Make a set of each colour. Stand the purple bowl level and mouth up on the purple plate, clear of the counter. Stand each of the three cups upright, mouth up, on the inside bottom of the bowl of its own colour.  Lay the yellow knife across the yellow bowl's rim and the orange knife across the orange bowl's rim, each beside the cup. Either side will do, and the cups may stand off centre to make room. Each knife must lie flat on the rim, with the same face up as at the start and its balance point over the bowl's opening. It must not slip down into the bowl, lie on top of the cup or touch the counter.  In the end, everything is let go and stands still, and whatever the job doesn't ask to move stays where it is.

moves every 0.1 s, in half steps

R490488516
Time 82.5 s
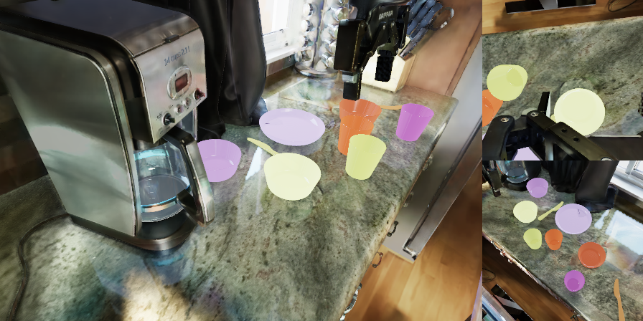C537 R547547351513599492427504432088e641458299

R483474530502502502500
R471486557
R463504577504504504500
R460522589
R460540593502502502500
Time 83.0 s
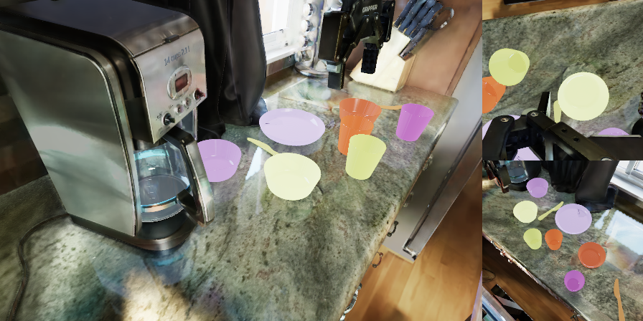C537 R542547359510599493425503434088e637458303

R458546593502500502500
R458548591502500502500
R458548591504500502500
R460548591504500504500
R460546589
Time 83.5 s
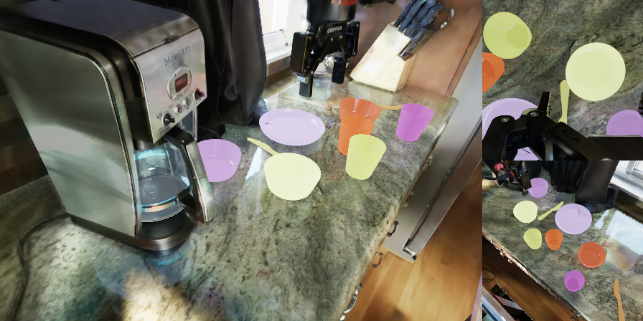C537 R536557374507600494424502435088e627459313

R462548587504500504500
R462552587
R461554585504500504500
R465564577504500504460
R469572571504500504460
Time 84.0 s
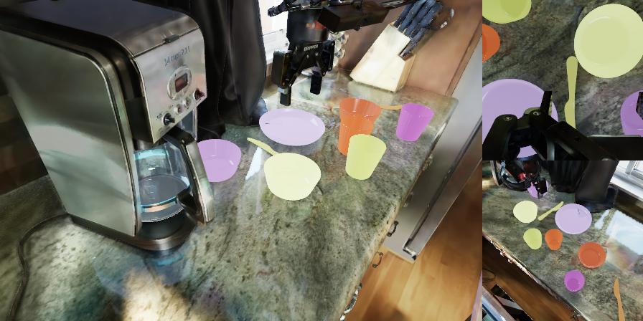C537 R530567385505600496422501437085e619461321

R473574564504500504464
R477582552506500504474
R483580542506500502485
R487574532506500502500
R492562524
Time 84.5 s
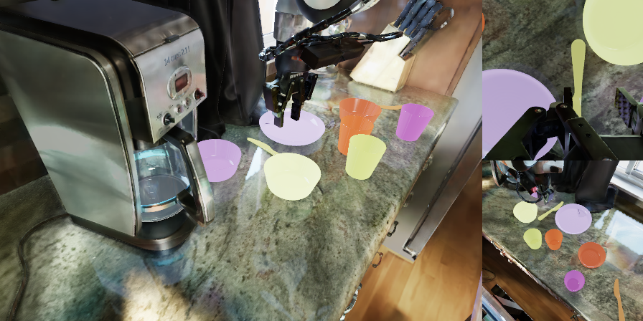C537 R526583393502600498422500438049e611466329

R498550518504502502500
R502540514
R504532512
R504526510
R504522510504502502500
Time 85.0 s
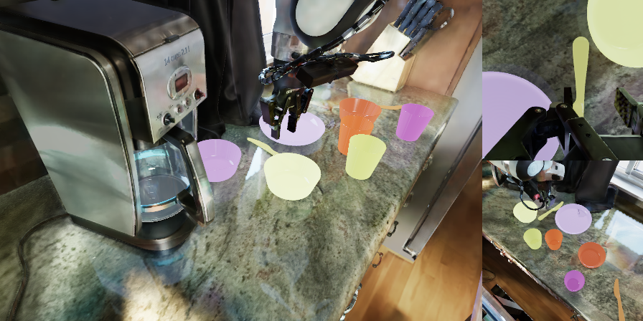C537 R526591394501600498421499438049e609468332

R504520510
R504520510
R506520510
R504516510
R504510510
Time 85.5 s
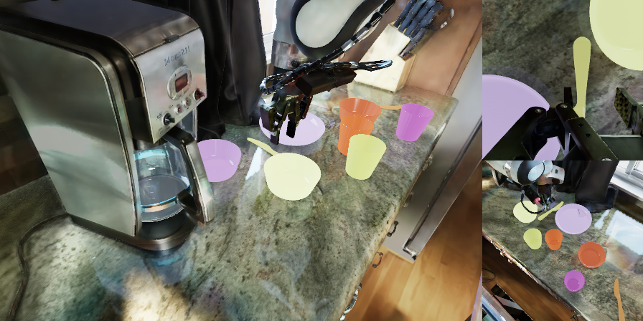C537 R526594394500600498421499438049e608469333

R504504510
R504502510
R504500510
R504500508
R504500504
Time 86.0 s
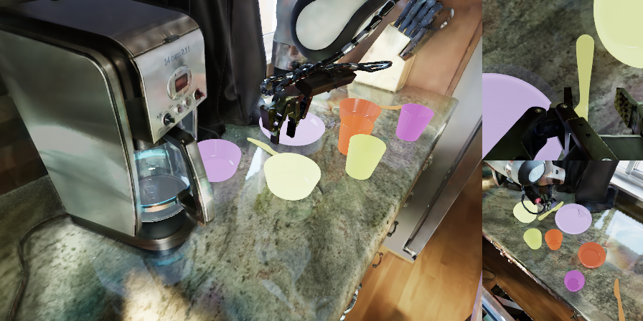C537 R526595395500600499421500438049e608469333

hold
hold
hold
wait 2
R500520500
R502536500
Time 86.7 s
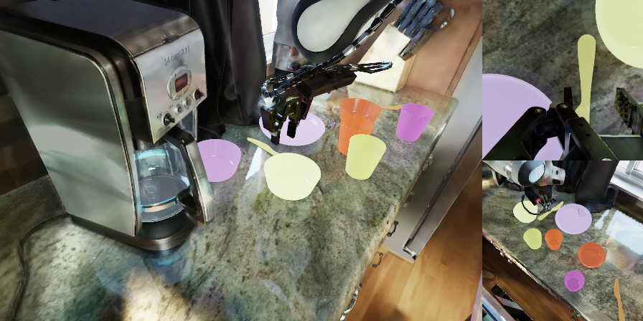C537 R526596395500600500421500439049e607469334

R502544498
R500548500
R498542502
R496534502
R496528504
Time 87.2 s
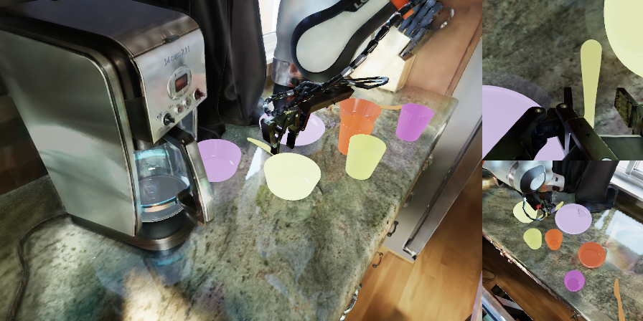C537 R527603395500600500421500439049e605471336

R498524502
R498520502
R498520502
R498522502
R498518502
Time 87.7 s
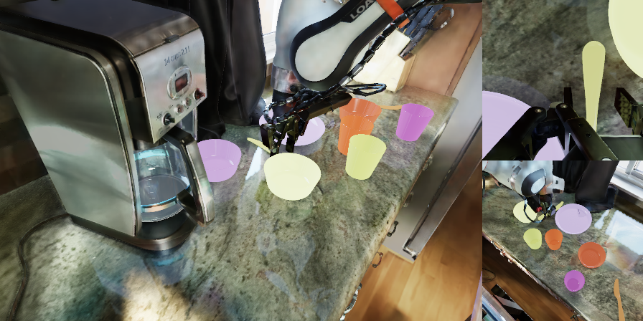C537 R527607395500600500421500439049e604472337

R498512502
R498508502
R498504502
R496502502
R498502502502500500460
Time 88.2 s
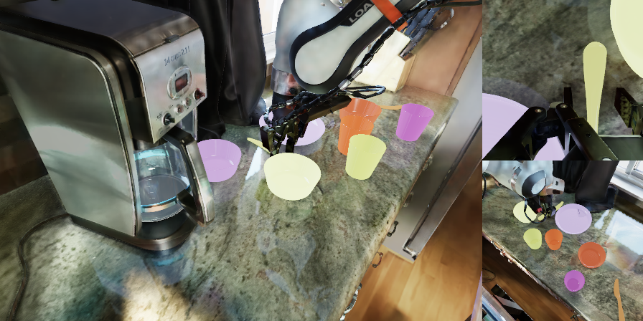C537 R527608395500600500421500439047e603473338

R498502502502500500460
R498502502502500500460
R498502500500500500465
R498502498500500500476
R498500498500500500484
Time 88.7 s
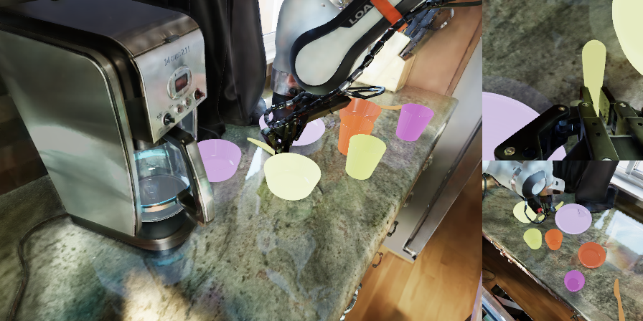C537 R527608395500600500421500439015e603473338

R498500498500500500484
R498500498500500500484
hold
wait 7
R502476506
R502452512
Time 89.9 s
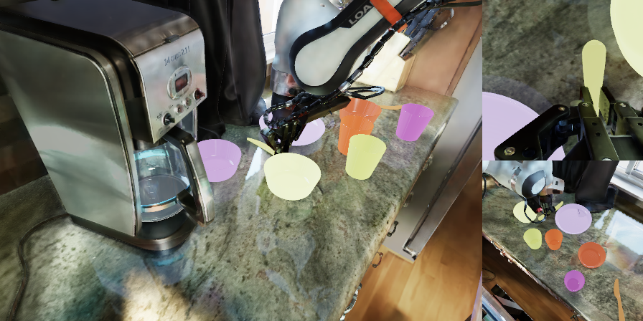C537 R526607395500600501421500439015e603472337

R504414518
R508378518
R504372480
R499380442
R502418408
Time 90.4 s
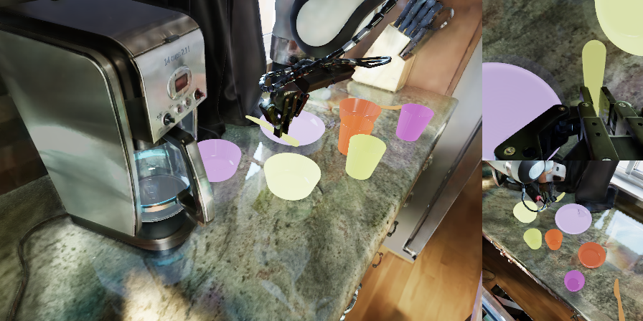C537 R524591396499600502421501439015e608468332

R508454388
R518482388
R544494403
R561494423
R569490439
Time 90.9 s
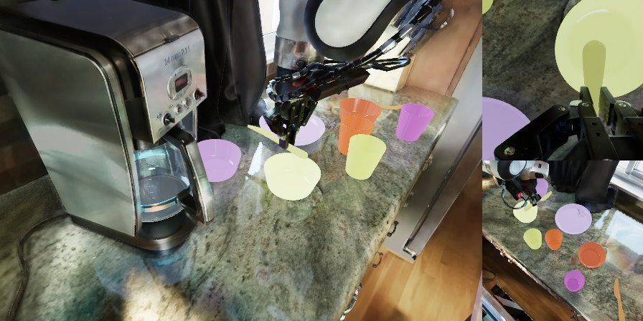C537 R527589380501600500421501438015e613464324

R563486451
R555488459
R547492465500498504490
R540494471
R534496475
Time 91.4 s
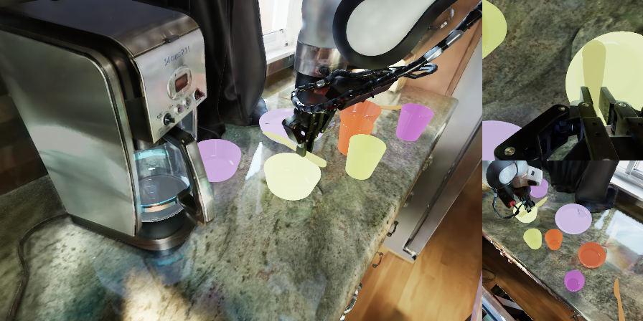C537 R534590375501600501421502439015e619461320

R530494479
R528494482
R526494484
R526494484
R522492488
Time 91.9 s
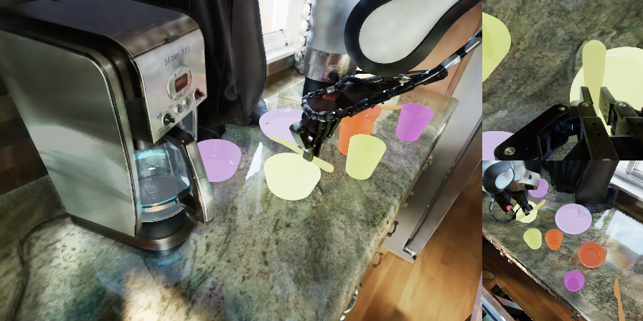C537 R538591372501600501421502439015e621460318

R518490490
R512488494
R510488496
R510488496
R510488496
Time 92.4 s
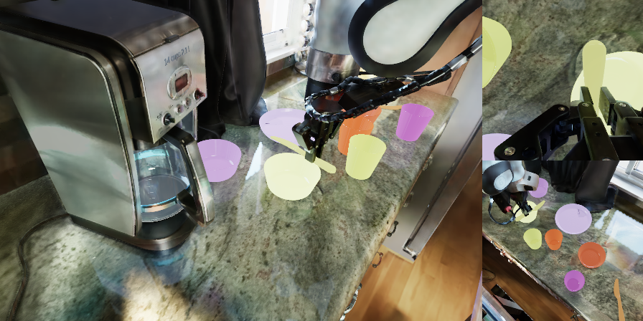C537 R539591371501600501421501439015e622460317

R510490496
R508492498
R506496500
hold
hold
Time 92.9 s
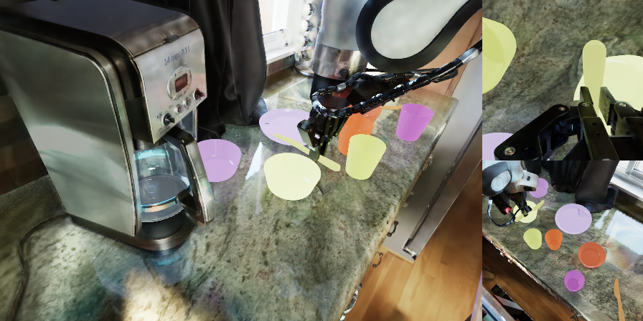C537 R540589371500600501422500438015e624459316

R496502500
R496502500
R496502500
R496502502
R496502502
R496502502
R496502502
R496502502
R496502502
R496502502
R496502502
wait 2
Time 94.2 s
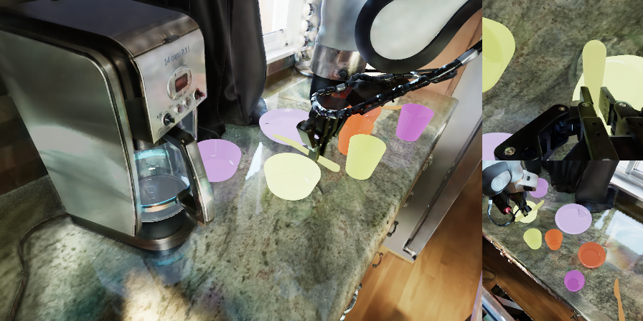C537 R540589371500600500422500438015e623460316

hold
hold
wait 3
R502508498
R502516498
R502520498
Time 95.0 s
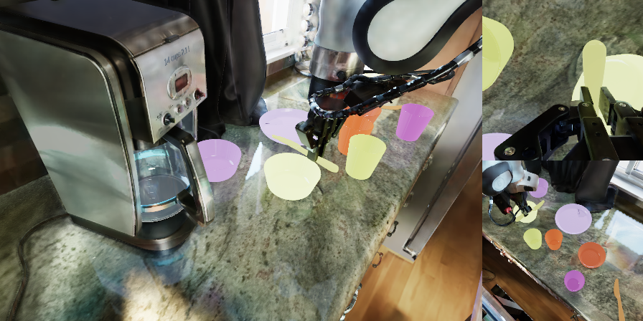C537 R540590371500600500422500438015e623460317

R502524498
R502524498
R504522498
R504522498
R506516498
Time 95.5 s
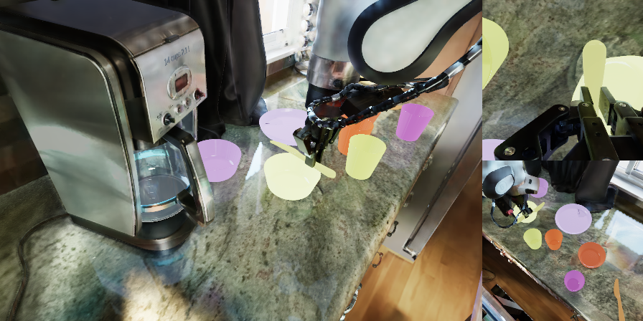C537 R539594371500600500422499438015e620461318

R506510498
R508506498
R508502500
R508502500
R508502498
R508502498
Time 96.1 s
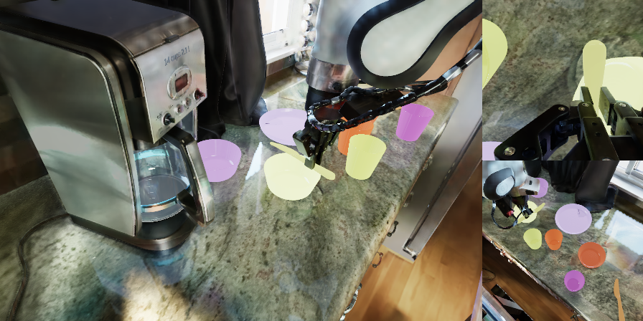C537 R539595371500600499422499438015e620461319

R506500498
R506498500502500500523
R504496500502500500523
R504496500502500500522
R502496500502500500513
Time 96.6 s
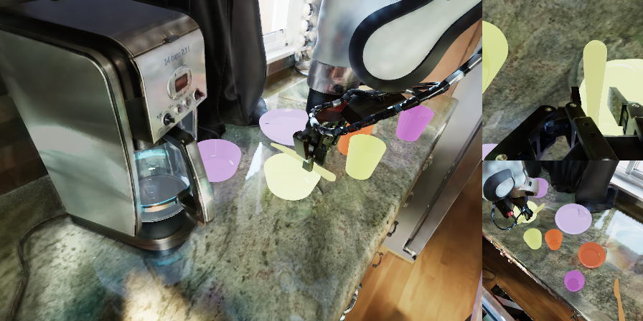C537 R540596371500600500421500438036e620461319

R502496500
R502496500
hold
hold
hold
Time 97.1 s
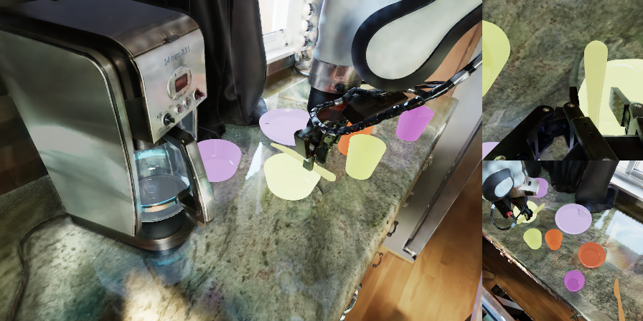C537 R540595371499600501421500438038e621460318

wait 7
R500476500
R502452500
R526424504502500496500
R552404507502500492500
R574416513504500490500
R584440515504500490500
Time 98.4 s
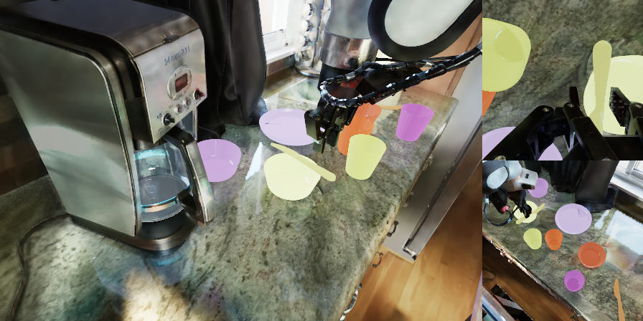C537 R545583373502600504421503439038e628458312

R584466513504498492500
R576486507502496492500
R564496503500496492500
R552500501500496492500
R544500503500496492500
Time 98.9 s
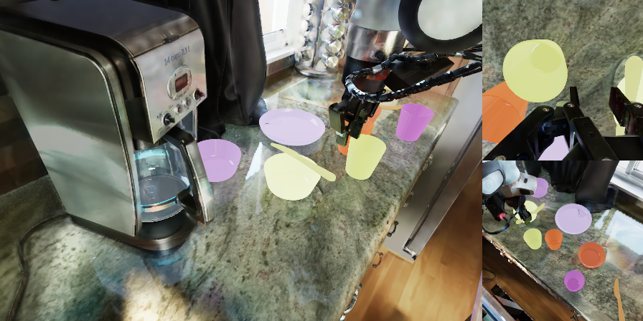C537 R556581375505600507421508440038e635458307

R536500503500496494500
R534498503500496494500
R530498503500496494500
R530498503500496494500
R528498502500496494500
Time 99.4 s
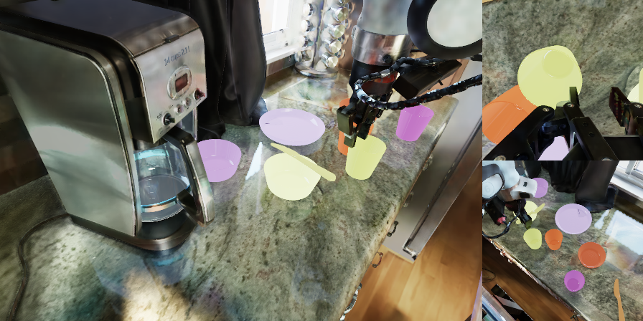C537 R560582376508599508421512439038e636458305

R522496502
R516496500
R512494500
R512494500
R510494500
R510494500
R508496500
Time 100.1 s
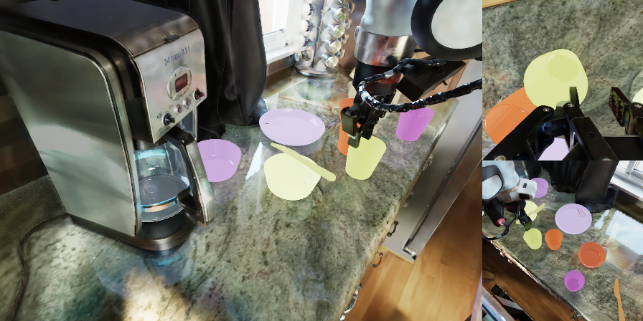C537 R562582376509599509422513439038e636458305

R506496502
R504498502
hold
hold
hold
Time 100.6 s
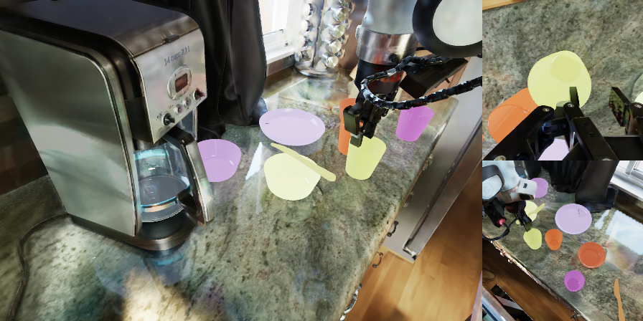C537 R563582376510599508423513438038e637458305

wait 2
R498518500
R500532502
R500542502
R498540504
R496540508
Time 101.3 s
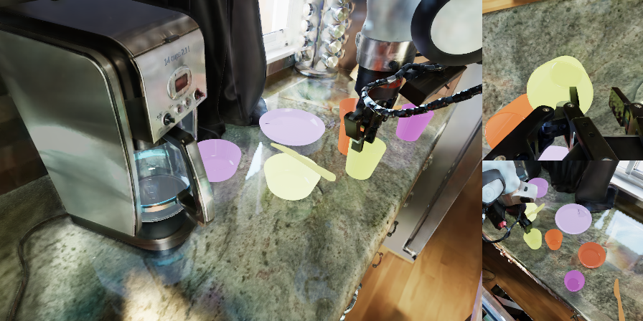C537 R564585375511599507423513438038e636458306

R494538508
R492536508
R492536508
R492536508
R492530508
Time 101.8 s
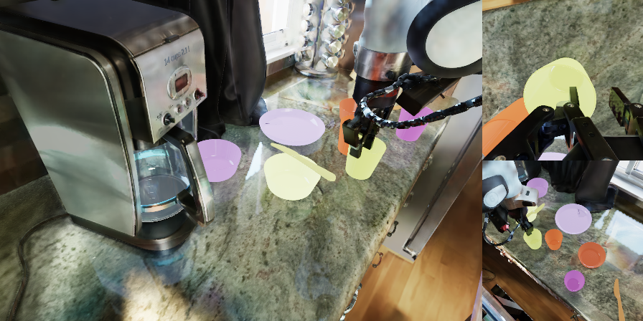C537 R565589376511599507423513437038e634458308

R492528508
R492528506
R492524506
R492520506
R492516506
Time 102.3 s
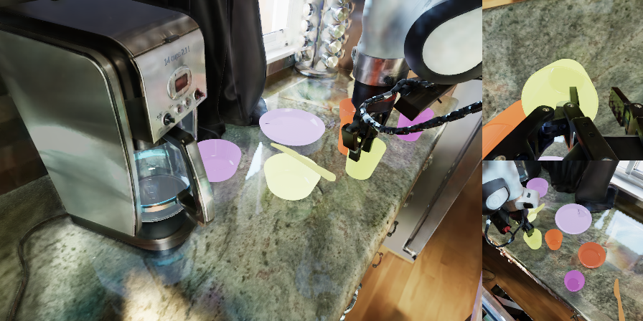C537 R565591376511599507423513437038e632458309

R492514506
R494512504502504502462
R496510500500504502462
R498506500500504502466
R500502500500502500476
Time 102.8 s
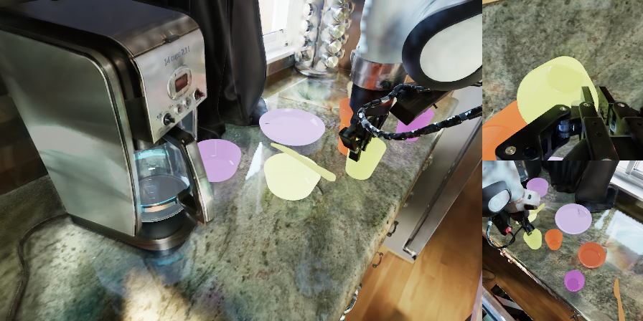C537 R564593377510599508422512438008e631458311

R500498500500500500486
hold
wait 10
R500468498
R500438498
R478404490
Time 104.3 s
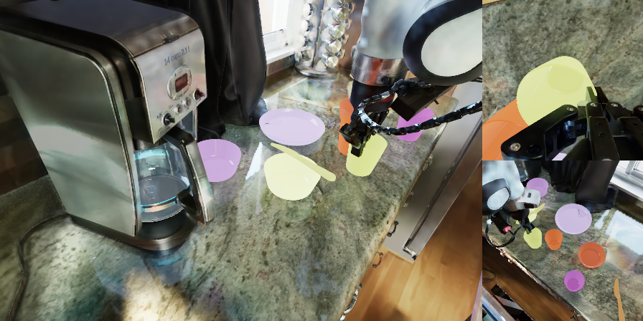C537 R564589378510599508422513439003e632458309

R456380481
R429398467
R413426458
R407456454
R429482463494504498497
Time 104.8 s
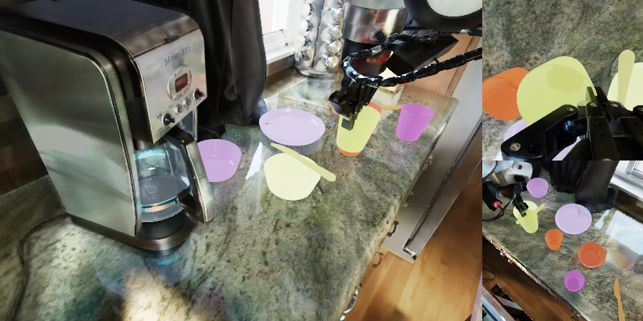C537 R554573375509599511423514437003e636458304

R425494465494504498497
R417500465492506498497
R403500462492506498497
R419502467492504498497
R415504465492504498497
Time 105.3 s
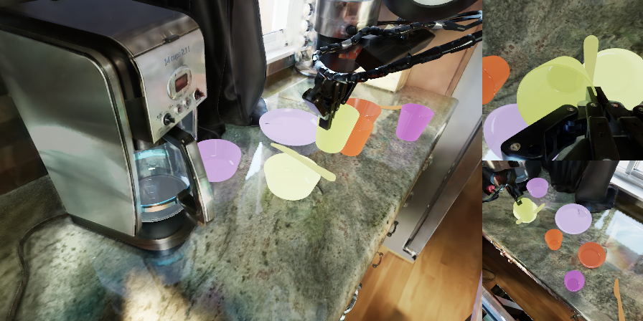C537 R540570369508599511423513437003e630458308

R415506467492504498497
R415506467492506498497
R419506467494506496497
R442508475494504496497
R452516481494504496497
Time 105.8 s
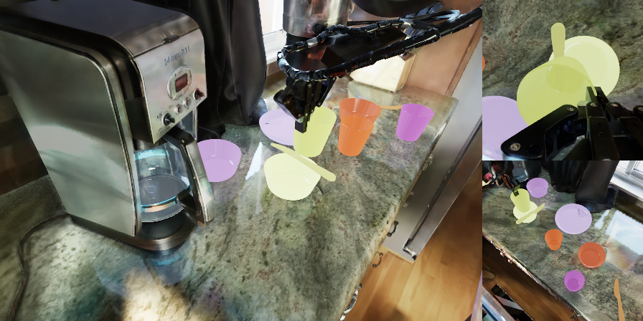C537 R528570365508599510423512437003e624459312

R460522485496504496497
R464524485496504496497
R466524485
R468522487
R470520489
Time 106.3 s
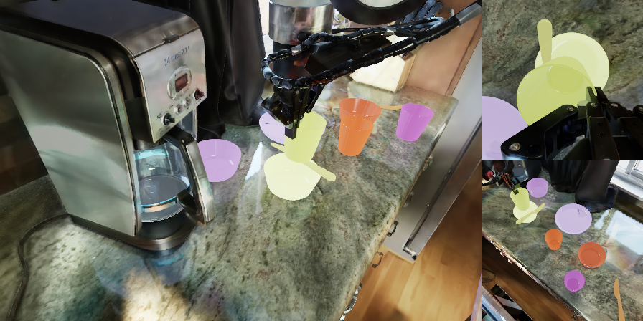C537 R524572364508599508423512438003e620460315

R472520488
R472520488
R474518488
R478516490
R480512492
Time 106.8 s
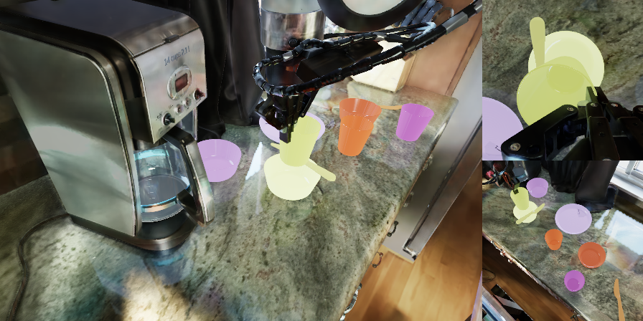C537 R521574363509599508423512438003e618461316

R484510492
R484510492
R486510492
R486510492
R488508494
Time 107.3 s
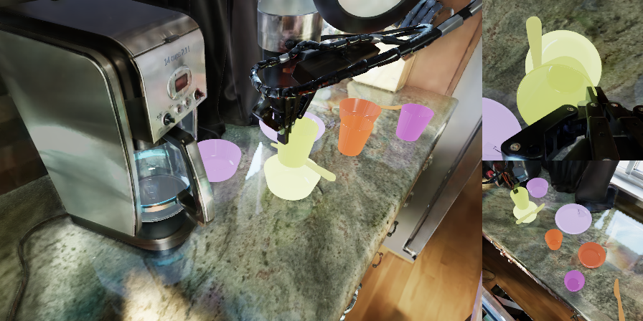C537 R520575362509599508422512438003e617461317

R492506496
R496502498
hold
hold
R504498500
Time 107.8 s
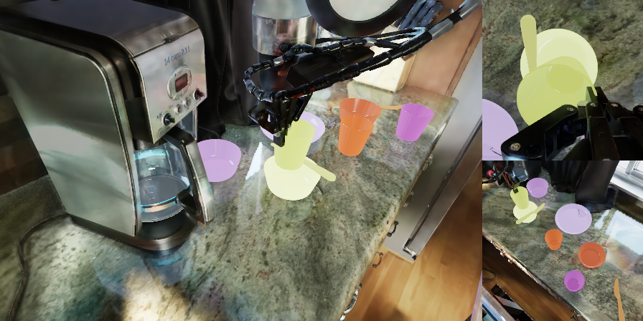C537 R519576362509599508422512439003e615462317

R504498500
R504498500
R504498500
R504498500
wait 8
R502518500
R502540500
R500558500
R496568500
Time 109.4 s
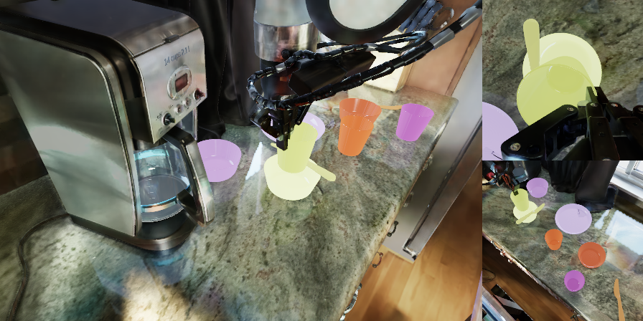C537 R520578362511599508422513438003e615462318

R490570500
R488564500
R488554502
R488544502
R490538502
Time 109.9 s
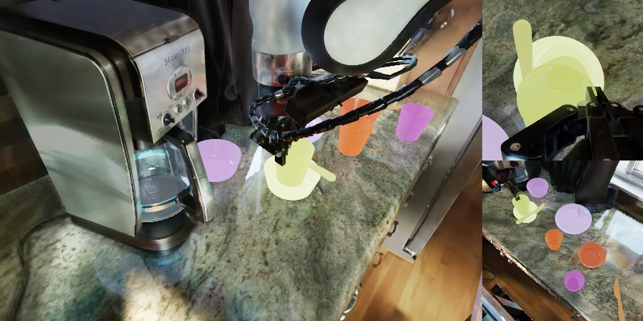C537 R520587362512599507423514438003e611464321

R490536502
R490530504
R490532504
R490532504
R492530502
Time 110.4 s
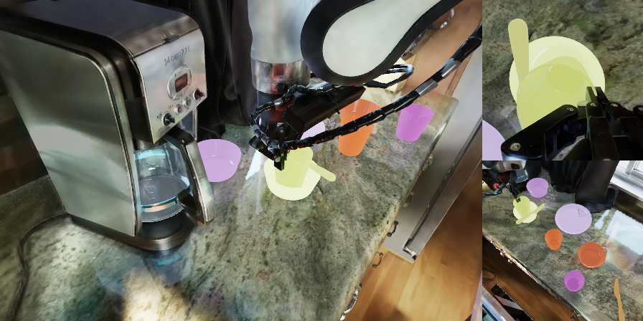C537 R520589362511599507423514438003e610464322

R492526502
R492520502
R490518502
R490516504
R494514502
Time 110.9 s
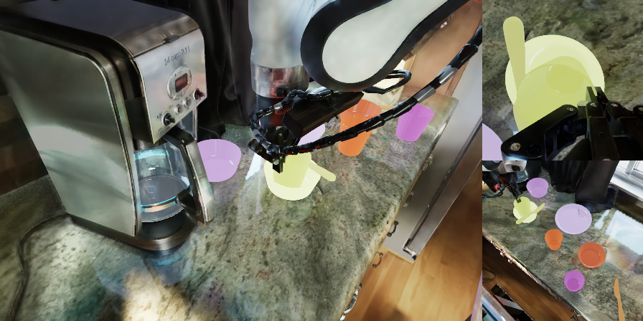C537 R520591362510599508422513438003e610465322

R496512502
R498506500
R498500498500500500535
R498498498500500500535
R498498498500500500532
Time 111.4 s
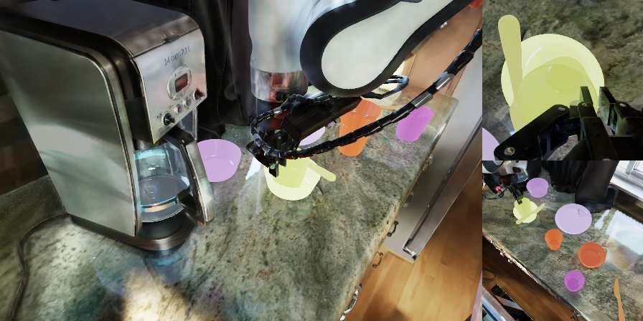C537 R519593362510599507422512439020e609465323

R500498500500500500523
R500498502500500500513
hold
hold
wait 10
R498472496
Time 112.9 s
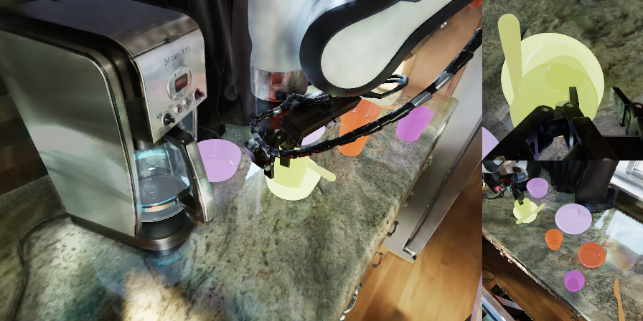C537 R519592362509599508422512439038e609465322

R496446494
R490414500
R486392502496500500500
R476422522490498508500
R467462543482498514500
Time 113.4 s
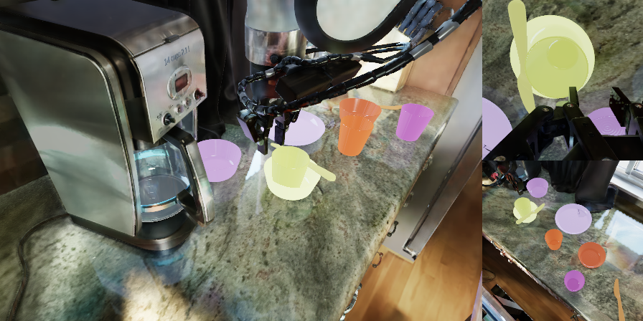C537 R514579365506599508421510439038e612463321

R469500555480498514500
R467528571478498514500
R455544577480498516500
R447550575480498518500
R443550573482498518500
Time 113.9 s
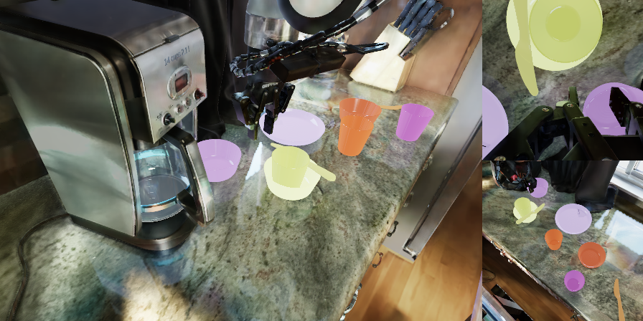C537 R510581377496600499421497439038e609466327

R445546565482498516500
R451538557486498514500
R457532549488498512500
R463526537490498510500
R468522529488498510500
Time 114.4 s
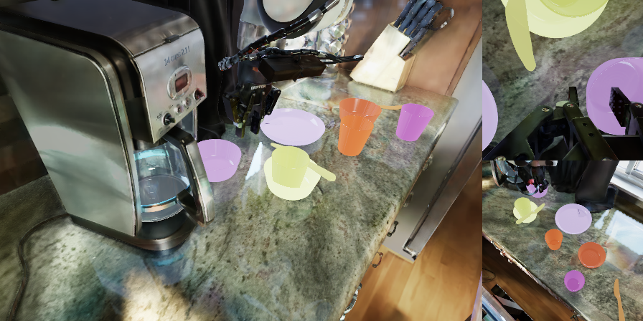C537 R504587387490599494422488439038e603471335

R472522522488498512500
R476520520488498512500
R478520518488498512500
R480518516488498512500
R478518516488498512500
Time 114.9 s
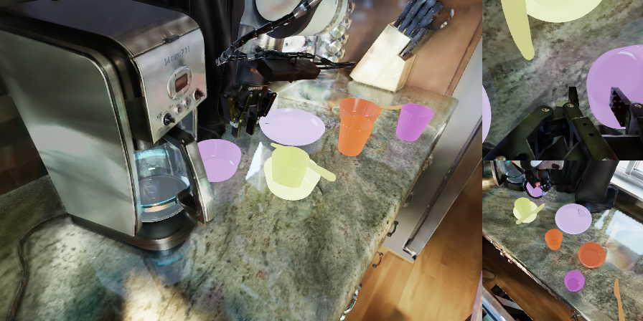C537 R502589390486598489422482439038e602474338

R478518514490498512500
R482514510492498510500
R484510504494500508500
R486508502494500506500
R486504500494500506500
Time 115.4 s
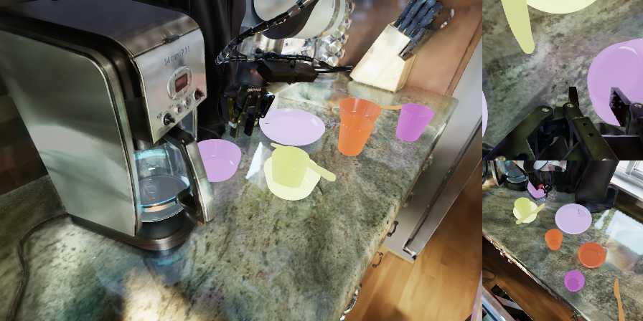C537 R501591391483598487423479440038e601475340

R488504500494500506500
R492506502496498504500
R496506504
R496504502
hold
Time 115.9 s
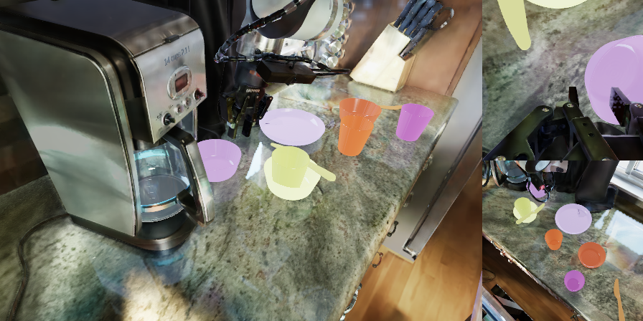C537 R500591392481597485424476440038e601476342

hold
hold
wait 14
R500516496
R498530496
R496540494
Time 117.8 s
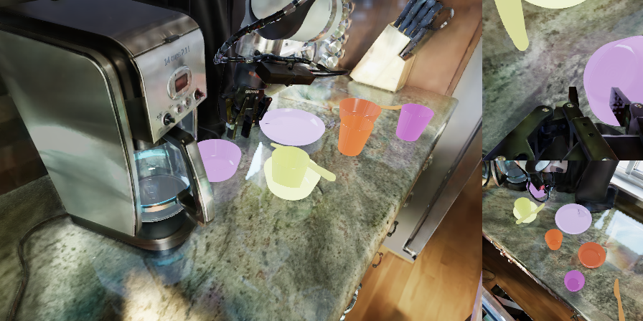C537 R499592391481597485424476440038e601477342

R494536496
R492536496
R490532496
R490532498
R490530498
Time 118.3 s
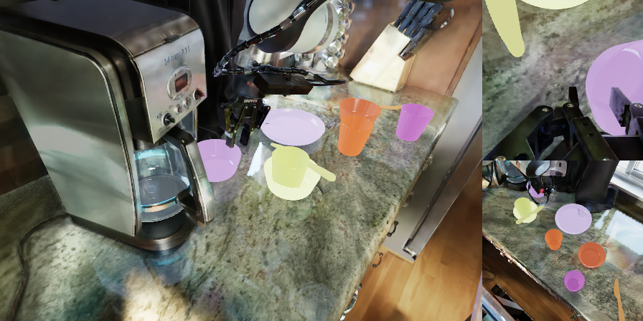C537 R499597390481597484424476440038e599478343

R492530498
R492528498
R492528500
R494522500
R496518502
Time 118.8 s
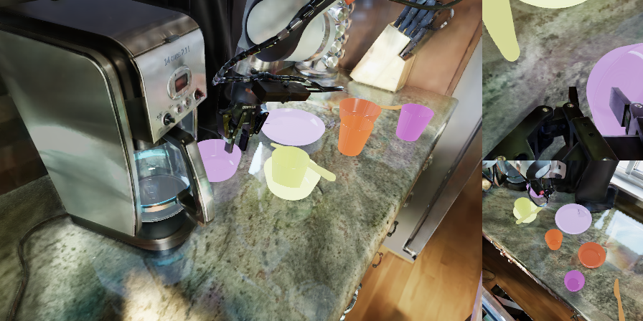C537 R498600390481597484424475440038e598480344

R496514502
R496510502
R496510502502500500461
R498510502502500500461
R498508502502500500465
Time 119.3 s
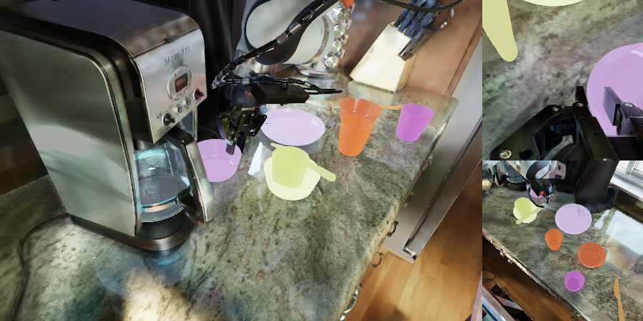C537 R497601390481597484424475440024e598480344

R500504502502500500475
R500502502500500500486
hold
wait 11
R502470500
R504440502
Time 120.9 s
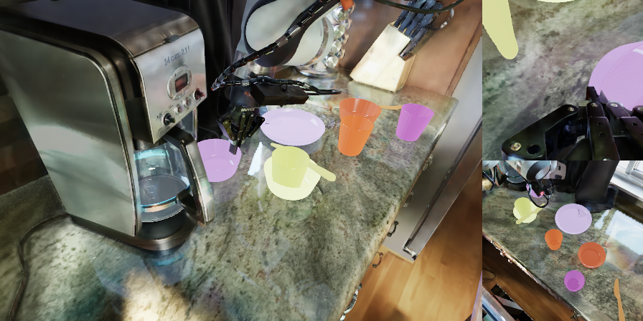C537 R497601390481597485424476439002e598480344

R526408522
R549380539
R567390555
R577414559
R579442557
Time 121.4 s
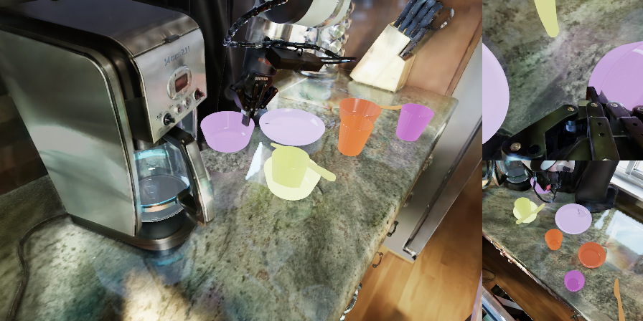C537 R505586400482597486423477440002e604475342

R559466535
R559480533
R561482535
R569482543
R559480533
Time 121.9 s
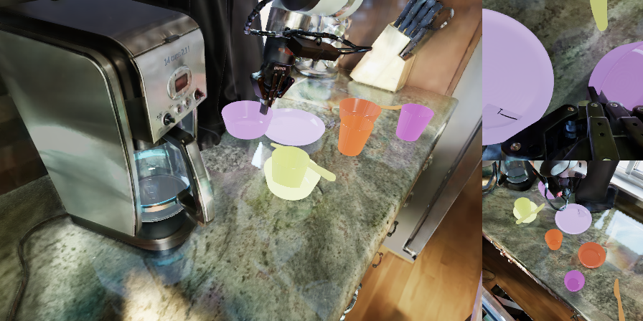C537 R516585410482597486423477440002e608474344

R561478535
R563476537
R569476543
R555476533
R557476535
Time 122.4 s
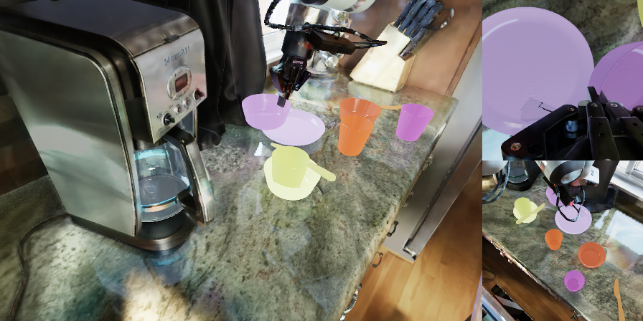C537 R528584420482597486423477440002e611473346

R557476539
R563474547
R549476537
R551484541
R549492541
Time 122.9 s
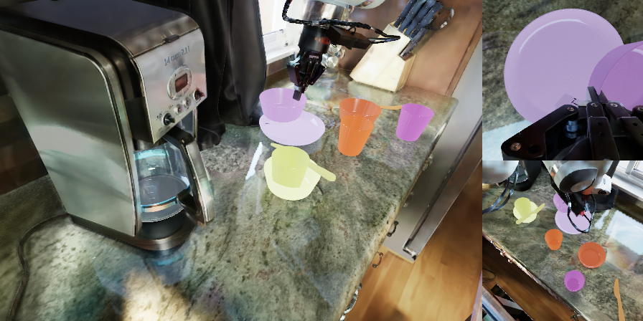C537 R539584428483597486423477440002e614473348

R547498543
R541500541
R527510534
R512518524
R502522516
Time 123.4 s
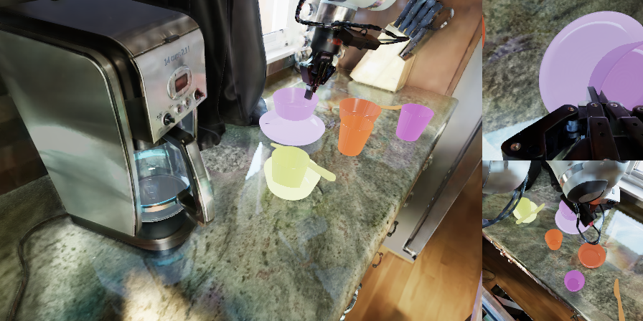C537 R547587434483597485423477440002e616474350

R496520512
R494516514
R494512516502500506498
R496510520504500506498
R496510520504500506498
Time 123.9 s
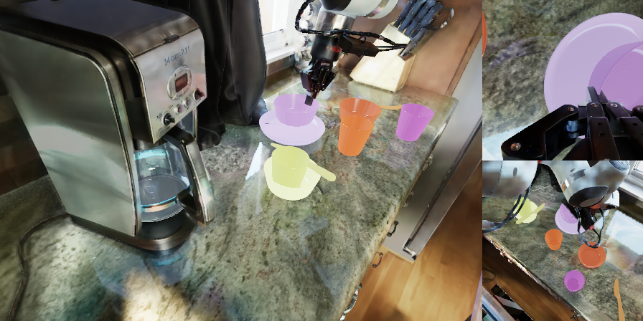C537 R548591435483597484423477441002e615476352

R496508518502498506498
R494504514502498506498
R492500514502498506498
R490496514504500506498
R490494514504500506498
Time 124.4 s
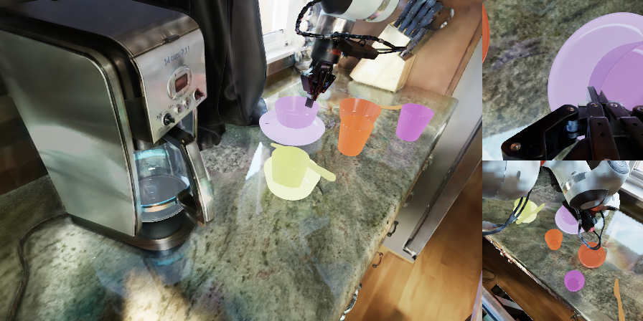C537 R549592435483597484423477440002e615477353

R490494514502500506498
R492494512502498506498
R492494510502498506498
R496496508
R498498504
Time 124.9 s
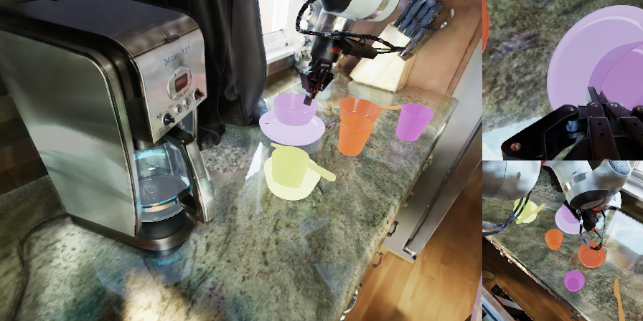C537 R548592437481597485424476440002e615477353

hold
hold
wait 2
R498516500
R498526502
R498534502
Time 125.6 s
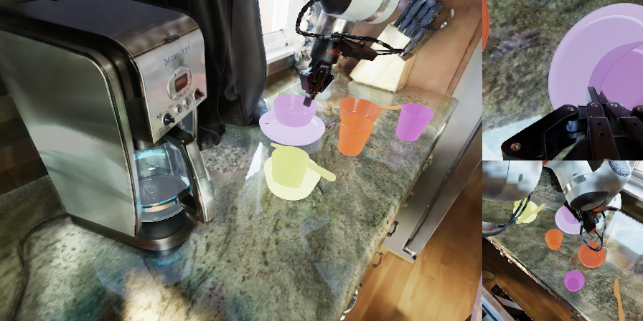C537 R548593437481597485424476440002e615477354

R498532500
R498528500
R498522498
R498518498
R498516498
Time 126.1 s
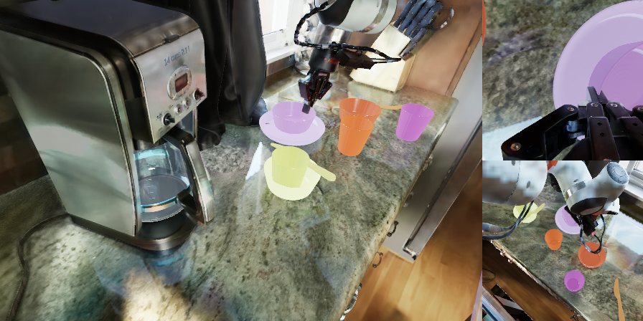C537 R548598438481597485424476440002e614479356

R498512496
R498512496
R498512496
R498508496
R498504496
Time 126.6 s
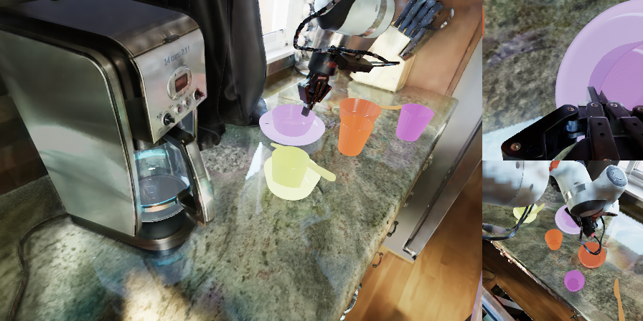C537 R548601438481597485424475440002e614480357

R498502496
R498500496
R498500496500500500536
R498500496500500500536
R498500496500500500533
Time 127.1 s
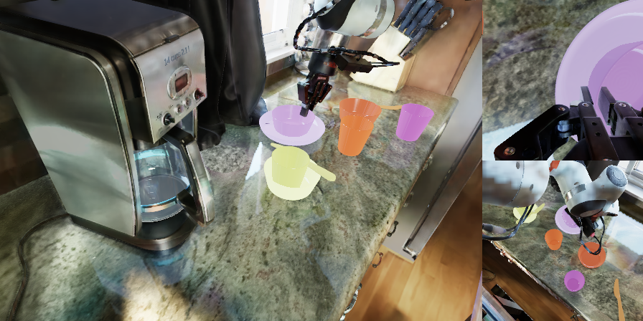C537 R548601438480597485424475440020e614480357

R498500496500500500523
R500500496500500500513
hold
hold
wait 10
R508470504
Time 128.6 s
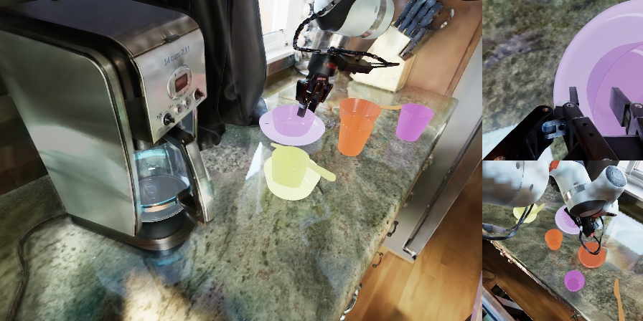C537 R548601437480597485424475440039e614480357

R512440508
R540414517502494498500
R566396525500488496500
R591418530502482496500
R605448534502476494500
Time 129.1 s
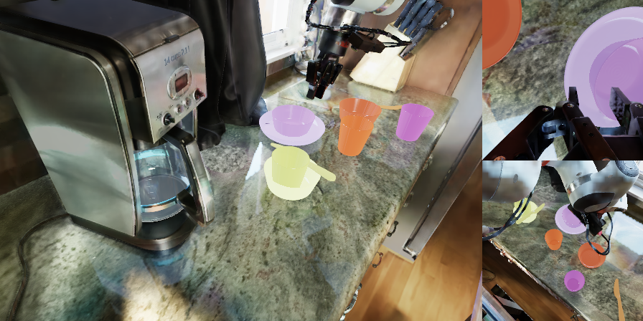C537 R553588441480597487427476436039e617476352

R609478534504472492500
R582496523502478492500
R580506519502478492500
R584508519502474492500
R596510522502472490500
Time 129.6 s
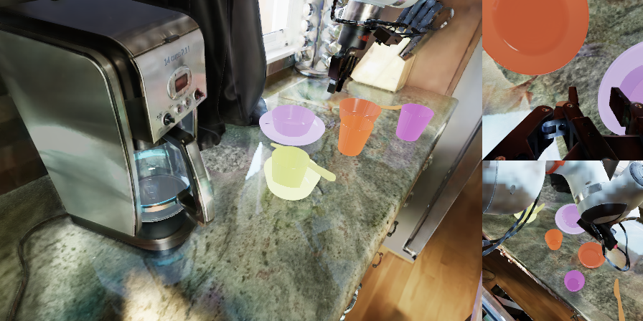C537 R568586447483598489436480426039e621474352

R582506517500478492500
R586506518502478492500
R588508520502474492500
R598508524504472492500
R580506519502478492500
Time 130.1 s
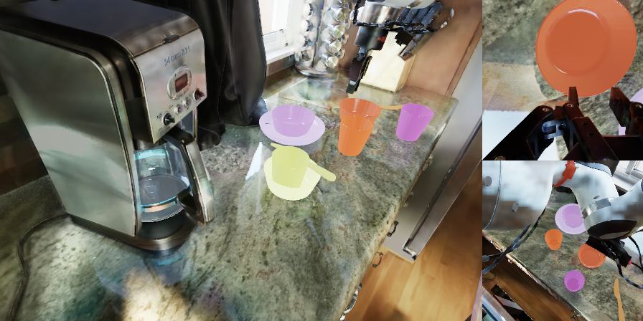C537 R582587451487599490447484417039e624474353

R584508521502478492507
R586508522504474492507
R596510526504472492507
R578510523504478492500
R582512527504478494500
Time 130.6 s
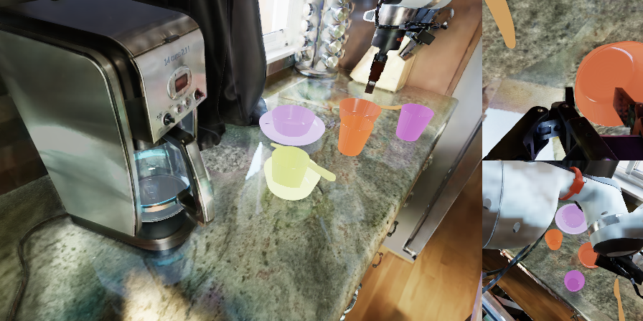C537 R598588455491599491460488409046e628474354

R585514529506474494500
R595516534506472492500
R579514531506478492500
R579516533506478494500
R583518537506476494500
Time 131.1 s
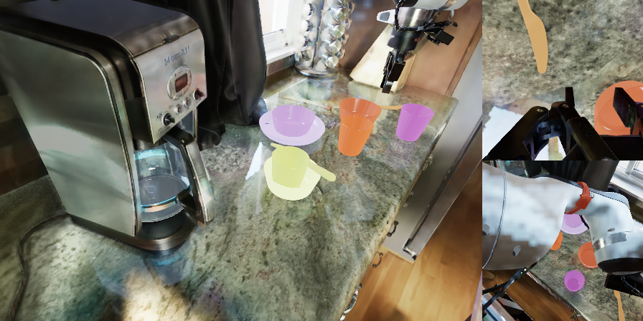C537 R612589459494600494473492404046e631474355

R593520540506472494500
R579520535504478494500
R577520537504482494500
R573518537504482494500
R571518539504484494500
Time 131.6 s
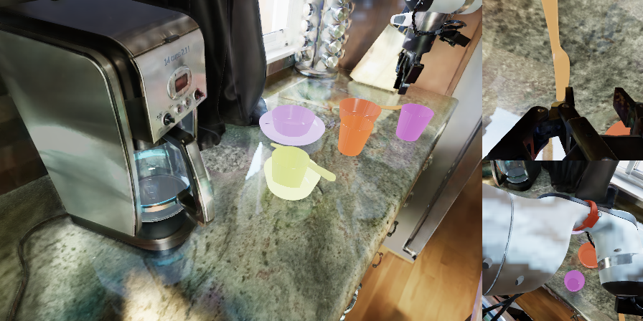C537 R625591463496600496484495401046e635475356

R567516539504486494500
R557516537502488494500
R547516533502486494500
R539518531504484494500
R535518529504484494500
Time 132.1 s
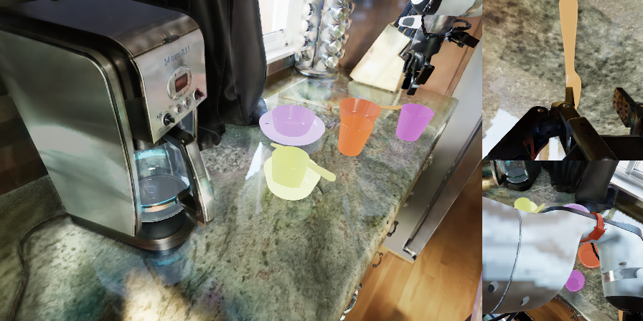C537 R632592465497600498491497400046e636476358

R532518527502486494500
R532518525502488496500
R532516525502488496500
R532516525504488496500
R526514524502490496500
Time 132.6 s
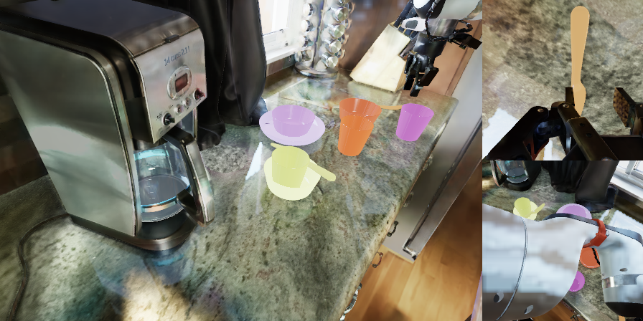C537 R636594467498600500499499400046e637477359

R520512522502494496500
R516510518500496496500
R514510518
R514510518
R514510518
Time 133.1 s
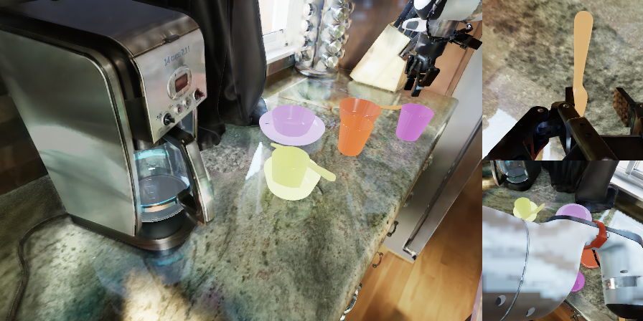C537 R637594468499600500500500400046e638477359

R510508516
R506506512
R502504508
hold
hold
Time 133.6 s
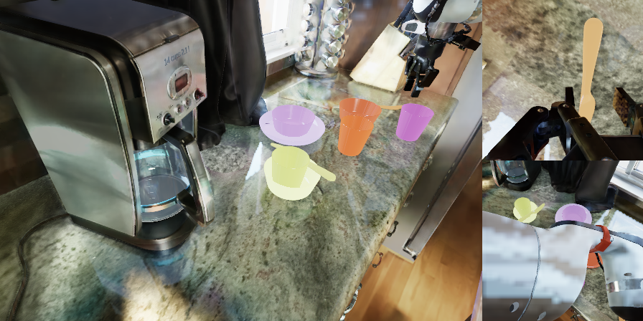C537 R638596470500600500501500400046e638479361

R498496494
R498496494
R500496492
R500496492
R500496494
R500496494
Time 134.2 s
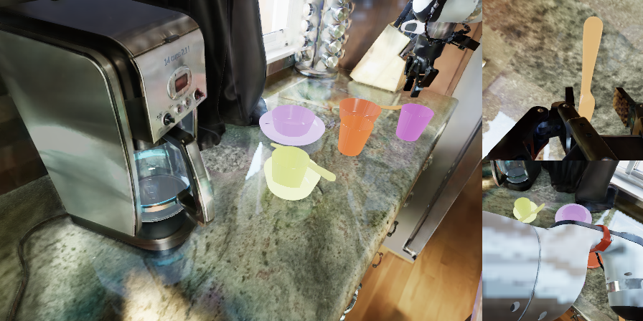C537 R638596470500600500501500400046e638479361

R500496496
R500496496
R500496496
R500496496
R500496498
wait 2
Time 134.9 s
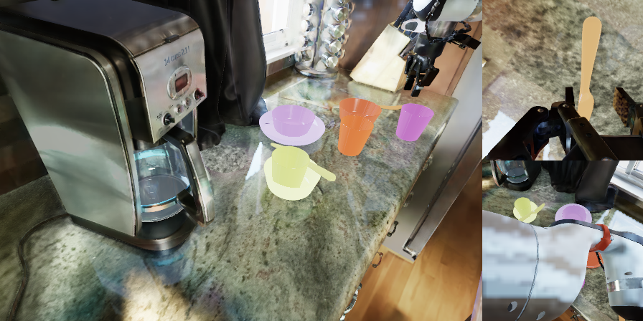C537 R638595470500600500501500400046e638479361

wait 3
R500524498
R500540498
R502548500
R500552508
R500552514
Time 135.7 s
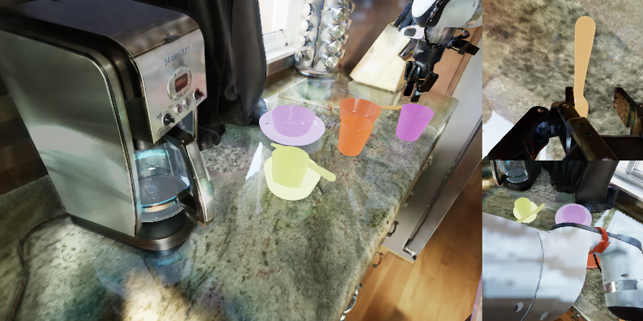C537 R638599467500600498501498400046e638480362

R500548516
R500542518
R500536518
R500532518
R500532518
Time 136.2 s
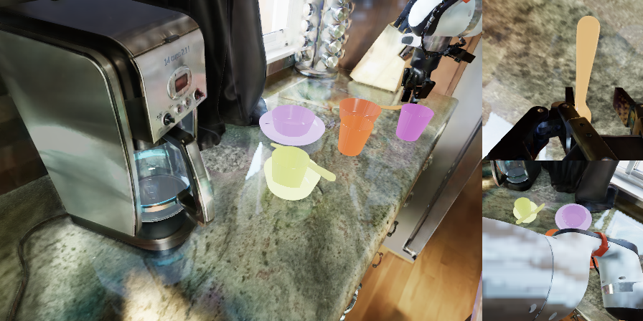C537 R638605467499600497501497400046e638482364

R500532518
R500530516
R500524516
R500520516
R500516516
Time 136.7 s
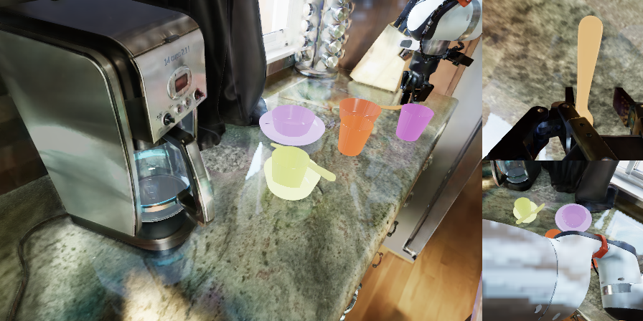C537 R638607467499600498501498400046e639483365

R500514516
R500512514504502500460
R500510510502500500460
R500506506502500500460
R500504502500500500468
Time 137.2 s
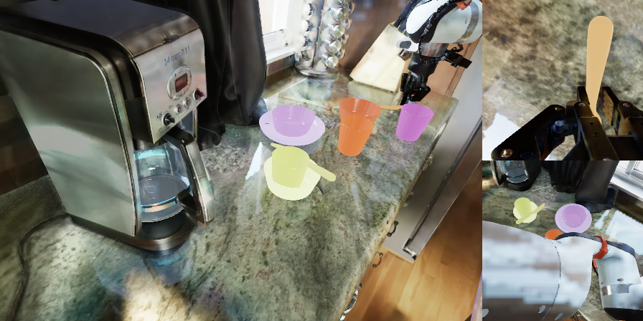C537 R638608469499600500501500400018e639483365

R500500498498500500479
R500494496498500500484
R500494496498500500484
R500494496498500500484
R500494496
R500494496
R500494496
R500494496
R500494496
R500494496
R500494498
R500494498
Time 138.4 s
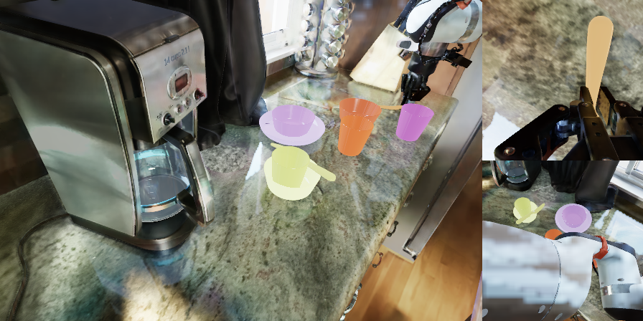C537 R638608469499600499501499400015e639483365

R500494500
hold
hold
hold
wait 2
R496474498
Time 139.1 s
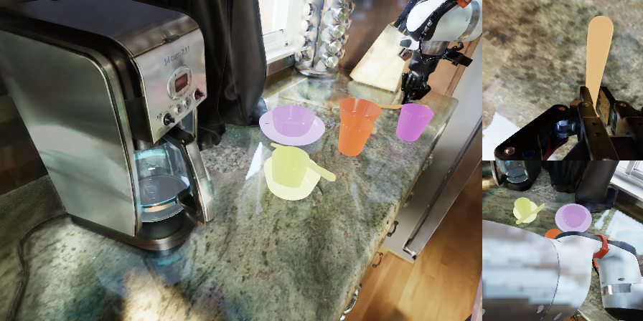C537 R638607469499600499501499400015e638483365

R492444496
R468422487502512500490
R444410477502522500490
R421426467500528500490
R407448456500530500490
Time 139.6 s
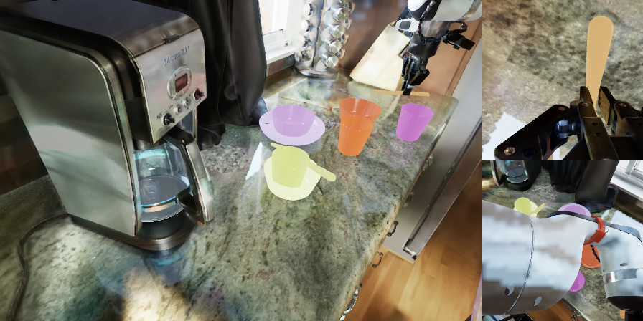C537 R631593468499600500490500400015e636478359

R405468452500532500490
R435486459500522500490
R437492461500522500490
R437494461500524500490
R423492457500528500490
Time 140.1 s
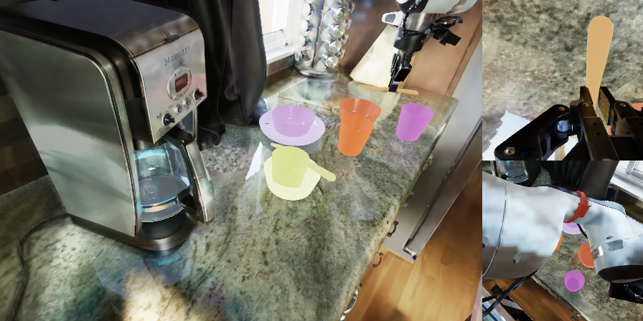C537 R618590462499600500475499403015e632474355

R437494465500522500490
R437492465500518500490
R445494467500518500490
R449496469500516500490
R453496471500514500490
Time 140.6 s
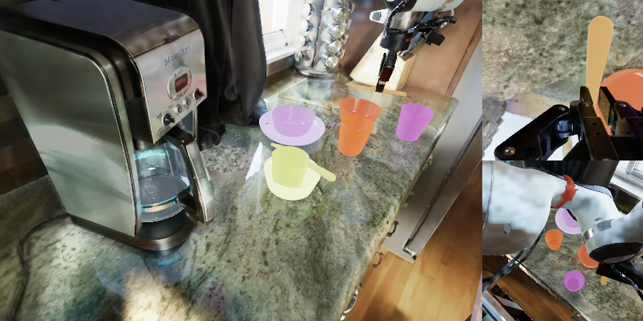C537 R605588457499600499462499407015e629472352

R460498475502512500490
R472498478502508500490
R478500482502510500490
R482504484502512500490
R482506486502514500490
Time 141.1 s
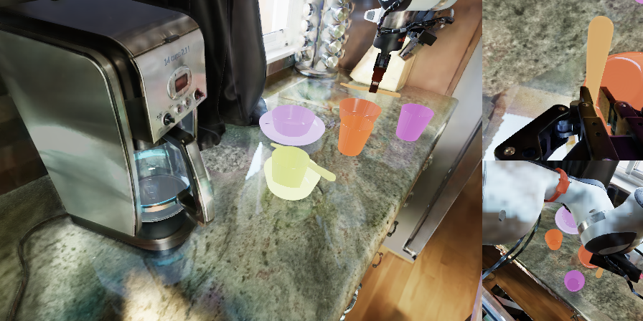C537 R600588455499600499455499411015e627472350

R480506486502514500490
R480506488502514500490
R480506488502514500490
R484506490502510500490
R490504492502506500490
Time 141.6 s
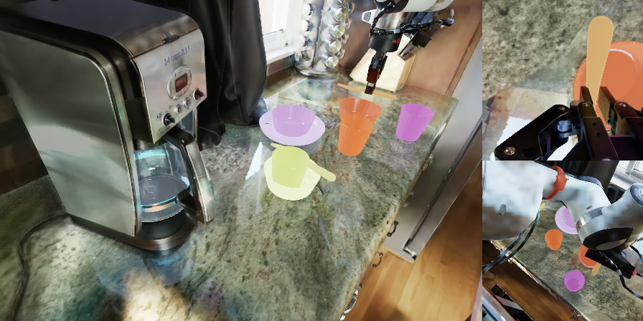C537 R597588453499600498448498414015e626472350

R496504494
R498504496
R498504496
R498504496
R498504496
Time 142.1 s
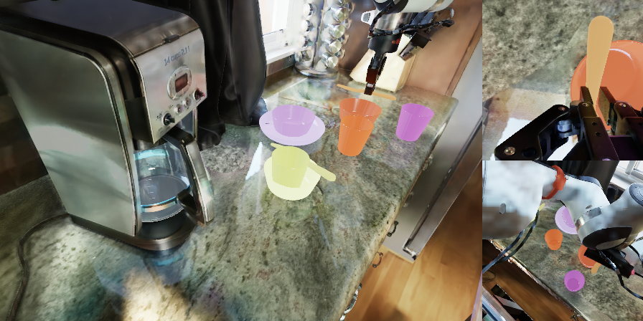C537 R596589453500600498447498415015e626472350

R498502500
hold
hold
hold
hold
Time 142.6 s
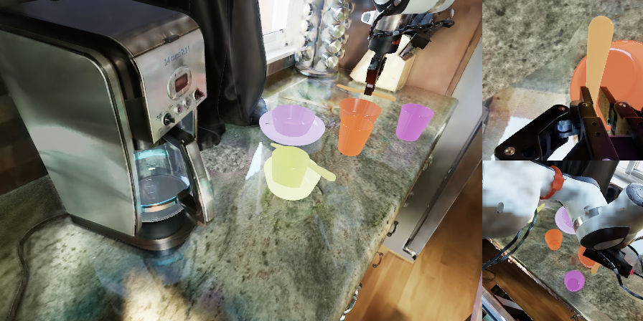C537 R596589453500600500447499415015e626471349

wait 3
R498508500
R498516500
R498522500
R498524500
R498524502
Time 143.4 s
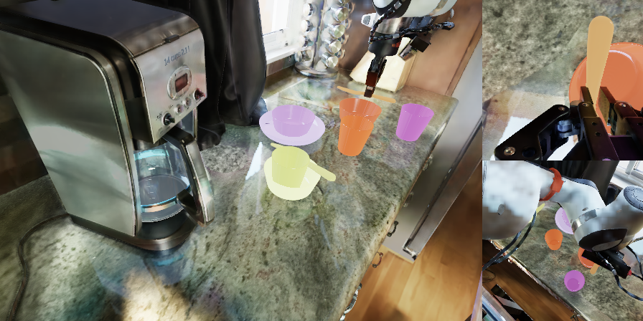C537 R596590452500600500447500415015e626471349

R498526506
R496528508
R496524508
R496520508
R496516508
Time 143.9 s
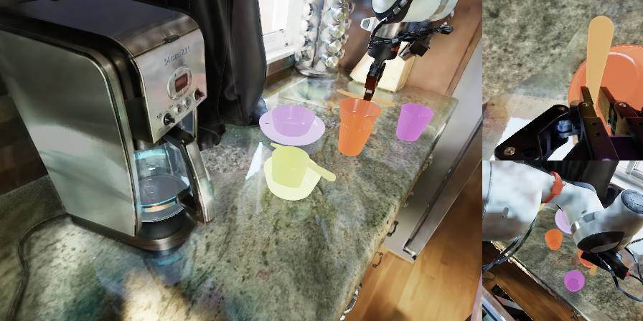C537 R596593452500600500447500415015e626472350

R496512508
R496512508
R496510508
R496508508
R496502508
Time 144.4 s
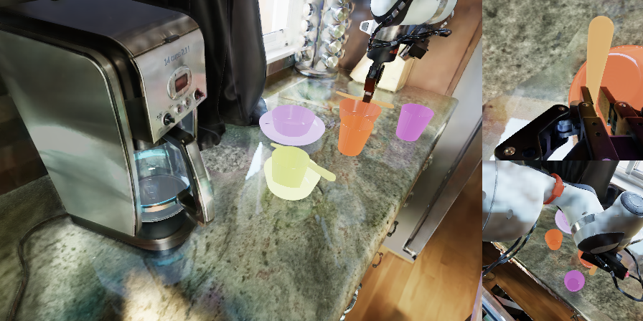C537 R596594452500600500447499415015e626472351

R498500508500500500522
R498498506500500500523
R500498502500500500523
R500498500500500500513
hold
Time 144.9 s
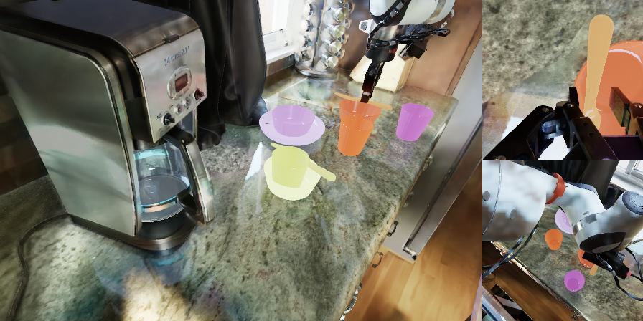C537 R596594453499600500447500415038e625473352

hold
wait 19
R504476494
R508454492
R532434475498500502500
R555422459494500504500
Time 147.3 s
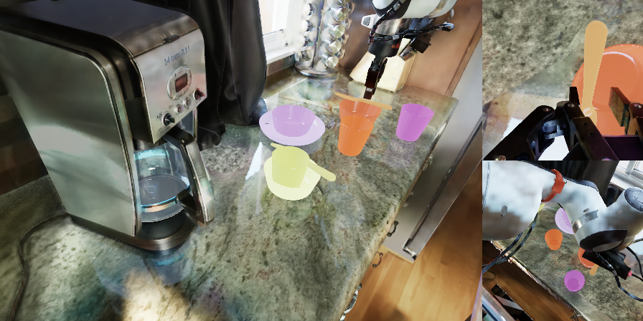C537 R597590452500600499447499415037e626471349

R575434445494498506500
R585452436494496506500
R579470439494496506500
R573484439494496506500
R563490443496496506500
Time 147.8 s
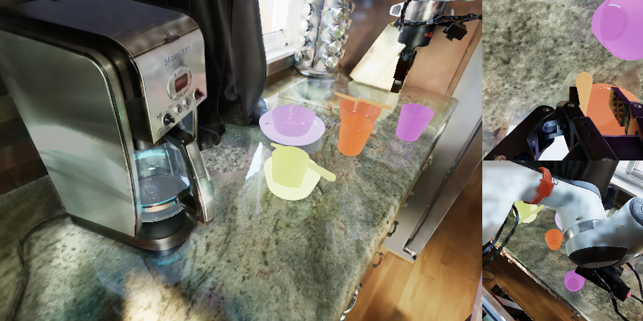C537 R611582443498600494446494416037e631465340

R557492449498494506500
R549492455498494504500
R533492469500494504500
R528494474498494504500
R524496478498496506500
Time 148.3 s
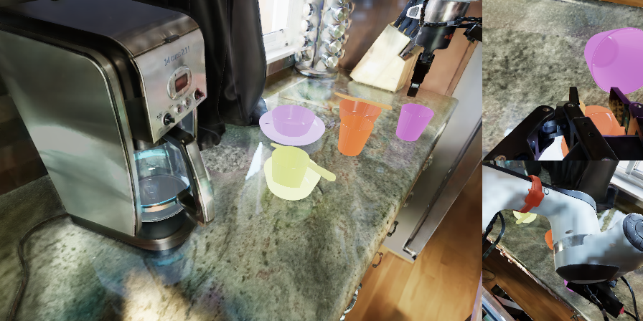C537 R618582437497600492446492416037e633463335

R524498480498496506500
R524498484498496504500
R524498484498494504500
R522498486498494504500
R520498486500496504500
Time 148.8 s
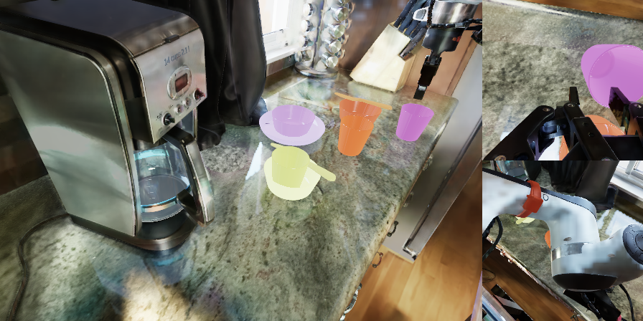C537 R622582434495599490446489417037e634463334

R520496488500496504500
R514496490500496504500
R510494494500496504500
R508494496502496504500
R506494496502494504500
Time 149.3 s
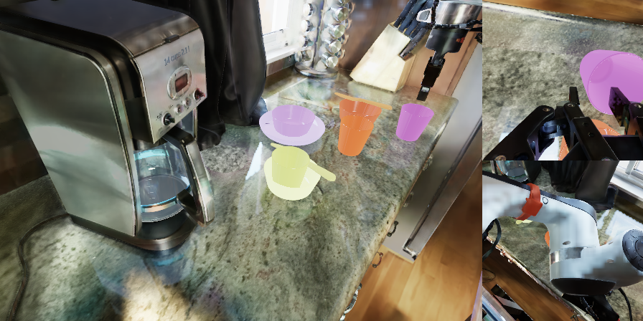C537 R623583432494599489446488417037e635462333

R506494498502494504500
R506494498
R506494498
R502496498
hold
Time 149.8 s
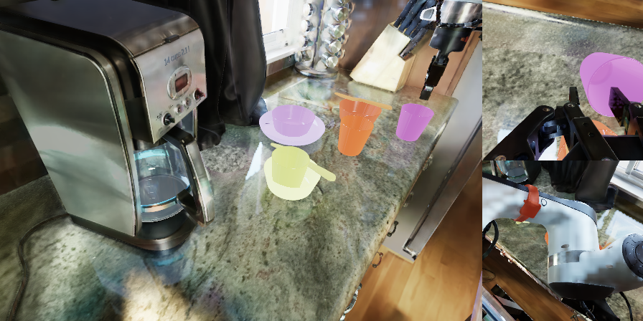C537 R625582432493599490448487416037e635462332

hold
R496502502
hold
R502502504
R502502504
R502502504
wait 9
R498520500
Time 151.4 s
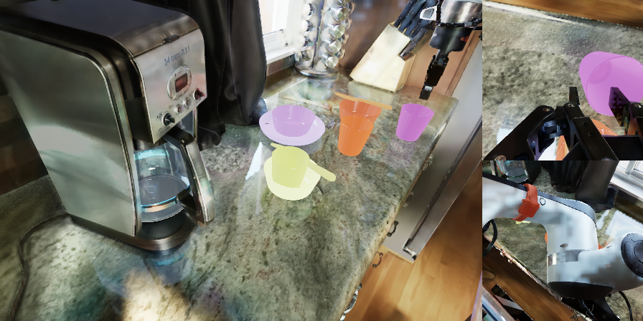C537 R624582432493599490448488415037e635462332

R498532498
R498542496
R498534496
R496530496
R496524496
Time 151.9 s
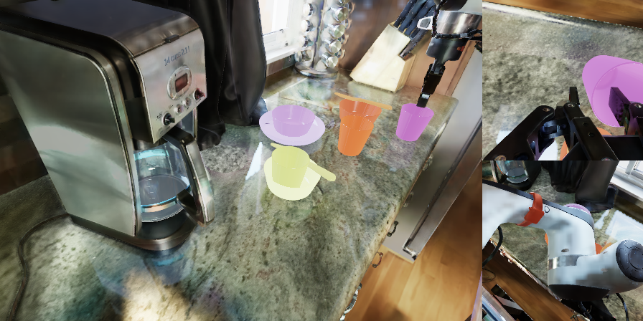C537 R624587432493599490448488416037e635463335

R494522496
R494522496
R494522496
R494520496
R494520496
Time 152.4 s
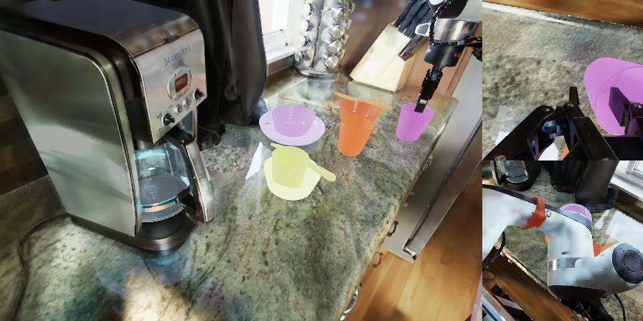C537 R624591431493599490448488416037e635463336

R494514496
R494508496
R496504498
R496502498
R496502498500500500463
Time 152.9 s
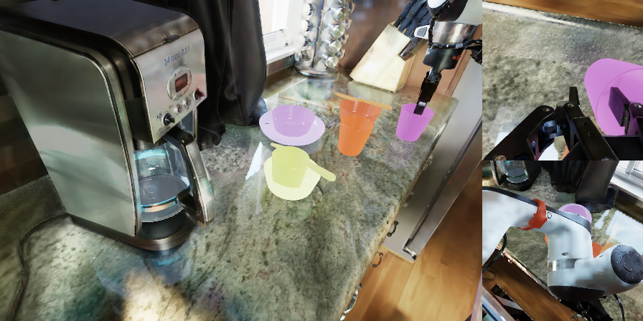C537 R624592431493599490448488416036e635464337

R496502498500500500462
R496502498500500500466
R496502498500500500477
R496502498500500500487
hold
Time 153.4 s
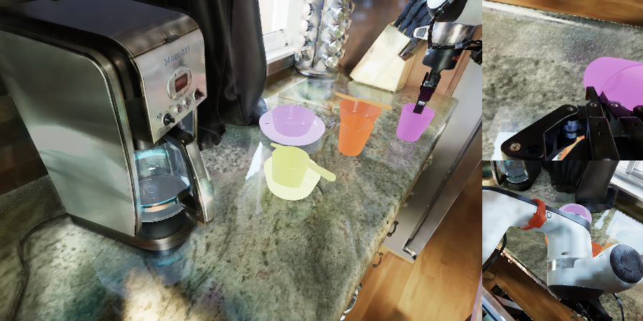C537 R624592431493599490448488416003e635464337

hold
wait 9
R498472500
R496444500
R470410501
R444380501
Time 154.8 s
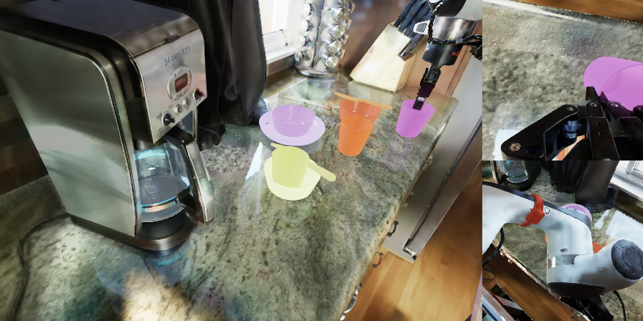C537 R622588432493599491448488415003e634463335

R422388499498504498497
R410410500498506498497
R408436498496508498497
R438462497496506496497
R440474499496508496497
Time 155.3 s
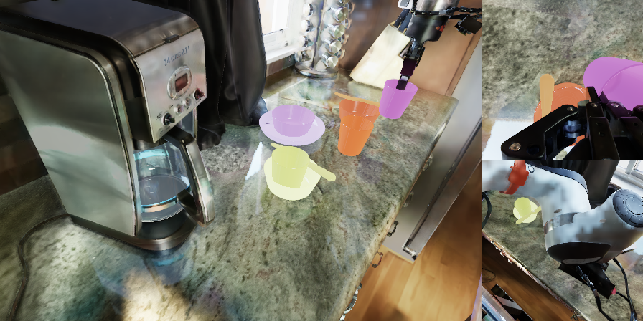C537 R605576432492599492446489416003e632461330

R434480503496508496497
R420480505496508498497
R436482507494506498497
R432484509494506498497
R426484511494506498497
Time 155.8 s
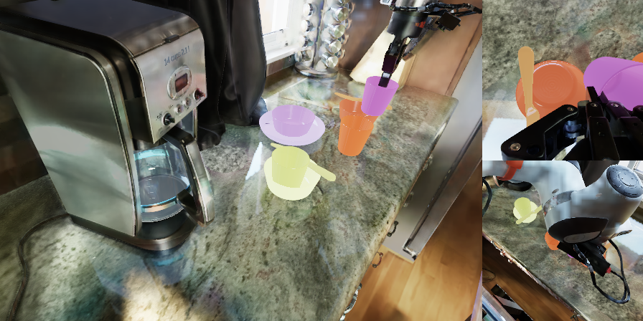C537 R593574432492599493444489418003e630462331

R414484512494508498497
R432486509494506498497
R428486509494506498497
R424486509494508498497
R412484512494508498497
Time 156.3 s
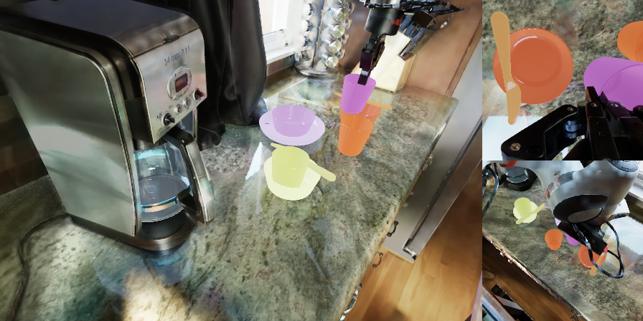C537 R579573433491599493441489420003e627464334

R432484509496506498497
R428484511496506498497
R426484511496506496497
R414484514494508496497
R434486511494506496497
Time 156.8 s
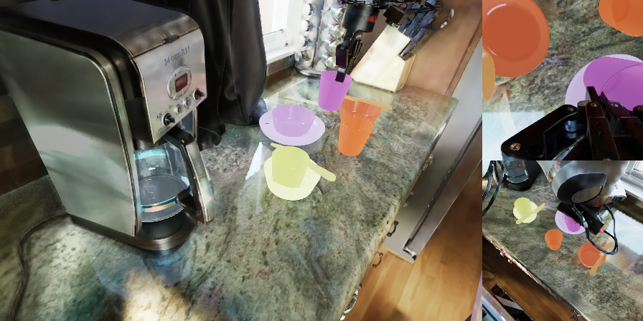C537 R564572433490599493439488422003e623466338

R430490513496506496497
R434492515496506496497
R432492515496506494497
R436492513496504494497
R458492513496504494497
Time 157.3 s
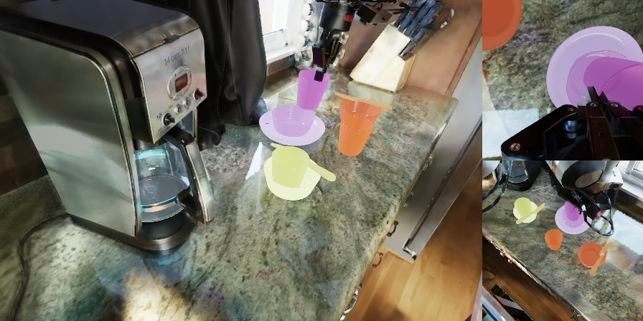C537 R550573434489599492437487423003e618469342

R472498514498504494497
R482504514498504492497
R484506512498504492497
R484506512498504494497
R484504512498504494497
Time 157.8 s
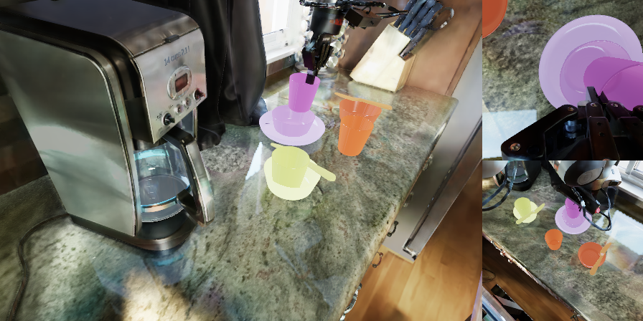C537 R546575434489599491436486425003e616471345

R486502512500504494497
R486502512500504494497
R484502512500504494497
R488500514502502494497
R492496514
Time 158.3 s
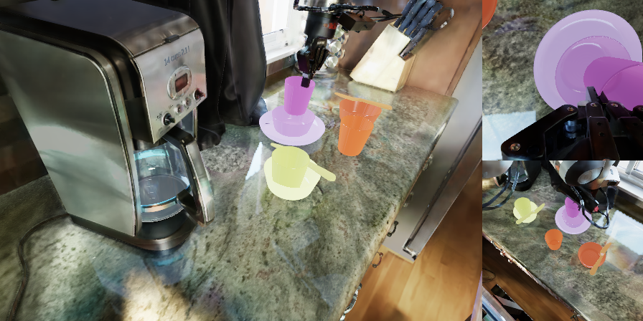C537 R544577434490599490435486425003e615472346

R496492514
R498490516
R500490516
R500490514
R500492510
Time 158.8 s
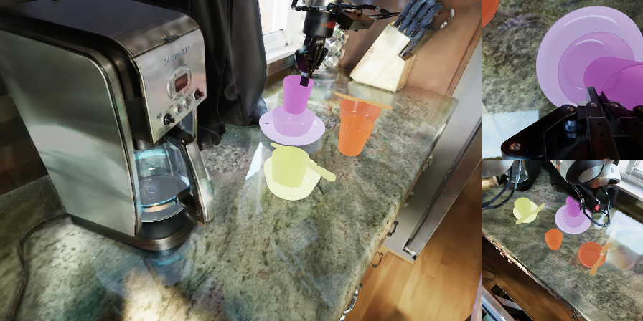C537 R543577435491599492435488425003e614473347

R500496506
R504498502
R506500500
R506500498
R504498498
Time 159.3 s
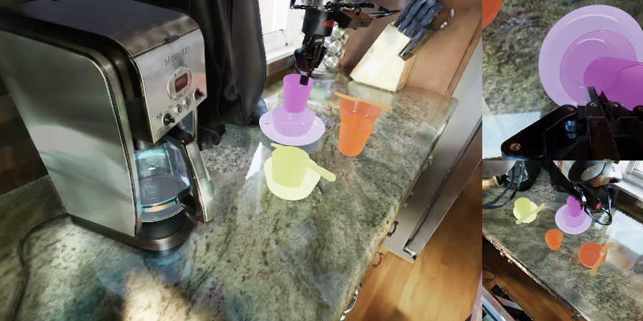C537 R543576436492599492434489426003e614474348

hold
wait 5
R500524500
R500544500
R500552500
R498558502
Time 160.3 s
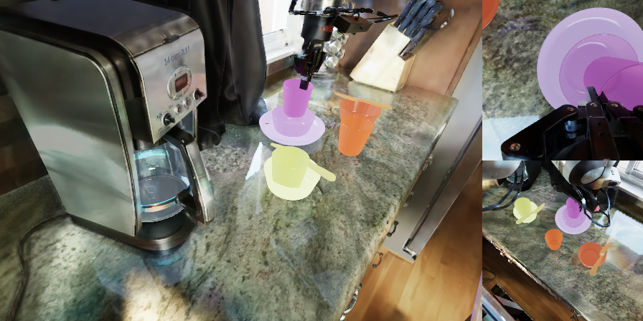C537 R543580435493599490434488426003e613475349

R498554504
R498546504
R498540504
R498532504
R498528504
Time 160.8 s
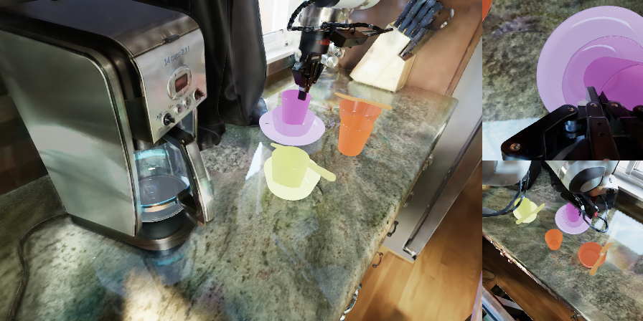C537 R543587435493599489434487426003e612477351

R498526504
R498526504
R498528504
R498522502
R498518502
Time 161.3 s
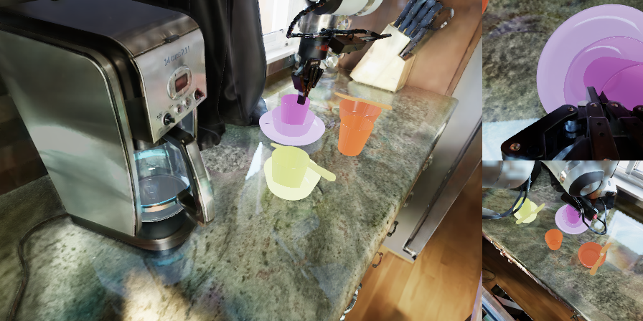C537 R543590435493599489433487426003e612478352

R498512502
R498508502
R498508502
R498508502
R500506500
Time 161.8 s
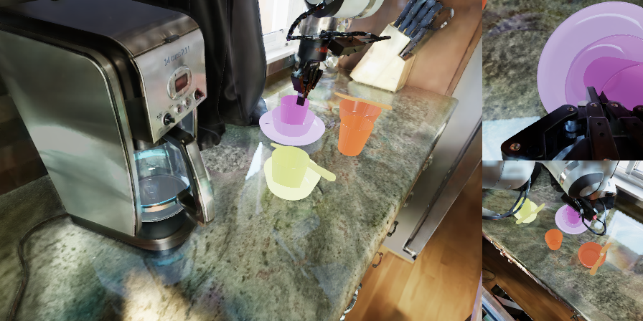C537 R543591436492599491434488426003e612478352

R500504500
R500500498500498502535
R502502498500500500535
R502500496500500500533
R500498498500500500523
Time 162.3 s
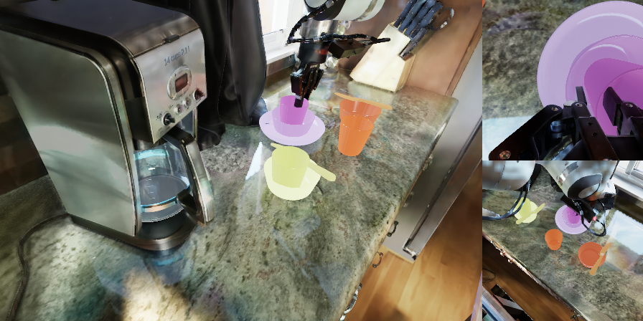C537 R543592436492599491434488426030e612478352

R500496500500500500512
R500494500
R502494500
R502494500
R502496500
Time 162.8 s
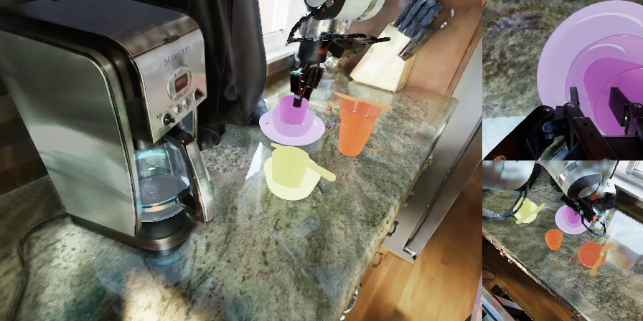C537 R543592436492599492434488426038e612477352

hold
hold
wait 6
R502474500
R504450502
R520418496
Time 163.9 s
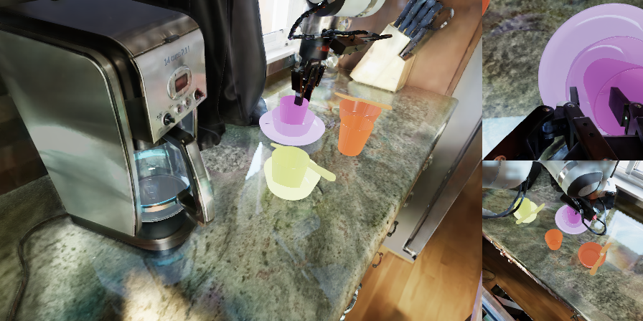C537 R544589436492599491434488426038e612476350

R536396489
R556414473
R573444457
R579474447
R585498438
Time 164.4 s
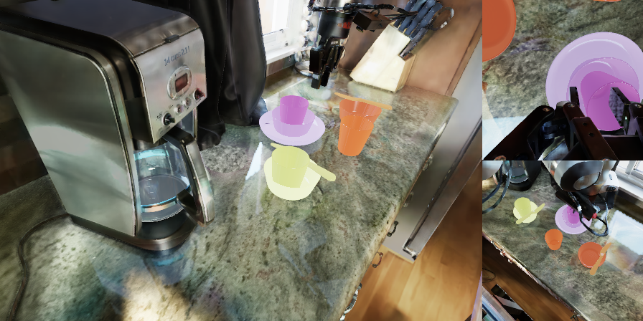C537 R553576431492599491434488426038e618469341

R583508439
R577512443
R577512445
R571512449
R565510455
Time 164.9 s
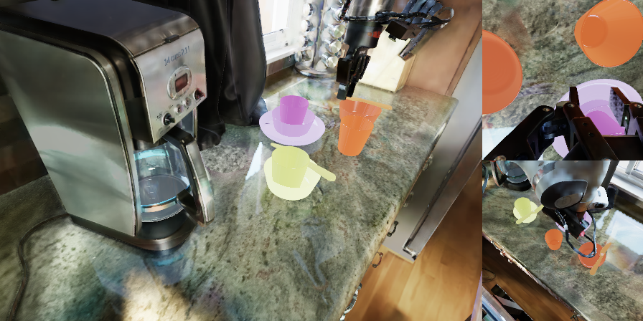C537 R567579420493599489434487426038e624463332

R553506465
R544506473
R534508481
R528508488
R522508494
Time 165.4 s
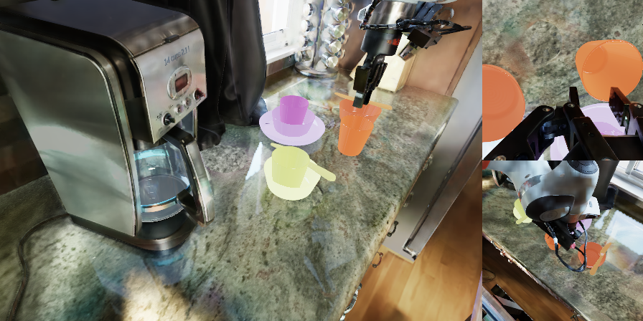C537 R575580413493599489434487426038e628461325

R518506496
R516506500
R516504500
R516504500
R512502504
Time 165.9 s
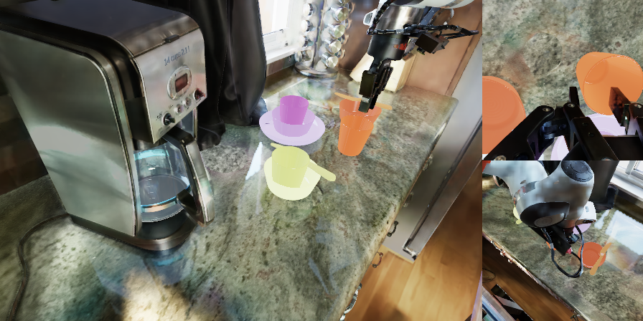C537 R578582411493599489434487426038e629460323

R508500508
R504498510
R502498512
R500498510
R498500506
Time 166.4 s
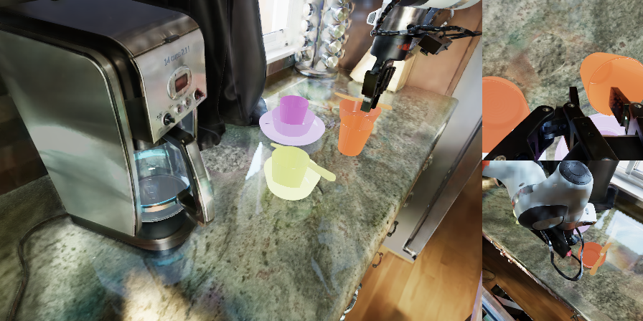C537 R579582412492599491434488426038e630460323

R496500502
hold
hold
hold
hold
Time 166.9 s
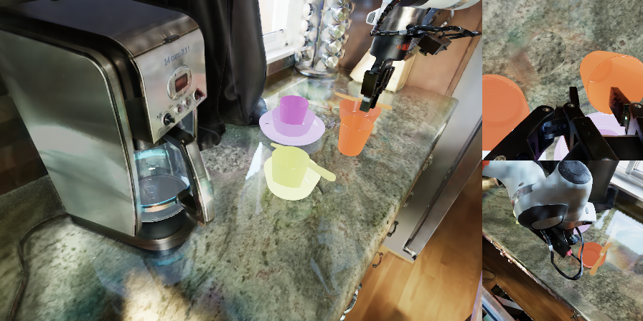C537 R579582412492599491434488426038e629460323

hold
R500518498
R498532496
R496542496
R496536498
R494536500
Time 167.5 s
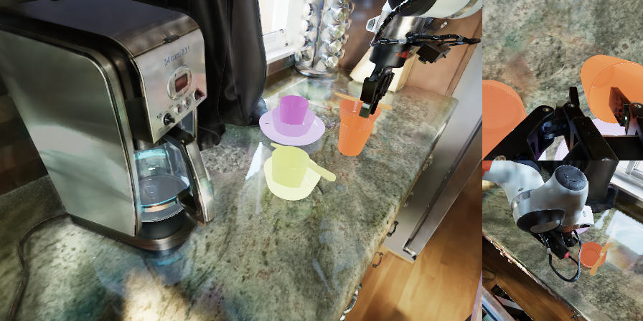C537 R579586411492599492434488426038e629460323

R494532502
R492532504
R492530504
R492530502
R492524502
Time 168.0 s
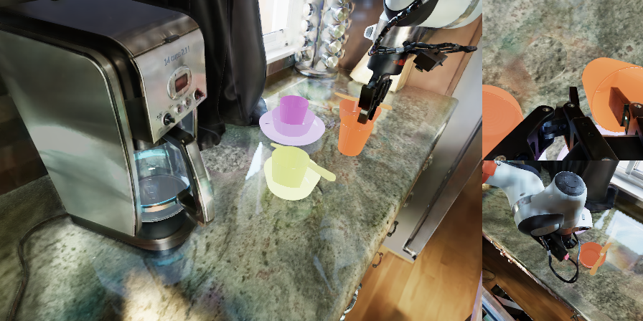C537 R579589410492599492434488426038e628461325

R492524502
R492524504
R492520504
R492516504
R492514504
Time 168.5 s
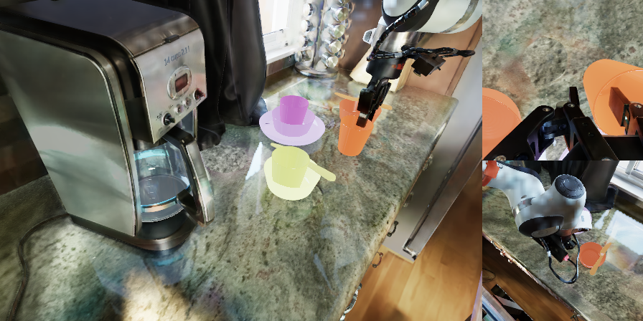C537 R579591410492599492434488426038e628461326

R492510504
R492510504498500500462
R494506504498500500462
R494502504498500500465
R494500504500500500476
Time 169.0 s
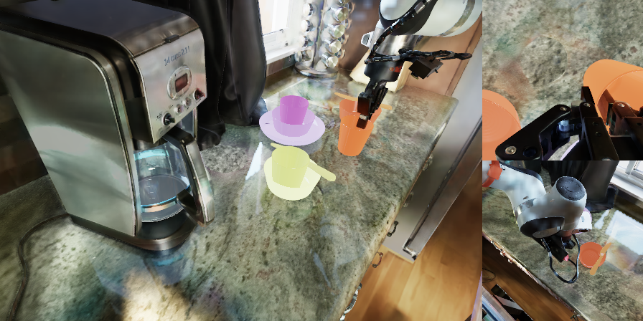C537 R578593411492599491434488426008e627461328

R496498504500500500487
hold
hold
R504498500
R504498498
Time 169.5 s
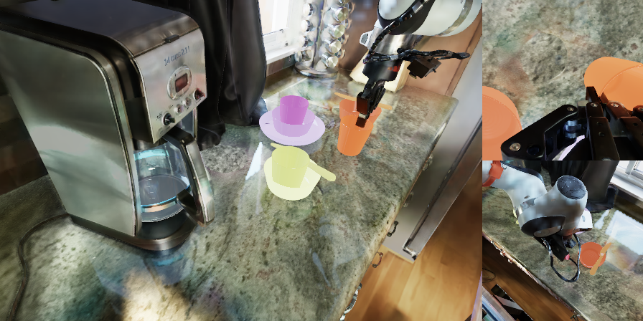C537 R577593411492599491434488426003e627462328

R502498498
hold
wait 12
R502468502
R504436504
R517406534
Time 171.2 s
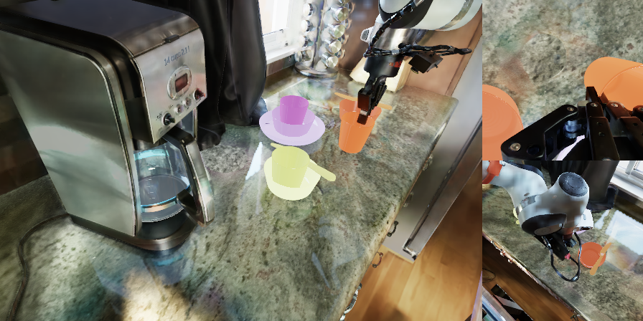C537 R578589411492599490434487426003e628461327

R529386563
R539410583
R546442595
R548474597
R537498579498494496497
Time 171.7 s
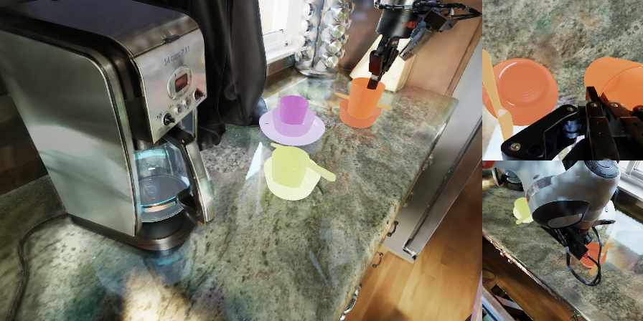C537 R584572424490599492432487427003e630461326

R535512583498494496497
R534518589498494496497
R536516591500494496497
R534516587500494496497
R529518577500496496497
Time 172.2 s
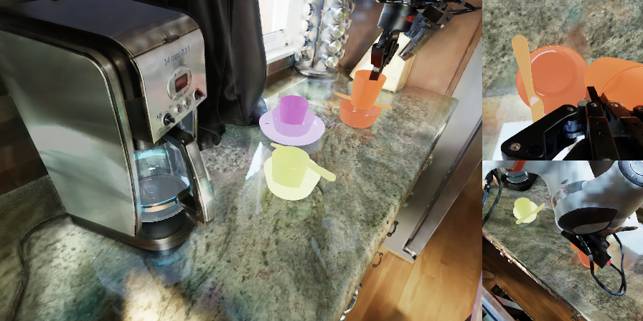C537 R589572437490599492433487427003e628464335

R525518566500496496497
R521520556500494496497
R519518548500494496497
R519518542500494496497
R517516538
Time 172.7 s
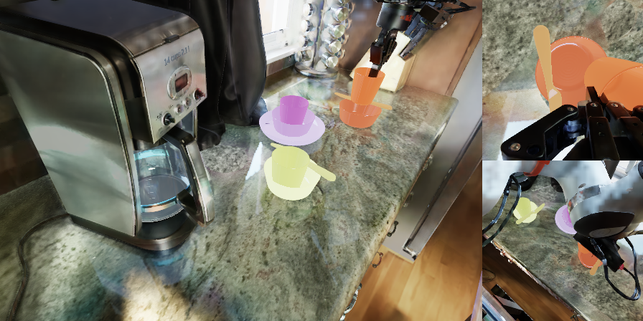C537 R591573444490599492433487427003e627466341

R519516536
R519516534
R519518534
R516516528
R512516522
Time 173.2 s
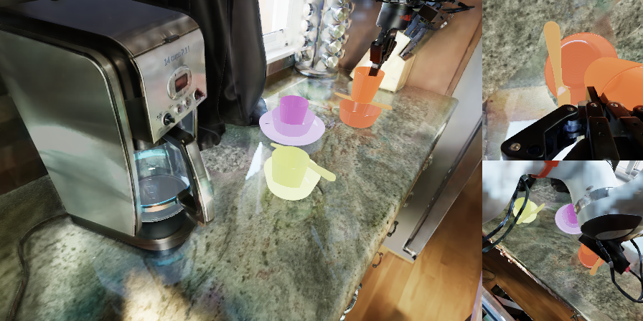C537 R593574447491599492433487427003e627467343

R510514518
R510514516
R510514514
R508512512
R504510508
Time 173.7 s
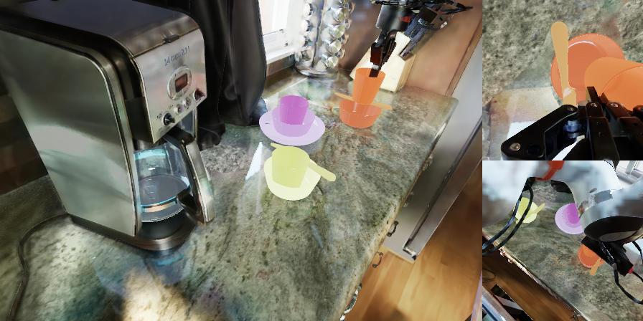C537 R594575449492599491434488426003e627468345

R500504506
hold
hold
R498496498
hold
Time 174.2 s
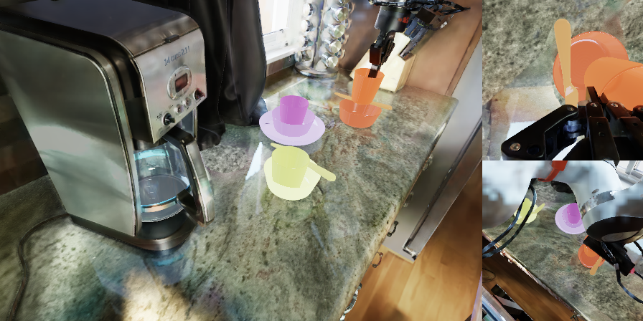C537 R594576449492599491434488425003e627469346

R502498496
R502500496
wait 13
R500518500
R498538500
R498556502
R496564508
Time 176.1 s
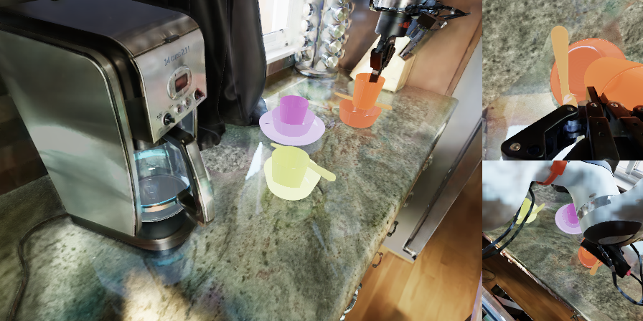C537 R595579447493599490434488426003e627469346

R494564512
R492558516
R492550518
R490542518
R490536518
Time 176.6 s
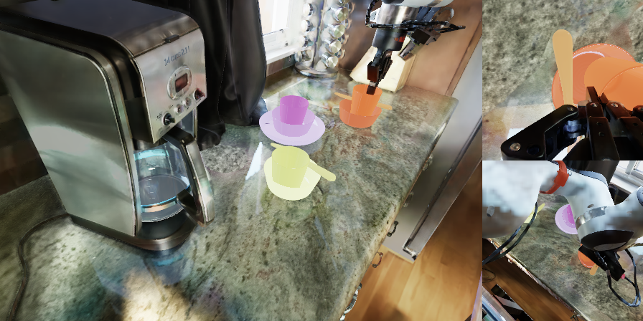C537 R595587447493599490434488426003e626471348

R490534516
R490528516
R492528516
R492530516
R492526516
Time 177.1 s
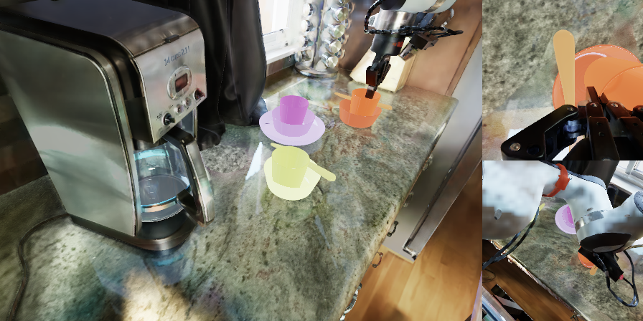C537 R595590447493599490434488426003e626471349

R490522516
R490518516
R490514518
R490514516
R490514516
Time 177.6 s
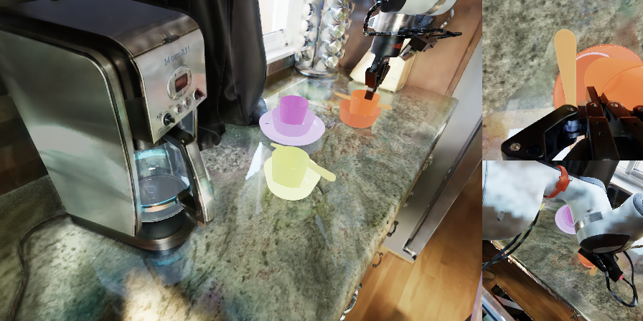C537 R595591447493599490434488426003e626472350

R492514514
R492510512
R494504508500500504535
R494500508500502502535
R498500504498502502532
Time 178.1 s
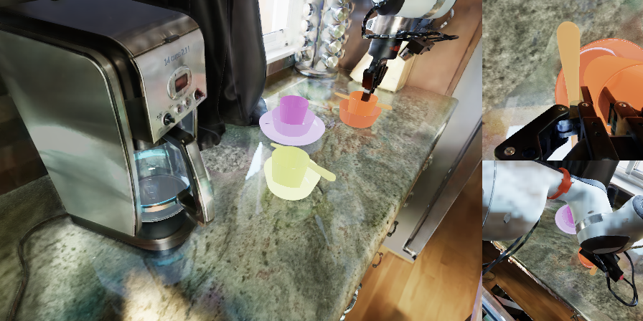C537 R594593449492599491434488426020e625473351

R500500504498500500522
R500498502498500500512
R502498498
R504498496
R504498494
R504498494
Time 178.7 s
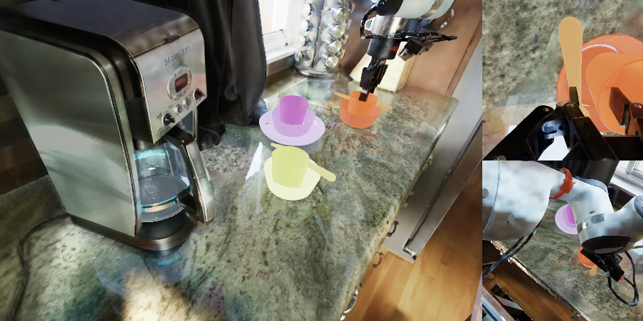C537 R593593450491599491434488426038e625473352

R504496496
R502496496
R502496498
hold
hold
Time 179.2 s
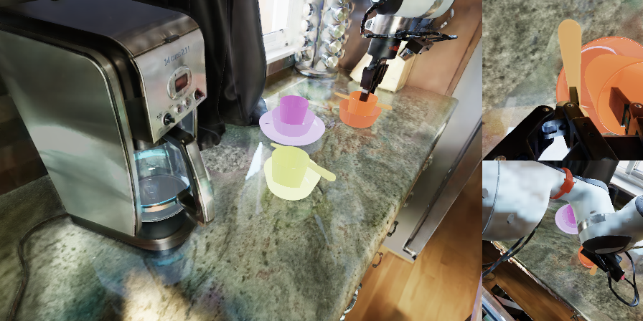C537 R594593449492599491434487426038e625473352

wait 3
R502476500
R504452502
R508418504
R510390506
R516382480502500500540
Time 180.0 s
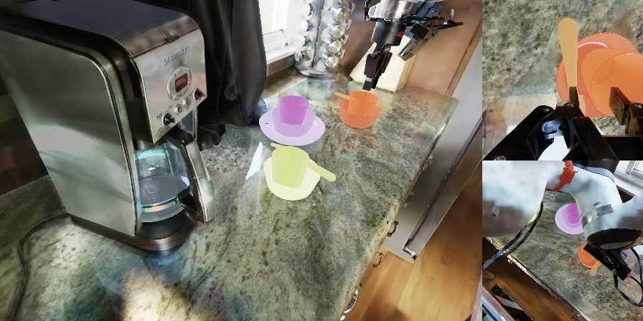C537 R594582450491599490434487426039e626471349

R517384454502500500540
R519408428502500498540
R520430414502500498537
R517462428502502496527
R513486448502502496518
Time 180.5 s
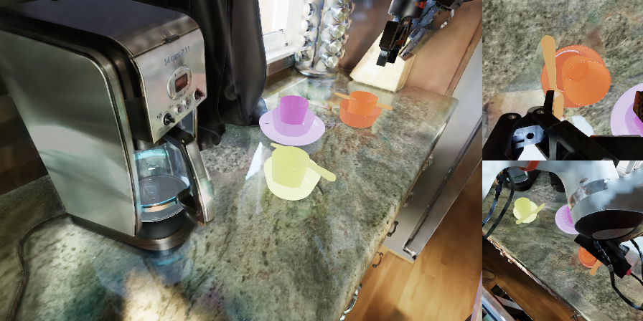C537 R596566443490599490435486425081e630464337

R509502468502502496507
R506508480
R504510488
R504508492
R502504496
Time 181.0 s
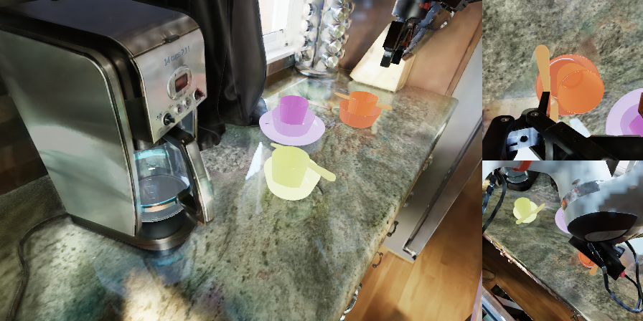C537 R597566439490599489435485426088e630463335

hold
hold
hold
hold
hold
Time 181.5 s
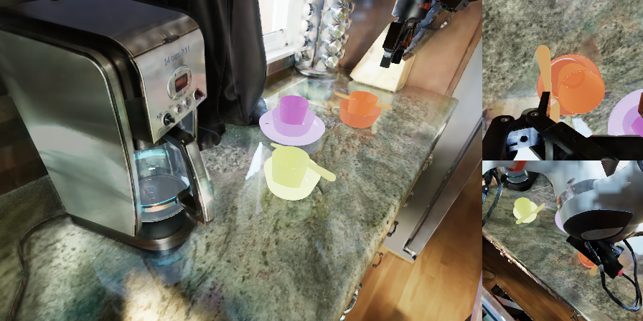C537 R597566438492599491434488426088e631463333

hold
hold
hold
hold
hold
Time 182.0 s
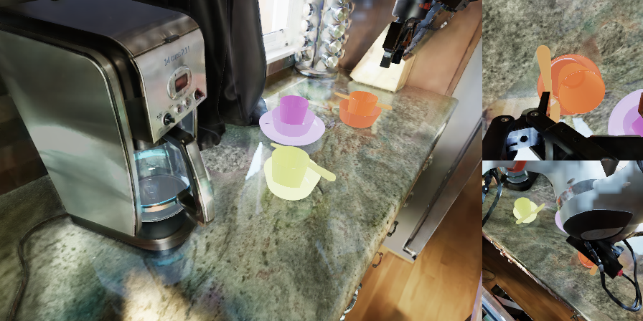C537 R597566438492599491434488426088e631463333

hold
hold
hold
hold
hold
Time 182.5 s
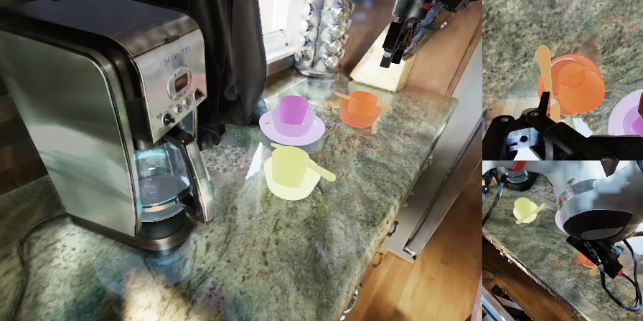C537 R597566438492599491434488426088e631463333

hold
hold
hold
hold
hold
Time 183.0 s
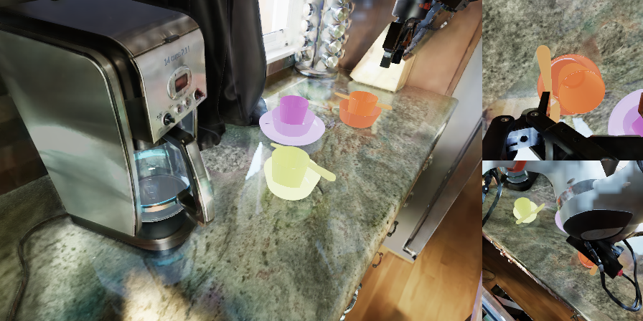C537 R597566438492599491434488426088e631463333

done
